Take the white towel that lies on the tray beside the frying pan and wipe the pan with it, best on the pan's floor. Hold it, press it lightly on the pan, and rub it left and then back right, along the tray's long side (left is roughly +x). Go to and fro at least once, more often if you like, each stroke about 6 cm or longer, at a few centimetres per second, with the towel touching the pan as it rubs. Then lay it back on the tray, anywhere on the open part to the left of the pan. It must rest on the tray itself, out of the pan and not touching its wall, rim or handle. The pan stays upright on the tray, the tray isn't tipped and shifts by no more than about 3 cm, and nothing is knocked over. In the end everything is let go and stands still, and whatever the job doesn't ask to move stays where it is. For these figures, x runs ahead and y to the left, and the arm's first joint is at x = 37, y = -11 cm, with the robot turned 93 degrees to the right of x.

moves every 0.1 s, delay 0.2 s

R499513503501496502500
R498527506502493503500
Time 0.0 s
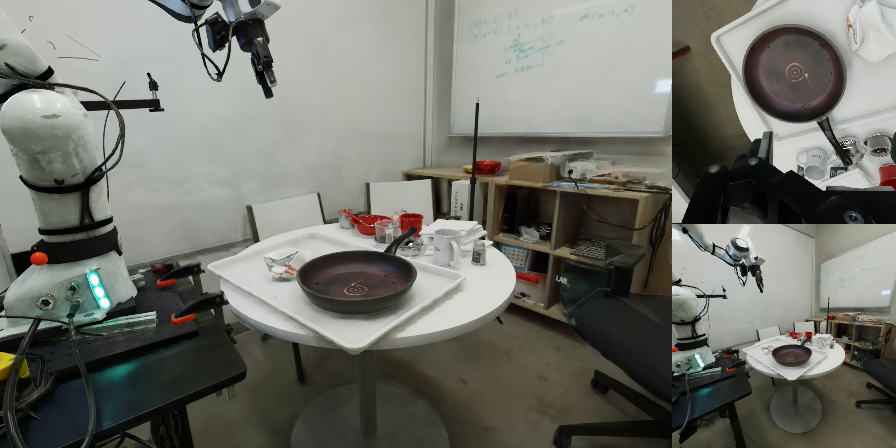C516 R465487487527595485472522594089e362418411

R497540509502491504494
R496547511503490505494
R495548512503490505495
R495547512504490505500
R495547512504491505500
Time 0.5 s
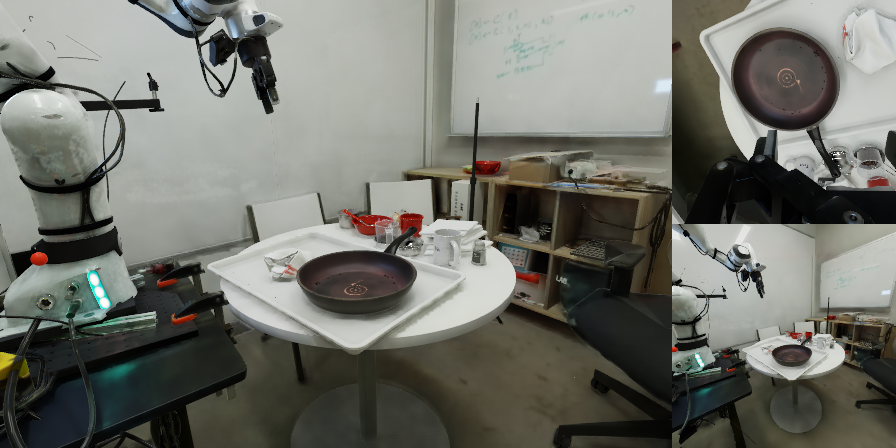C516 R464500489525596488464521591083e364418412

R495547512504491505500
R495547513504491505494
R495548513503491506494
R495548513503491506495
R496548514503491506500
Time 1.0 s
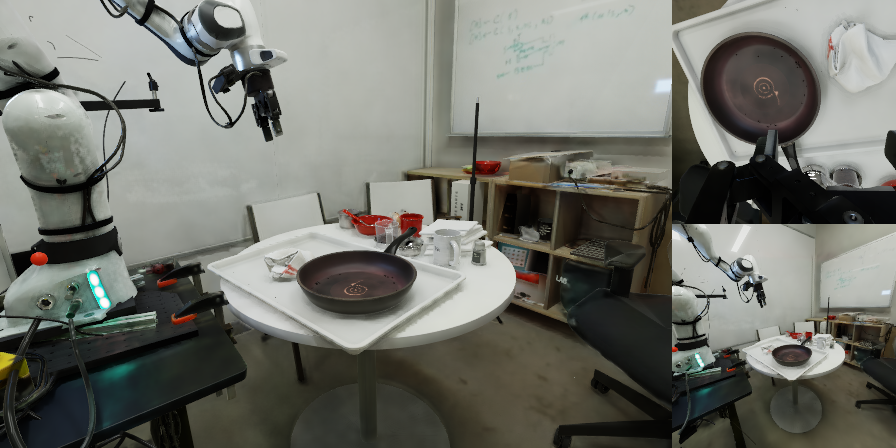C516 R462517492521598492453517587077e370417415

R496548514503491505500
R496548514503491505500
R496548514503491505494
R497548514503491505494
R497548513503491505500
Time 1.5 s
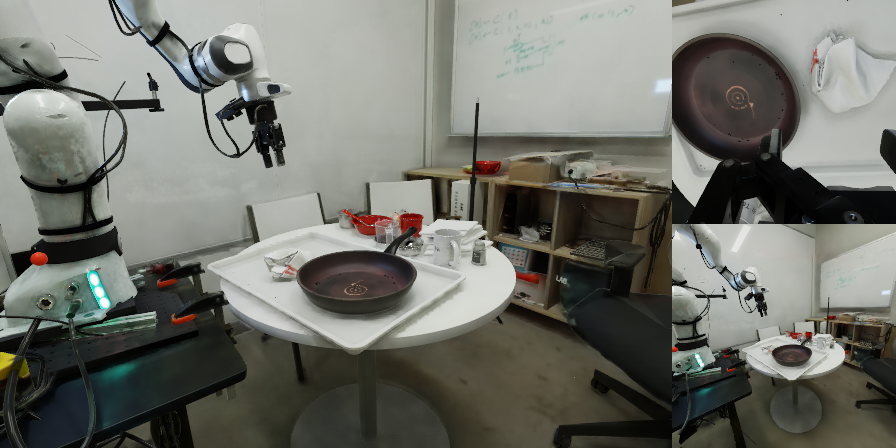C516 R460536496515599495443513581077e380417420

R498548513502491505500
R498548513502491505500
R499548513501491504500
R499549513501491504495
R500550514501490504495
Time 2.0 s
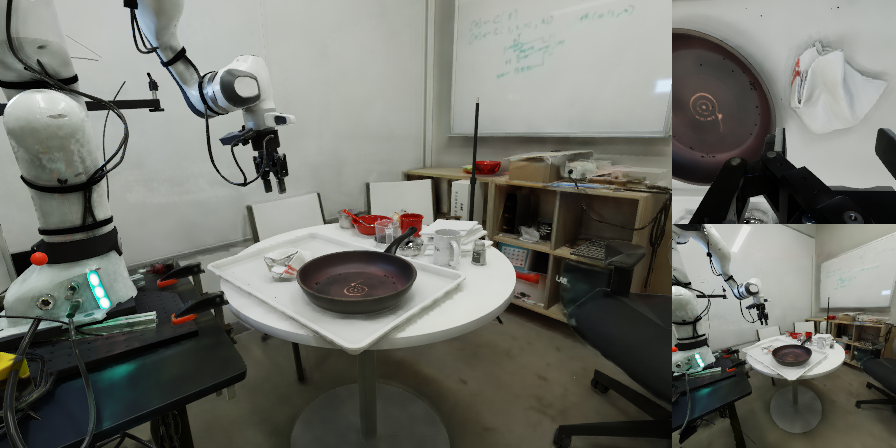C516 R458553500509600498435507576072e392419428

R502549515501490504500
R503546515501491503500
R505541514500491503500
R505534513500492502500
R506528512501493502500
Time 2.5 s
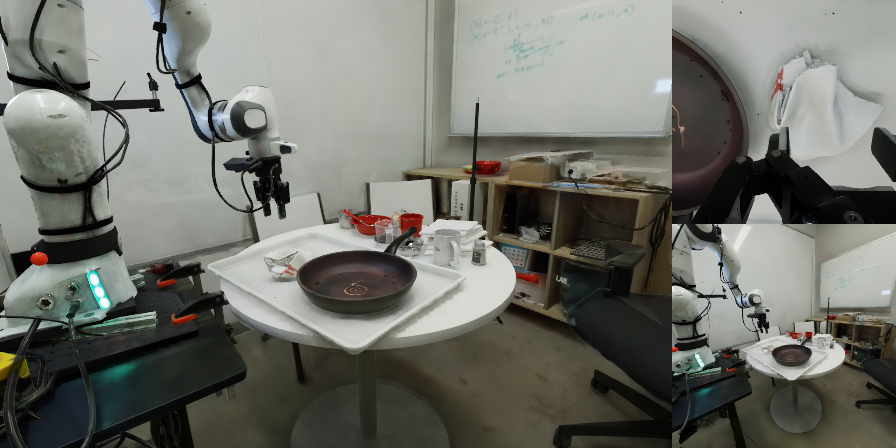C516 R456571503503600499427503569067e405424436

R506522511501494501500
R506517509501495500494
R507513508501496500494
R506511507500496500495
R506510506500496500500
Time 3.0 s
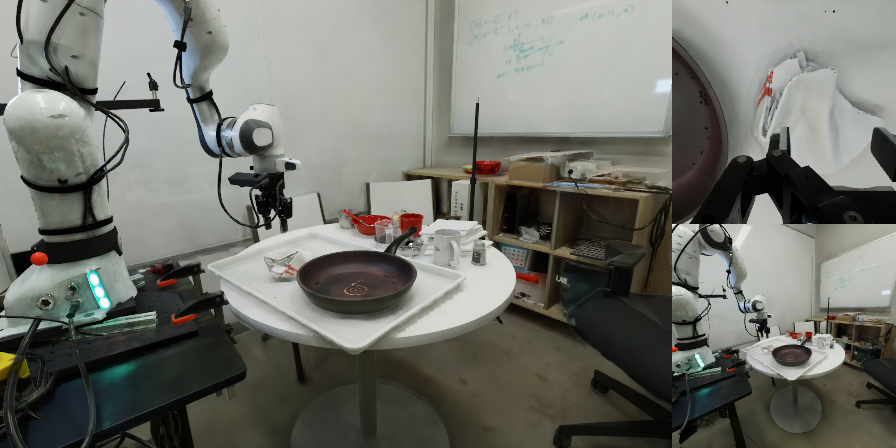C516 R455580505500600499424500565060e413428441

R506510506500496499500
R506510506501496499500
R506508505501497499500
R506505505
R507502504
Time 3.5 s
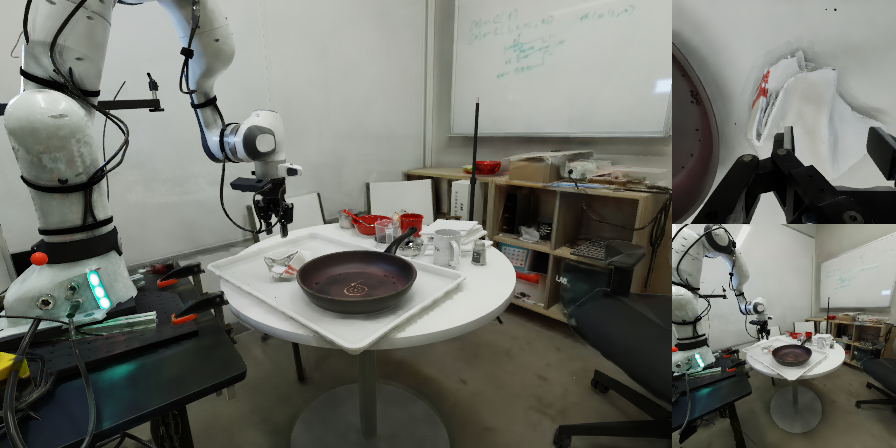C516 R455583506499600499422500563061e416430443

R507500504
R507499503
R507499503
R505500502
R503500502
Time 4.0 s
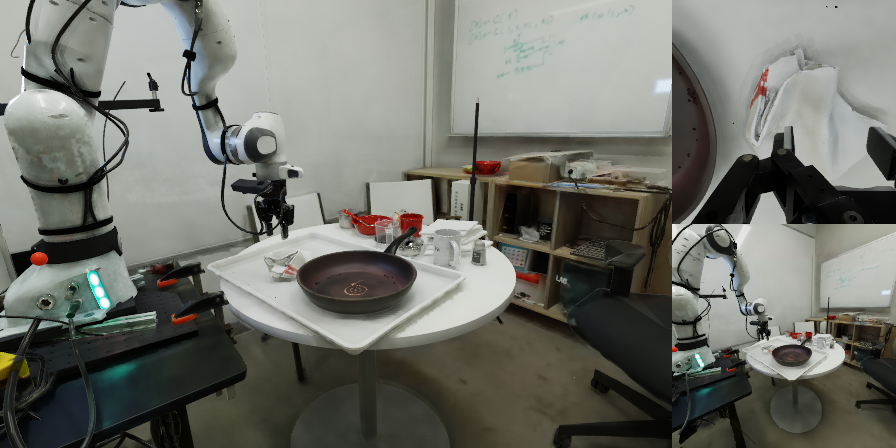C516 R456584506499600500422500562061e417431443

hold
hold
hold
hold
hold
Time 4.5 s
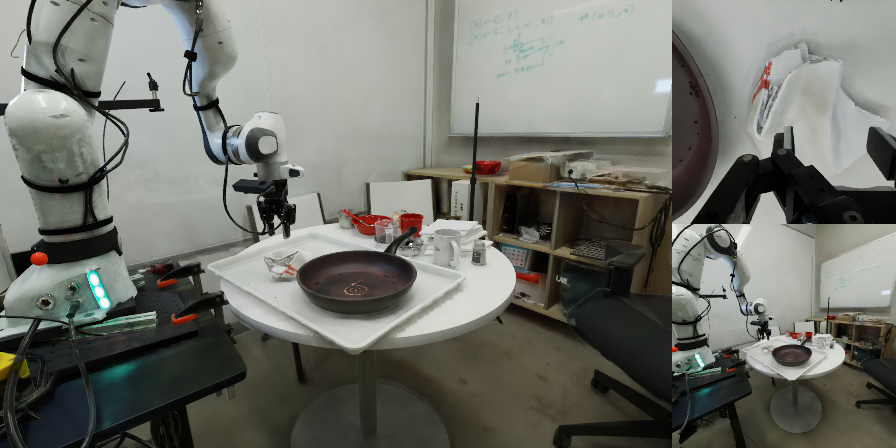C516 R457584507500600500421500561061e417432444

R501512501
R502523503
R502535504
R501540504
R500537505
R500532505
R501525504
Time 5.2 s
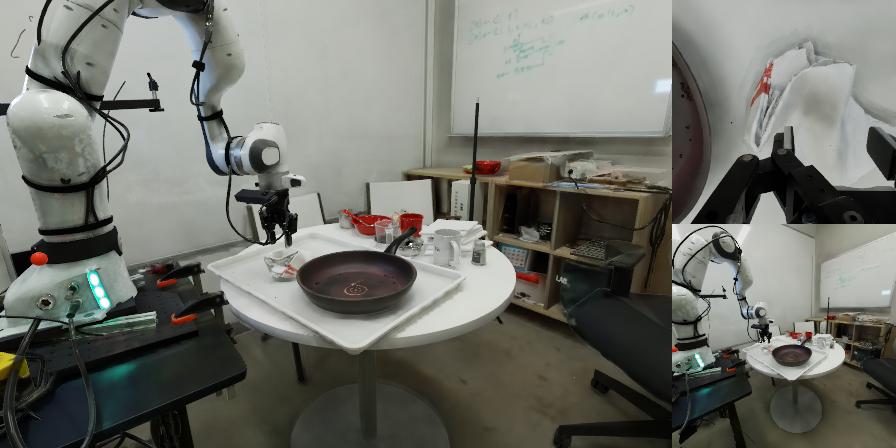C516 R457594507500600500420500560061e421437448

R501520504
R501516503
R501513502
R501509502
R500508501
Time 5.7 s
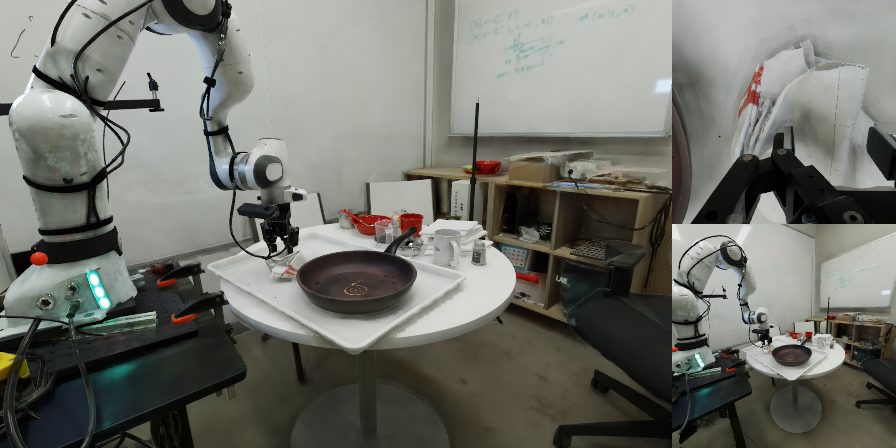C516 R457602508500600500420500559061e425443453

R500509501
R499510500
R499512500
R498511499
R497510499499503501500
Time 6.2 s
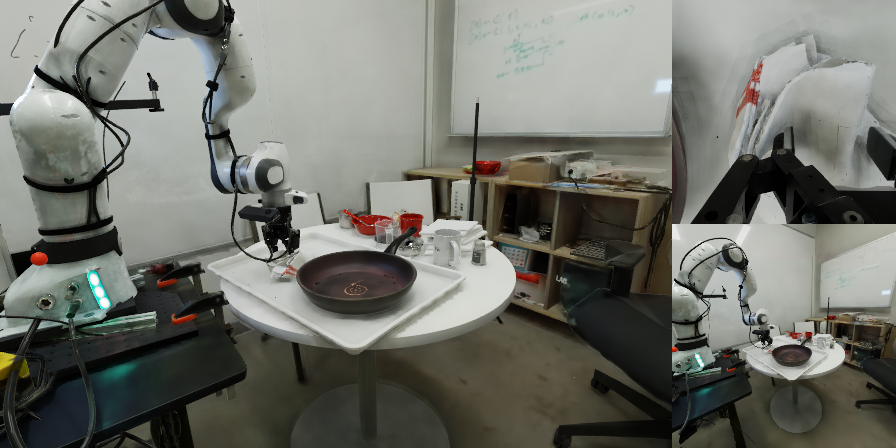C516 R458603508501600500420500559061e426444454

R497509499499503501460
R497509499499503501460
R496509499499503501460
R494510497499502501460
R493511495499502502460
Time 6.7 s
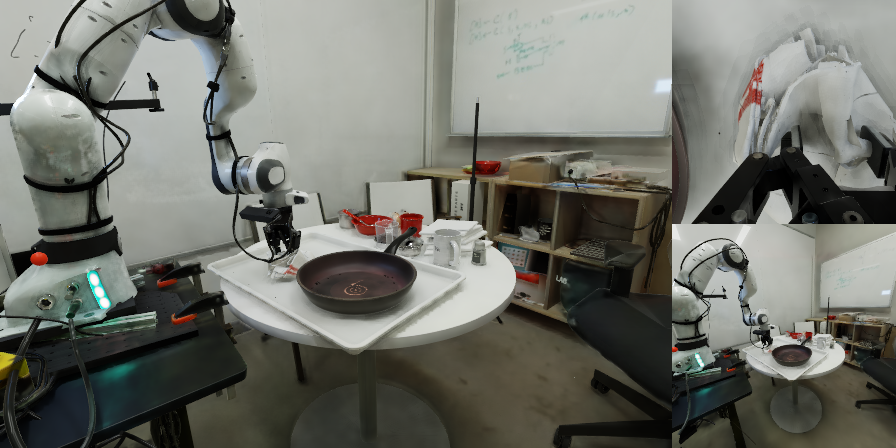C516 R459603509501600501420501560042e426444455

R494511494499503502460
R494511494499503502460
R494511494499503502460
R494511494499503502490
R494511494499503502490
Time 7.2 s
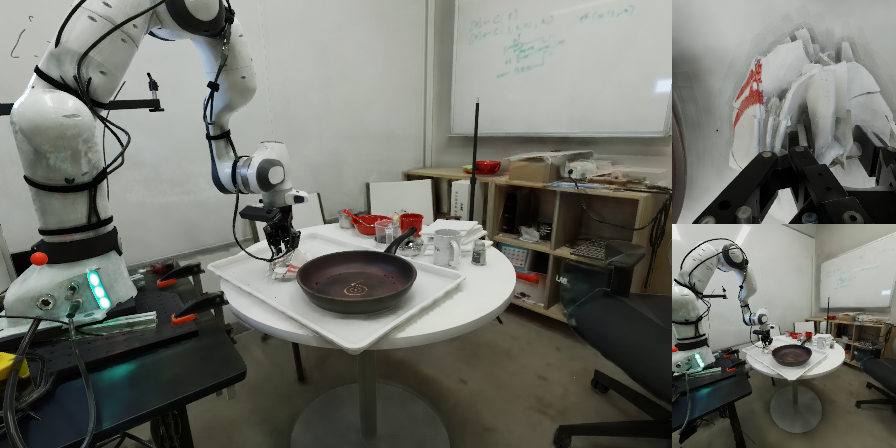C516 R459603509501600501420501559040e426444454

R494511494499503502490
R494511494499503502490
R494511494499503502490
R494511494499503502490
R494511494499503502490
R494511494499503502490
R494511494499503502490
R494511494499503502490
R494511494499503502490
R494511494499503502490
R494497494499503502490
R494483494499503502490
R494461494499503502490
R495441492498503502490
R502426484498503502490
R508418475498502501490
R516434464498502501490
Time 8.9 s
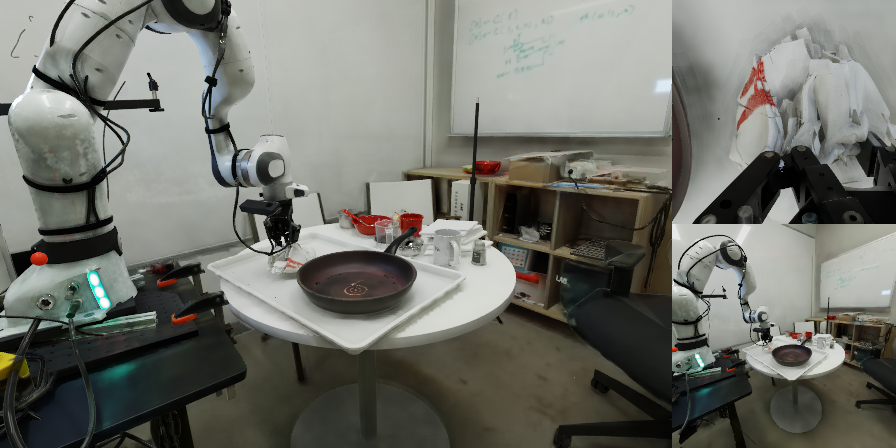C516 R460594511501600502420500560038e424439449

R520453456497501501490
R521471454497501502490
R521486456498501503490
R522494460499501503490
R524497461499501503490
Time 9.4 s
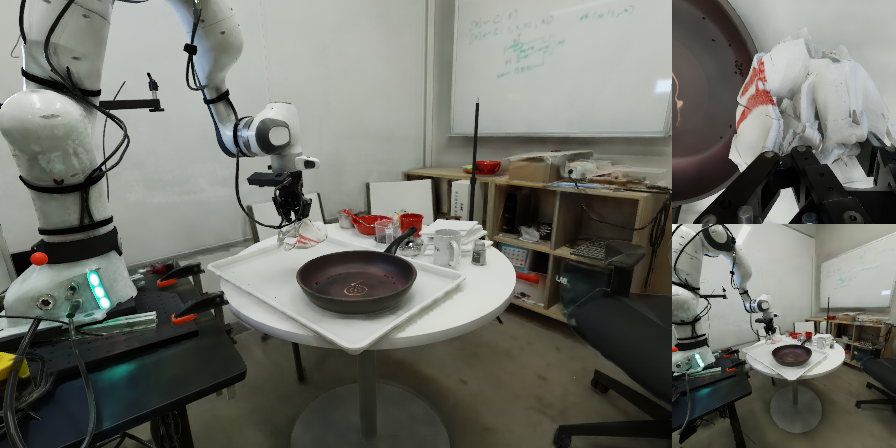C516 R472578500503600501420502560038e418430438

R514497472499501503490
R516498473499502503490
R519500474499502503490
R525501470499502503490
R519501478500501503490
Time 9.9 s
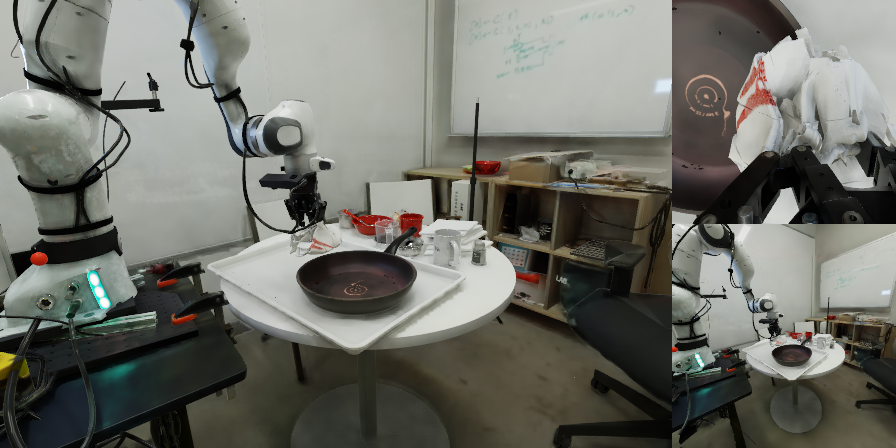C516 R481578488503600500420502560038e421430434

R521502477500501504490
R523503476500501504490
R528503472500502504490
R521502479500502504490
R522503478500502504490
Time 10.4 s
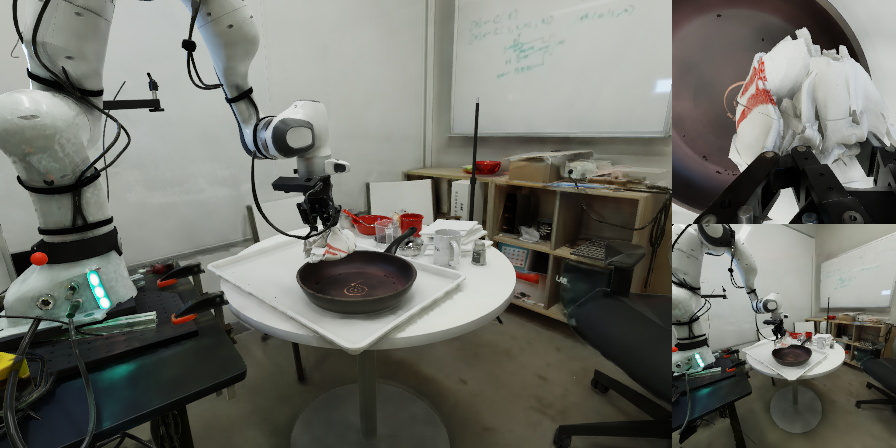C516 R492579478503600500420503560038e424431431

R523503478500501504490
R528503474500501504490
R521502480500501504490
R520502481500502503490
R518502484501502503490
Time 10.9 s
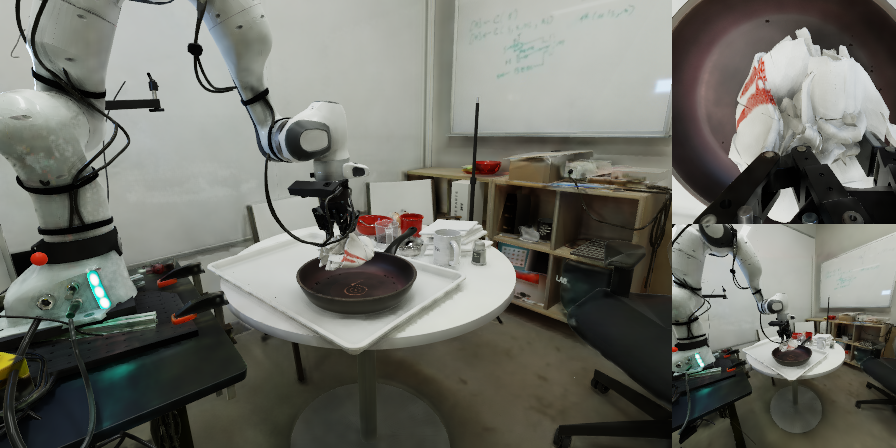C516 R502581468503600499420503560038e429434428

R517502484501501504490
R516501485501501504490
R513501487501501504490
R510500490501502504490
R506499493501502504490
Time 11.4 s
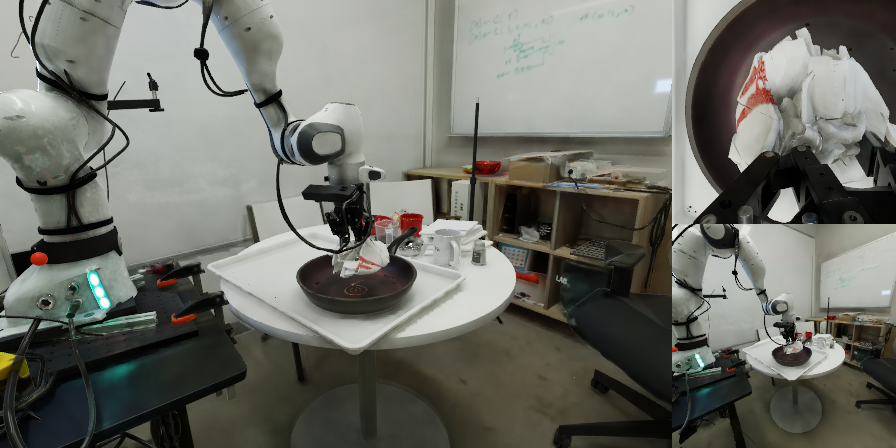C516 R510582462503600499420503560038e433436425

R504499495501502504490
R504498495501502503490
R503498495501501503490
R504498494501501503490
R502498496501501504490
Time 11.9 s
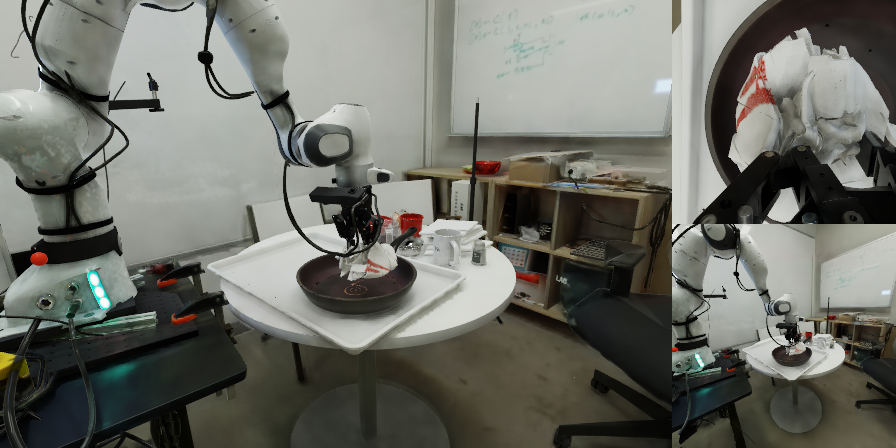C516 R513583459503600499420503560038e435438424

R500498497501502504490
R498498499501502504490
R497498501501502504490
R496497501501502504490
R496497501501502503490
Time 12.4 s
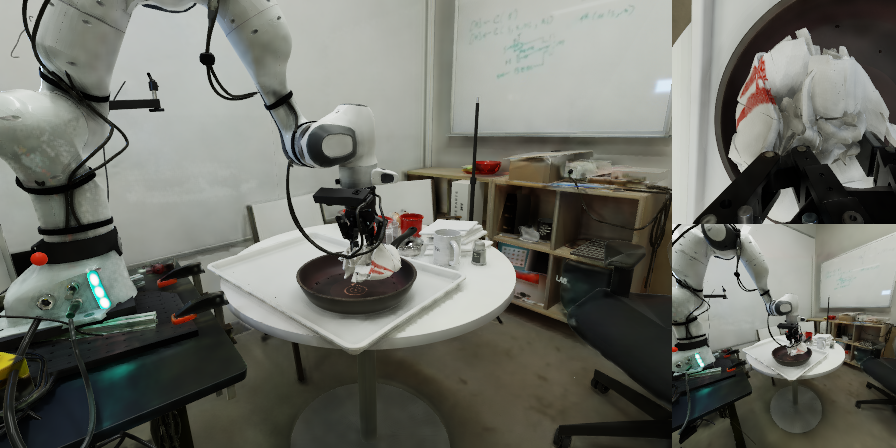C516 R515583458503600499420503560038e435439424

R497497502
R497497502
R497498501
R498498500
R499498499
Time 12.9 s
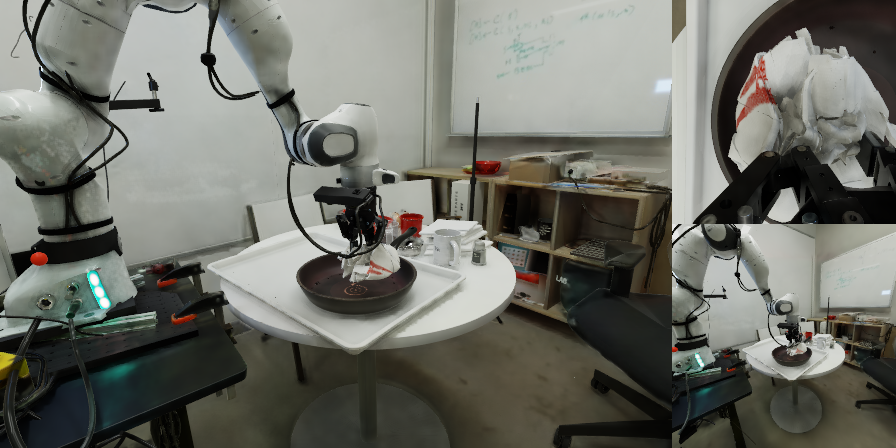C516 R514583458500600500421500562038e435439424

R499498499
R499498500
R499498500
R499498500
R499498499
R499498499
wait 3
R498500499
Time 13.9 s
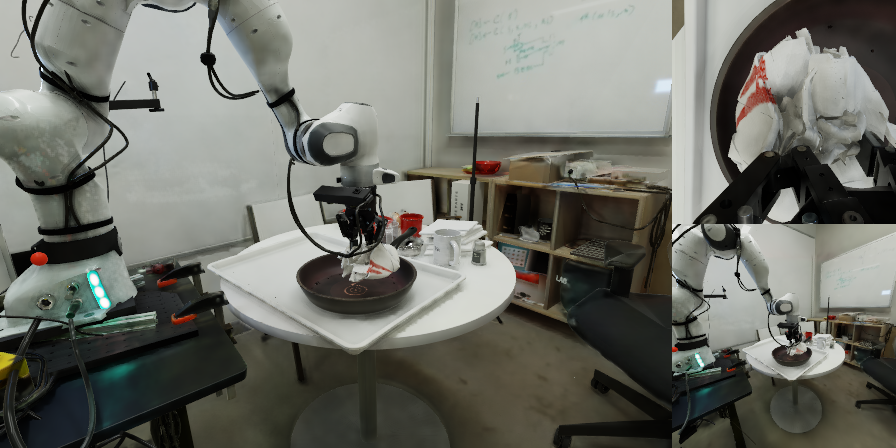C516 R514582458500600500421500562038e435438423

R498501499
R498501499
hold
hold
hold
hold
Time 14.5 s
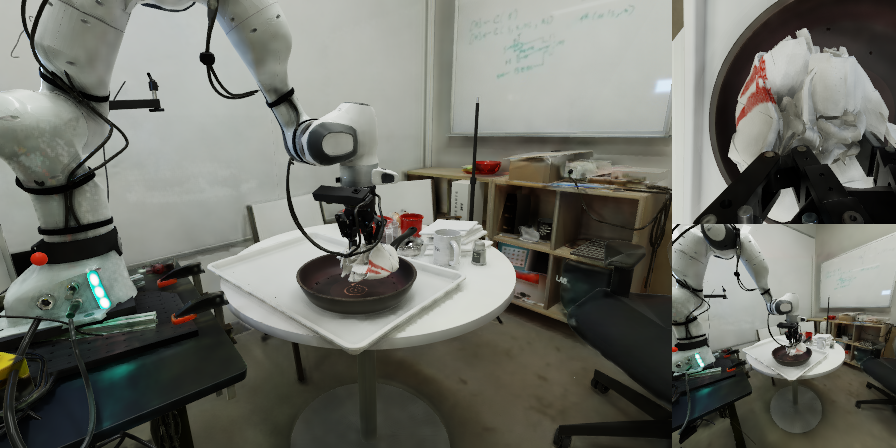C516 R514582458500600500421500562038e435439423

hold
R501510500
R501522500
R502537500
R504549501
R506554503
R508553504
R511544505
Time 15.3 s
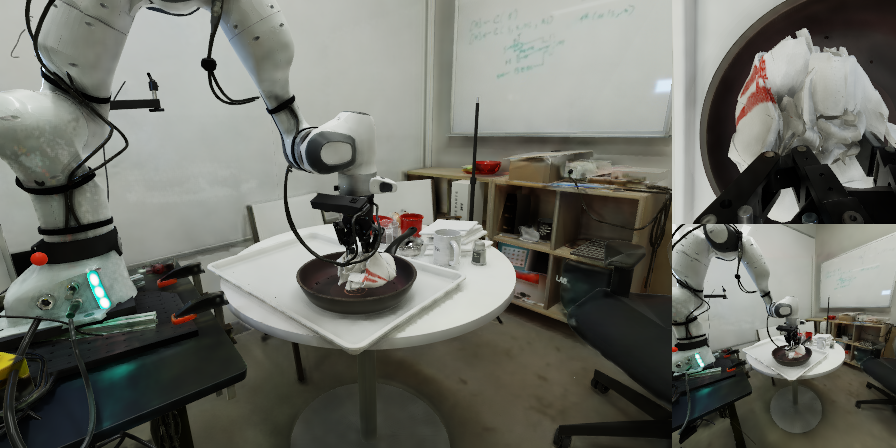C516 R511590457498600500422498562038e438442424

R513535506
R514526505
R513519505
R509516506
R504515508
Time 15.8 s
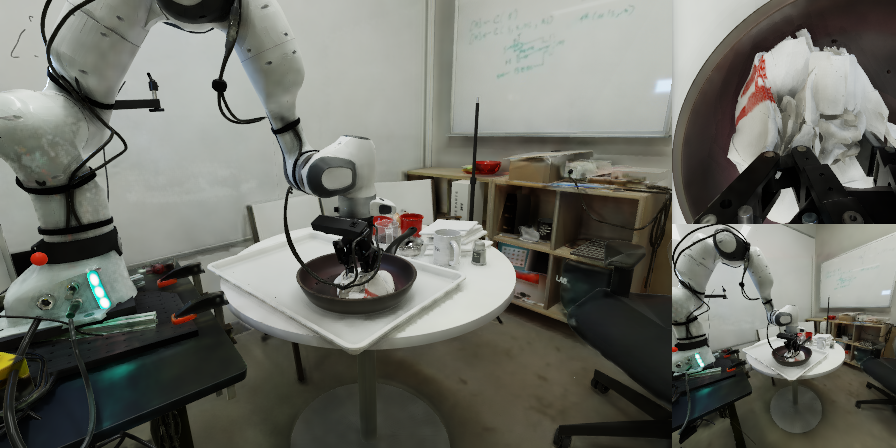C516 R511600457498600501421498561038e443448425

R501516510
R497516511
R493516512
R490516512
R488516512
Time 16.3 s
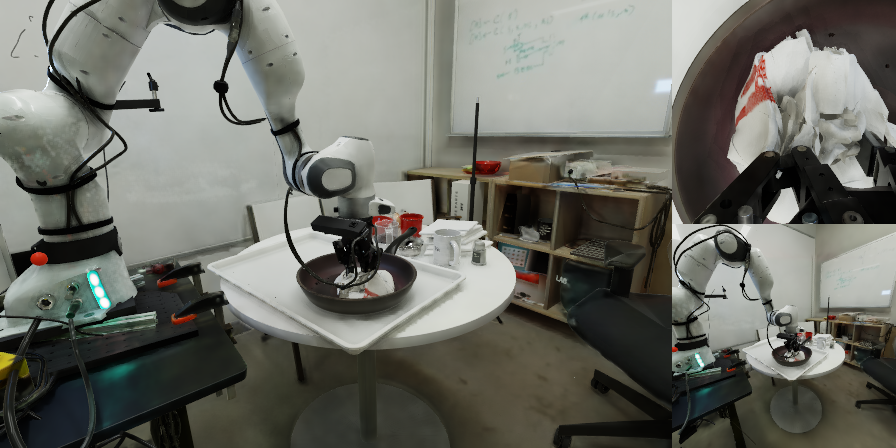C516 R510600459499600501421499562038e443448426

R487515512
R486514512
R485513513
R484513514
R483512514
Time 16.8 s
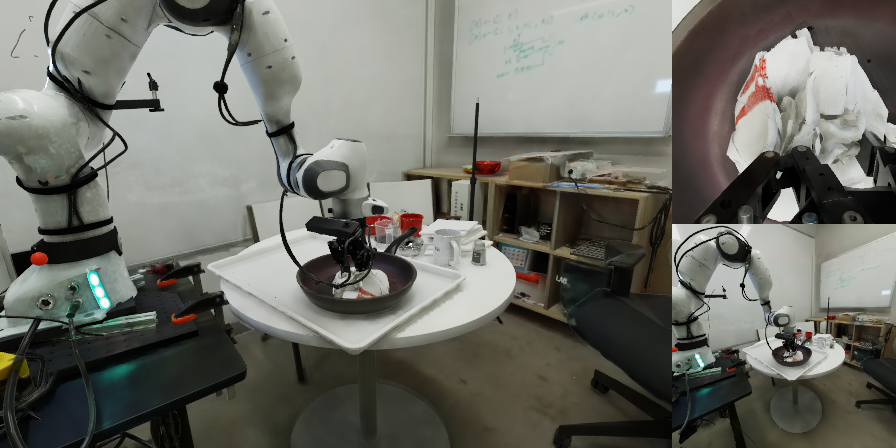C516 R507601463499600501421499562038e443448429

R483512514
R483512514
R483512513
R483511513
R484511512
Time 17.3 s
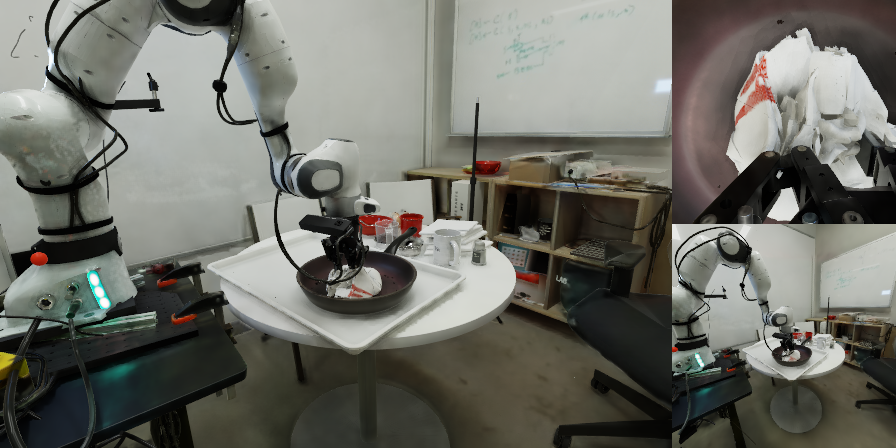C516 R503601468499600501421499562038e441447431

R484511512
R485511511
R486511510
R487511510
R488511509
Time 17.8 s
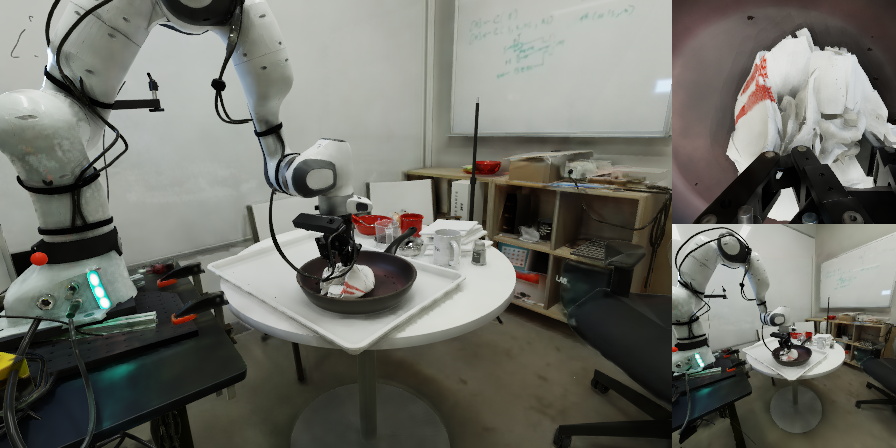C516 R499601472499600501421499562038e440446433

R493510505
R499510501
R504510497
R507511495
R511511492
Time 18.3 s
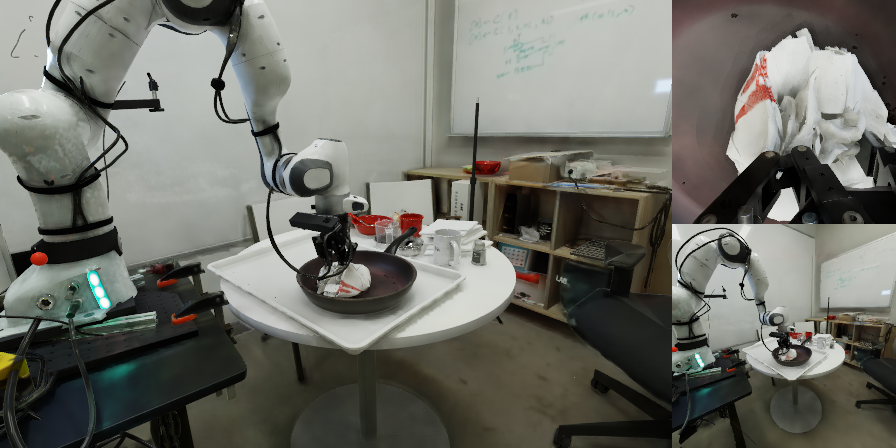C516 R497601474499600500421499562038e440446434

R515511490
R518511488
R519512487
R519514487
R519515488
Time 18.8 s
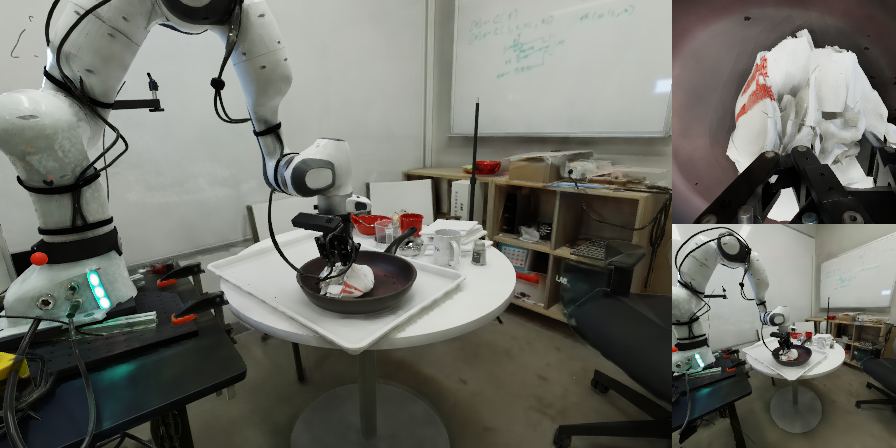C516 R500601471500600501422500563038e440446433

R518517488
R518518488
R517518488
R517518487
R517518487498498501490
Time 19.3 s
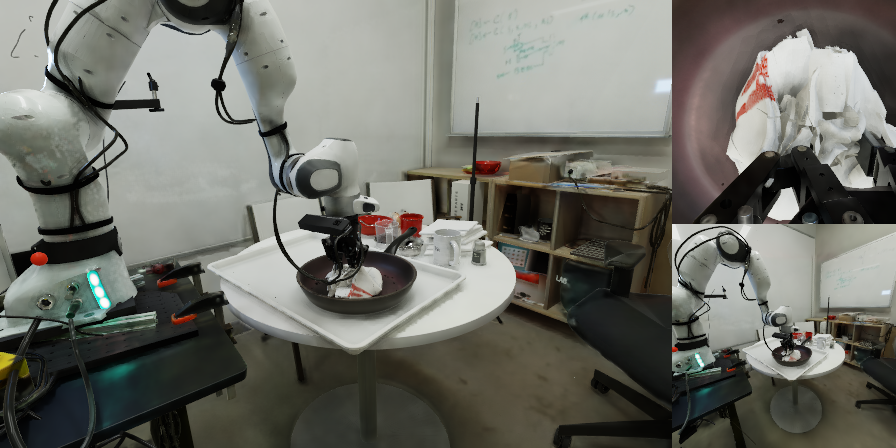C516 R505601466501600501422500563038e442447430

R516518487498498502490
R516519487499498502490
R515519488
R512519491
R510518493
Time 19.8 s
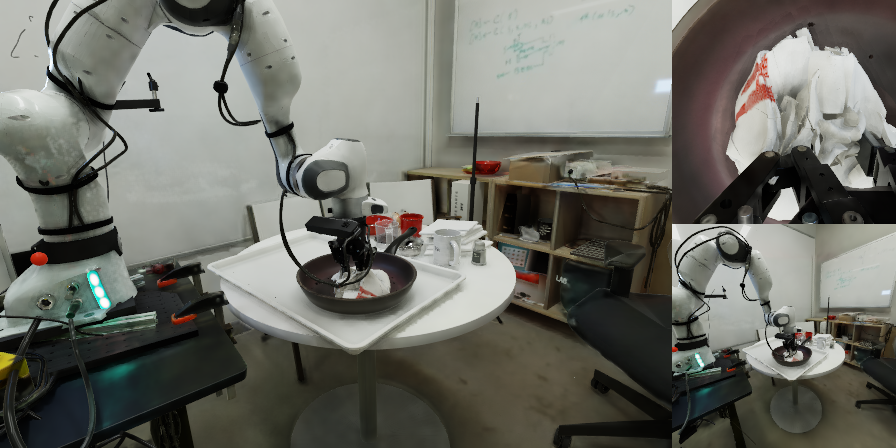C516 R510601462501600501422500563038e443448428

R509518495
R508518496
R509519495
R510519494
R508519495
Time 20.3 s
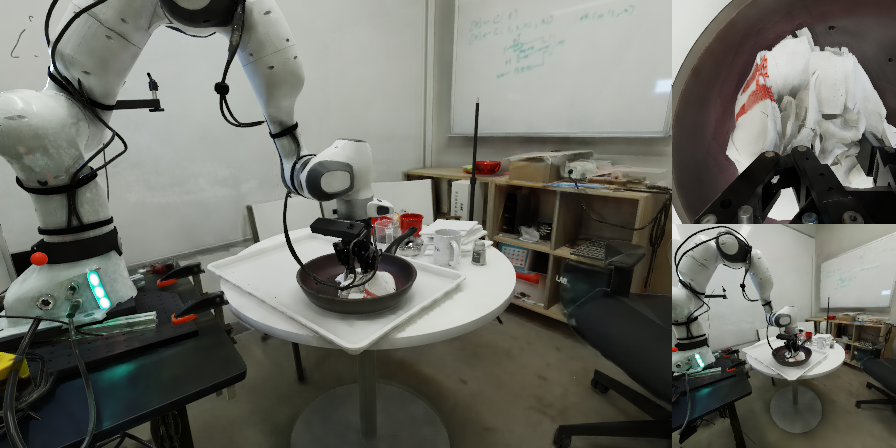C516 R512601459501600501422500563038e444449427

R506519496
R505519498
R504519499
R500500500500500500490
hold
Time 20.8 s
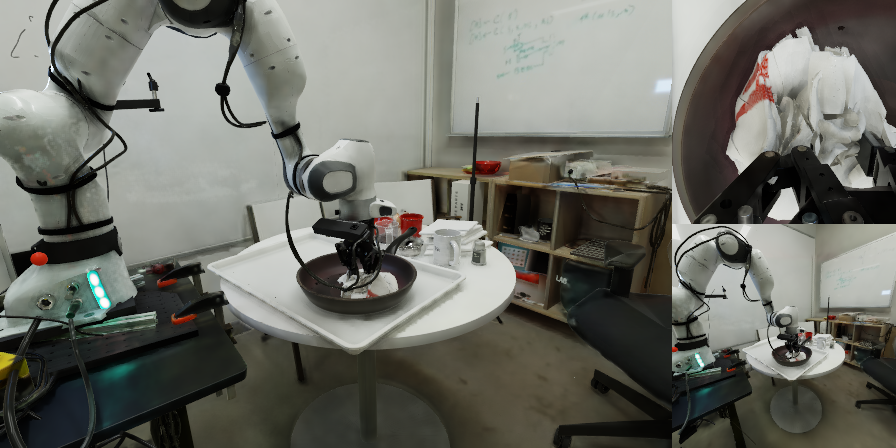C516 R513601458501600501422500563038e444449426

hold
R499502500
R498503500
R498503500
R498503500
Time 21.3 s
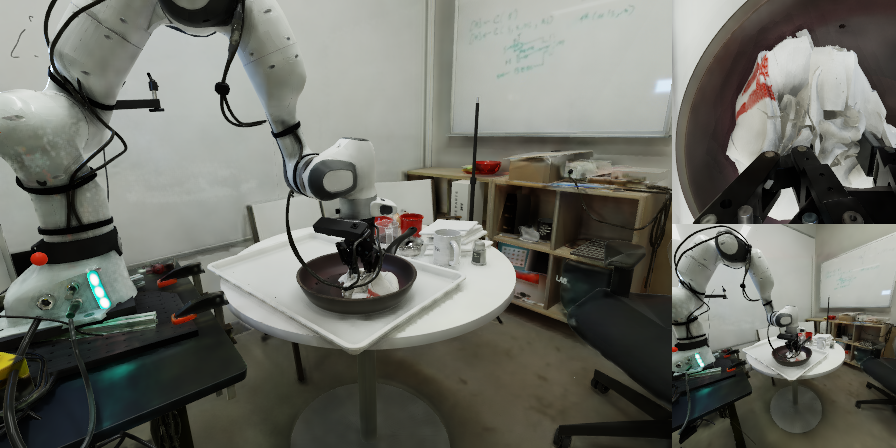C516 R513600458501600501422500563038e444449426

R498503500
R499503500
R499503500
R499503500
R499503500
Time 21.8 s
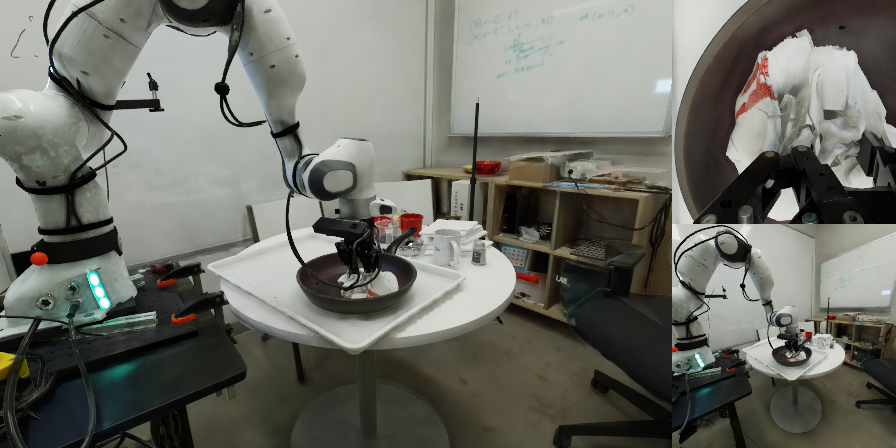C516 R513600458501600501422501562038e444449425

R500502500
R500502500
R500502500
R500502500
R500502500
R500502500
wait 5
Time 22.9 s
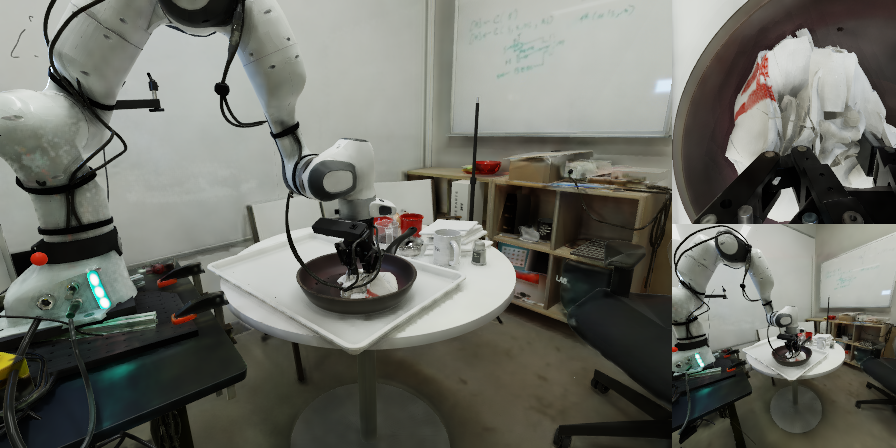C516 R513601458501600501422500563038e443448425

R498487504
R496473507
R490452515
R485433520
R475427530
R464428538
R458446540
R457463539
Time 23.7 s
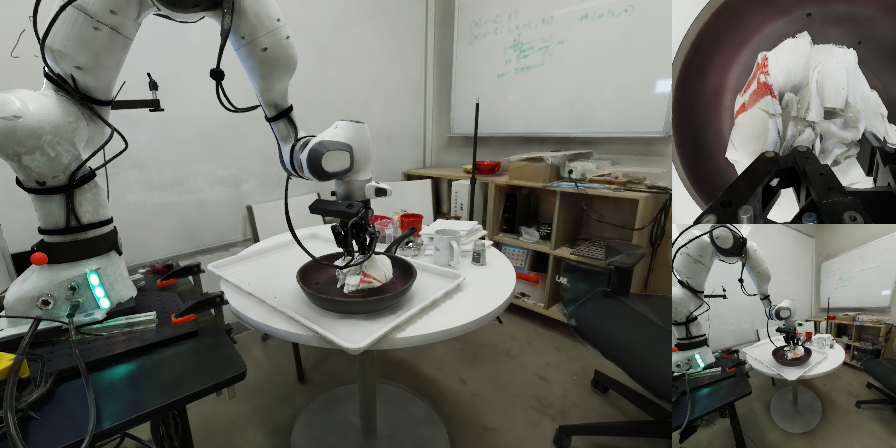C516 R508587468500600501421500562038e437441426

R460476536
R471483525
R474485525
R475485527
R472485533
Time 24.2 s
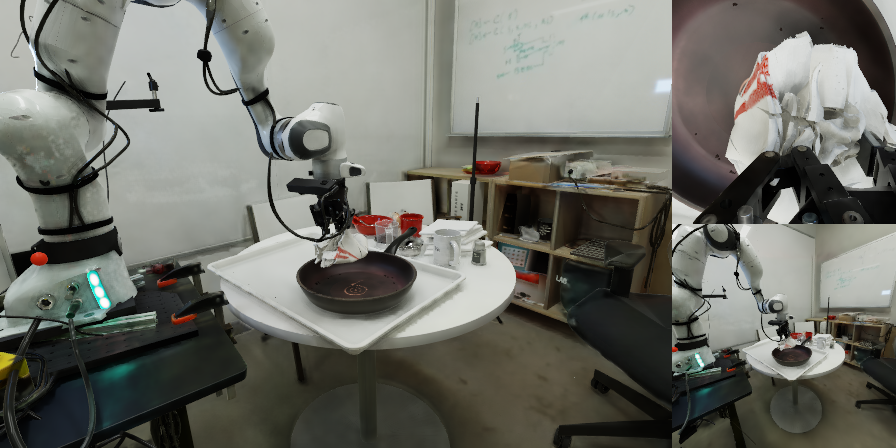C516 R495581481499600500421500561038e429435431

R477484527
R477484529
R476484530501501498490
R473484534
R478485527
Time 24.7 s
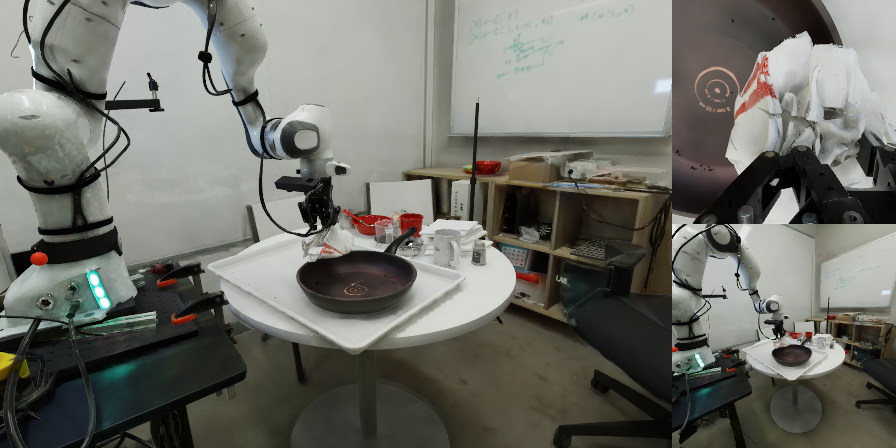C516 R486581492498600500422499562038e427434435

R477485528
R476485528
R473486532
R479486526
R479488527
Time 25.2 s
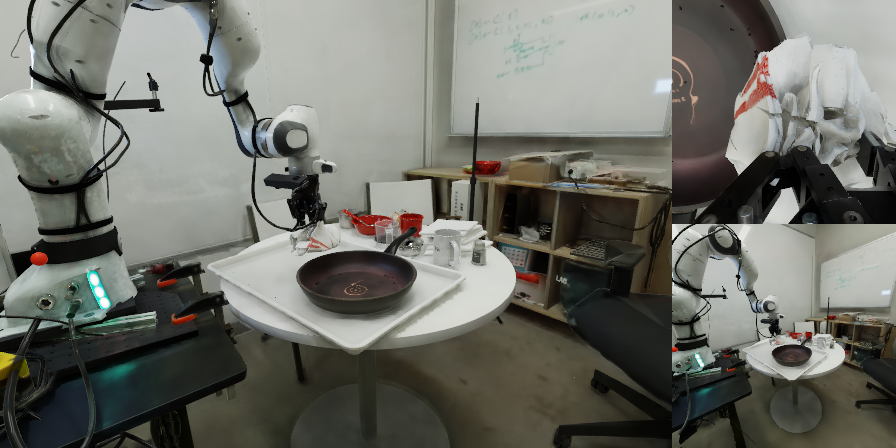C516 R476581504498600500422498562038e424434439

R479490529
R476492534
R482492528
R485504527
R489516525
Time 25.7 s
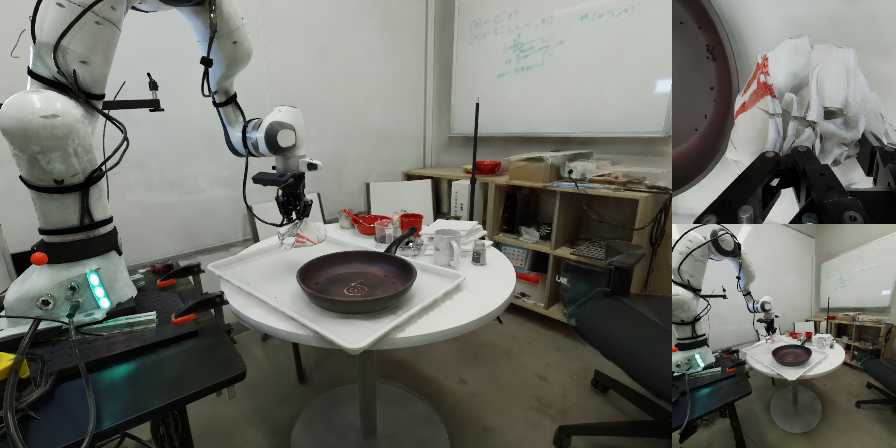C516 R466580515499600500422499562038e422435444

R490527526
R495523522
R501525519
R506524514502500498490
R509523512502500497490
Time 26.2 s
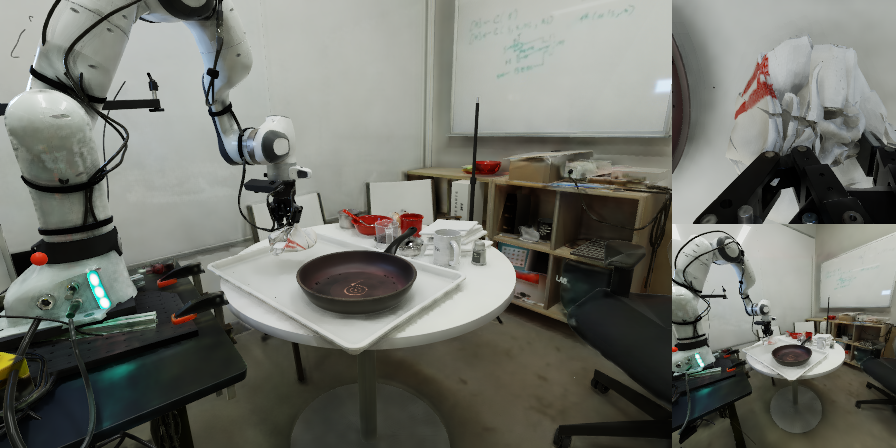C516 R459589520497600498422499562038e424439450

R509520512503500497490
R509517512503500497490
R508510512503500497490
R508506511503500497490
R508504511503500496490
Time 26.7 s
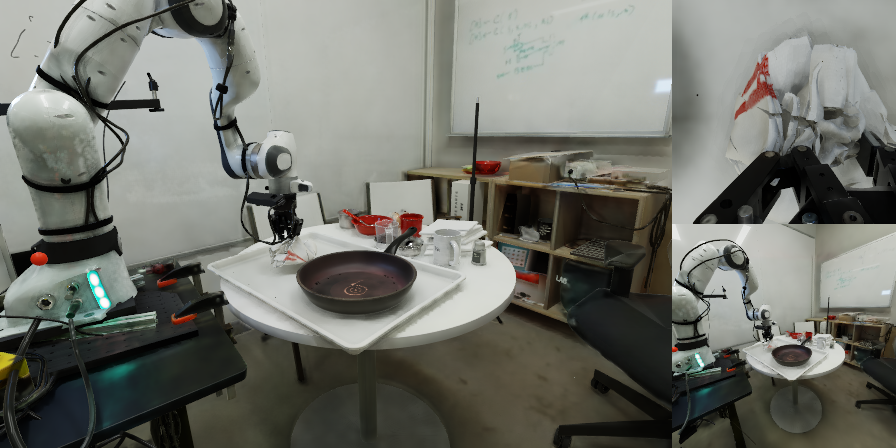C516 R459598520497600497422499563038e427445454

R508503511503500496490
R508504510503500496490
R508504510503500497490
R507504510503500497490
R507503510503500497490
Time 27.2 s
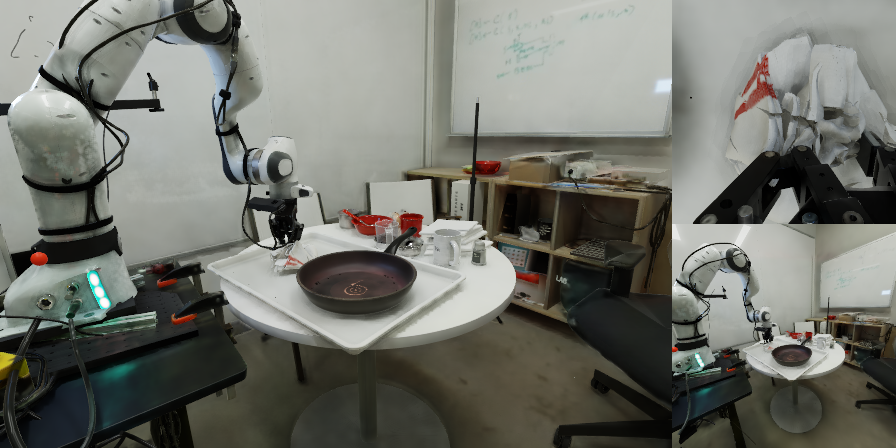C516 R460601520497600497422500563038e429447455

R507501510503500497490
R506500510503500497490
R506499510503499497490
R506499510503499497490
R506499510503499497490
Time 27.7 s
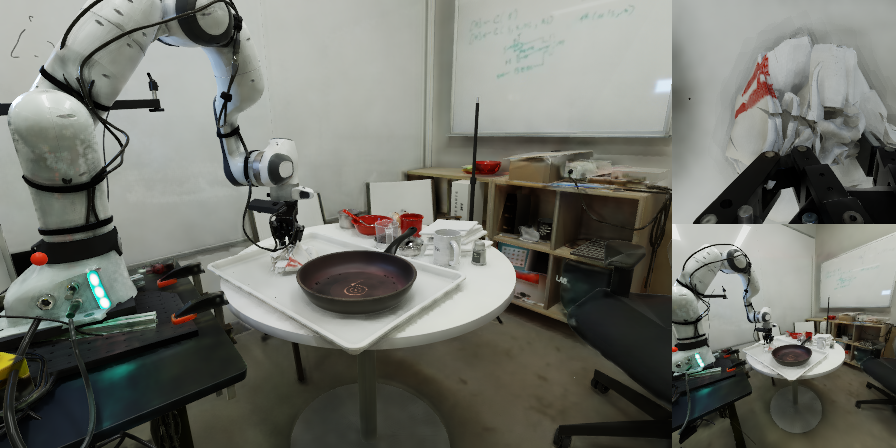C516 R460602520497600497422500563038e429448456

R505499508502500497490
R504499505
R502499503
hold
hold
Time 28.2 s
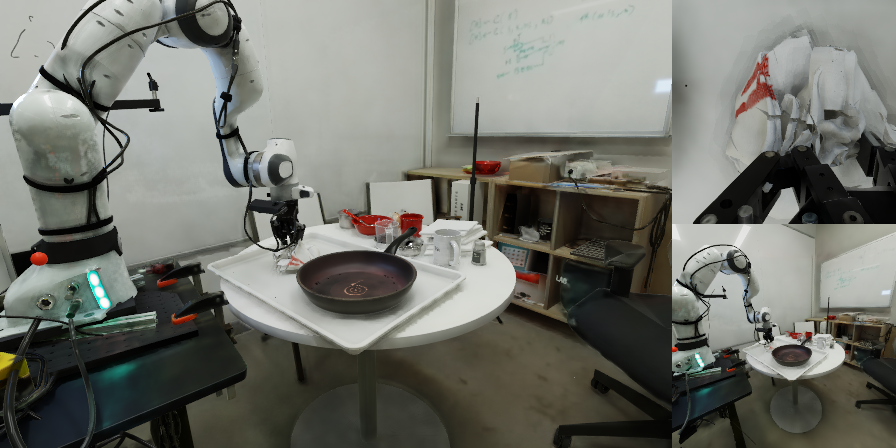C516 R461602523500600499422500563038e428449457

R501500499500500500520
R500500499500500500520
R500500499500500500520
R500500499500500501513
R500499499500500501505
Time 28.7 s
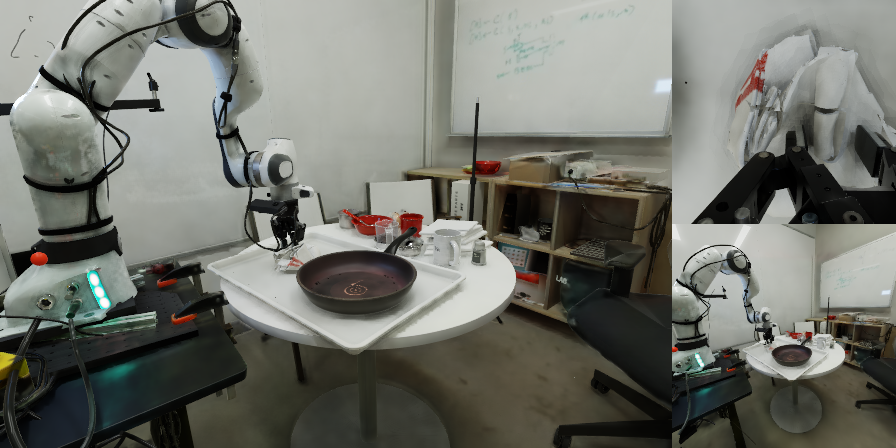C516 R461602523500600499422501563053e428449458

hold
hold
hold
hold
R499498500
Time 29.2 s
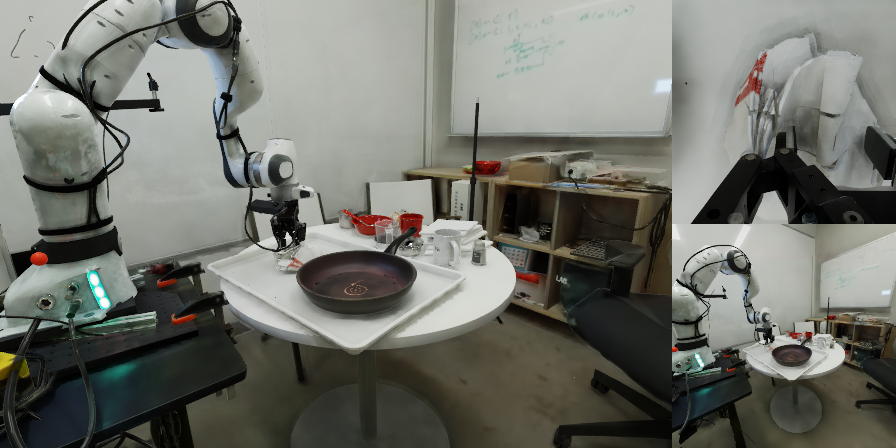C516 R462602523500600499422500563058e428449458

R498499500
R498499500
R498489500
R499479499
R499462498
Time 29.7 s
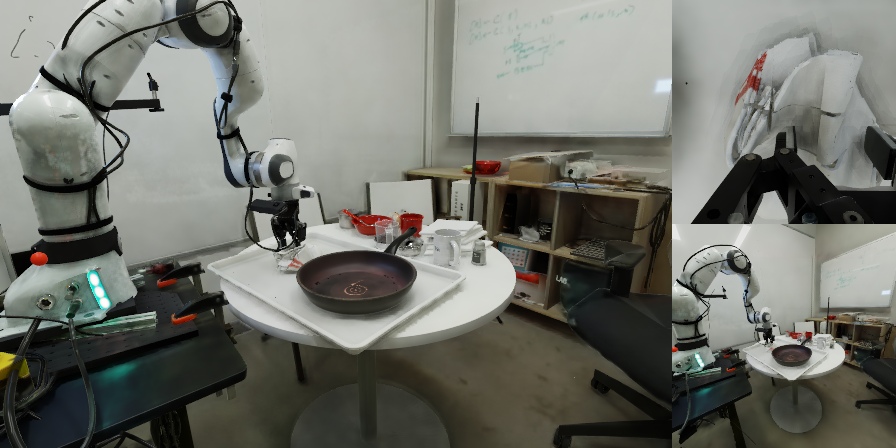C516 R462602523500600500422500563058e428448456

R500448496
R498437494499500500532
R496431491498500500532
R493436489498500500530
R492442487498500500521
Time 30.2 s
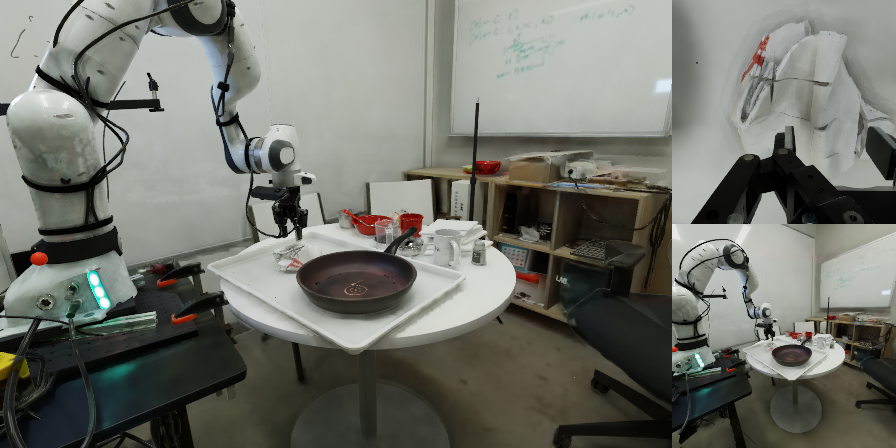C516 R464587526500600501422499562068e425442452

R491461487498500500513
R491477487
R492489488
R492496490
R493497491
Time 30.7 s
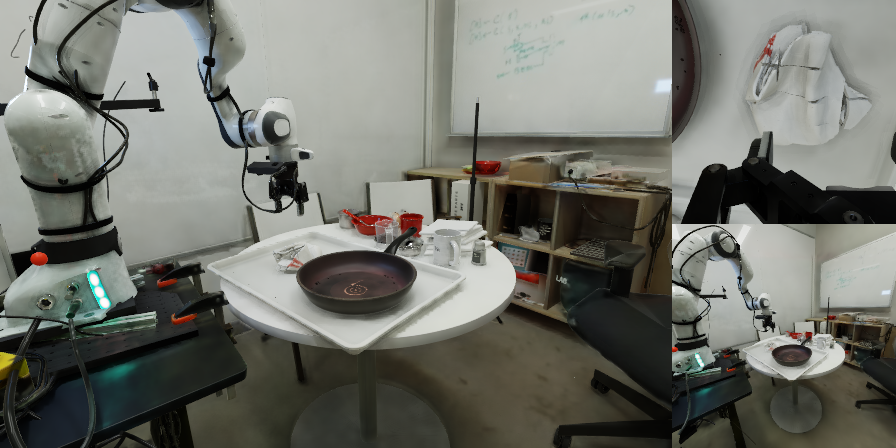C516 R463574525501600500422501562090e419434446

R494496492
R496495494
R497494495
R499495497
R499498498
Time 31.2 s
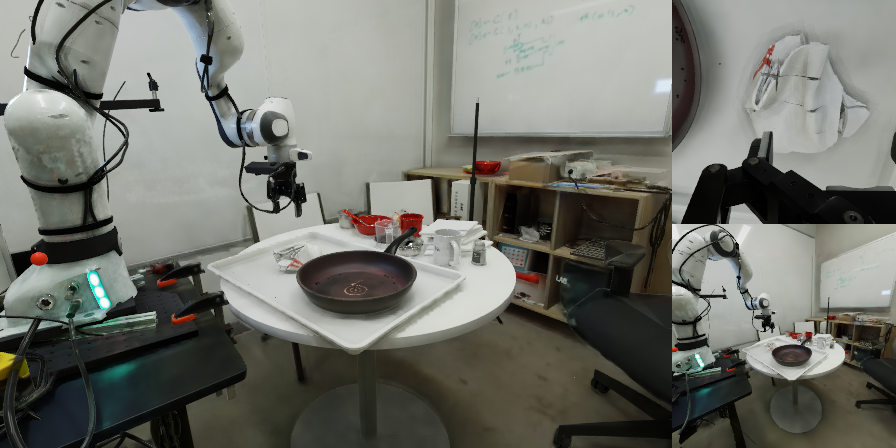C516 R462573523500600499422500562090e418433445

R500500500
hold
R500502502
R501502502
R501502502
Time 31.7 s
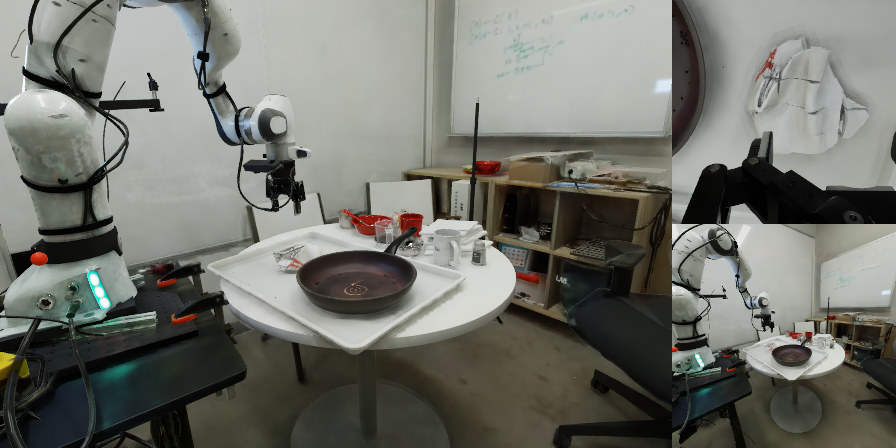C516 R461573523500600499422500562090e417432445

R501502502
R501502502
R501502502
R501502502
R501502502
R501502502
R501502502
R501501502
R501501502
R501501502
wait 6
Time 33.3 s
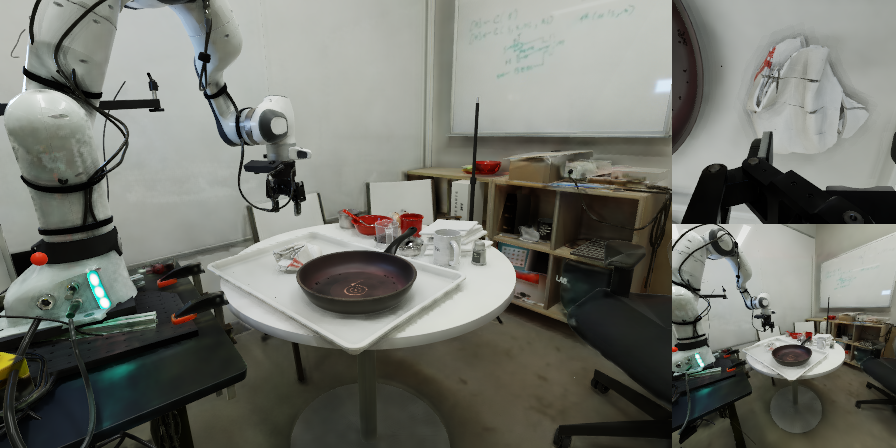C516 R461573523500600499422500562090e417432445

hold
hold
hold
hold
hold
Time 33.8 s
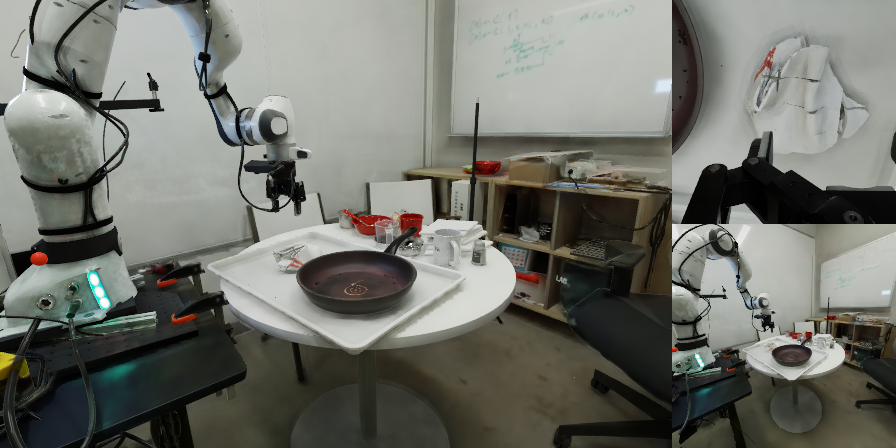C516 R461573523500600499422500562090e417432445

hold
hold
hold
hold
hold
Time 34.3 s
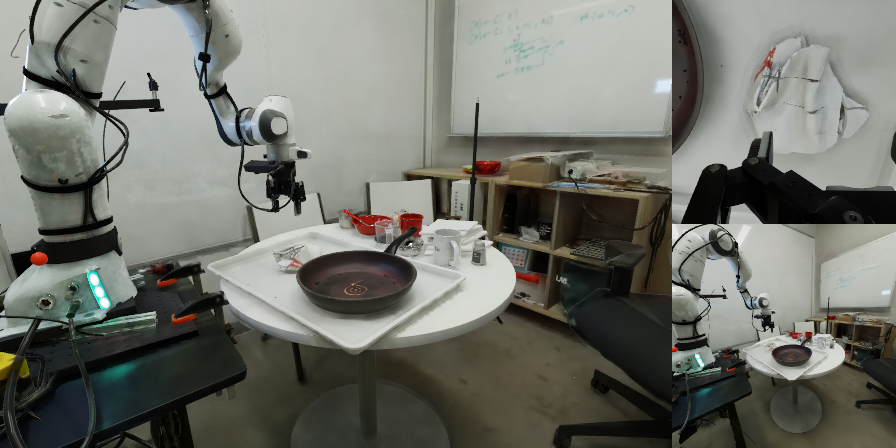C516 R461573523500600499422500562090e417432445

done
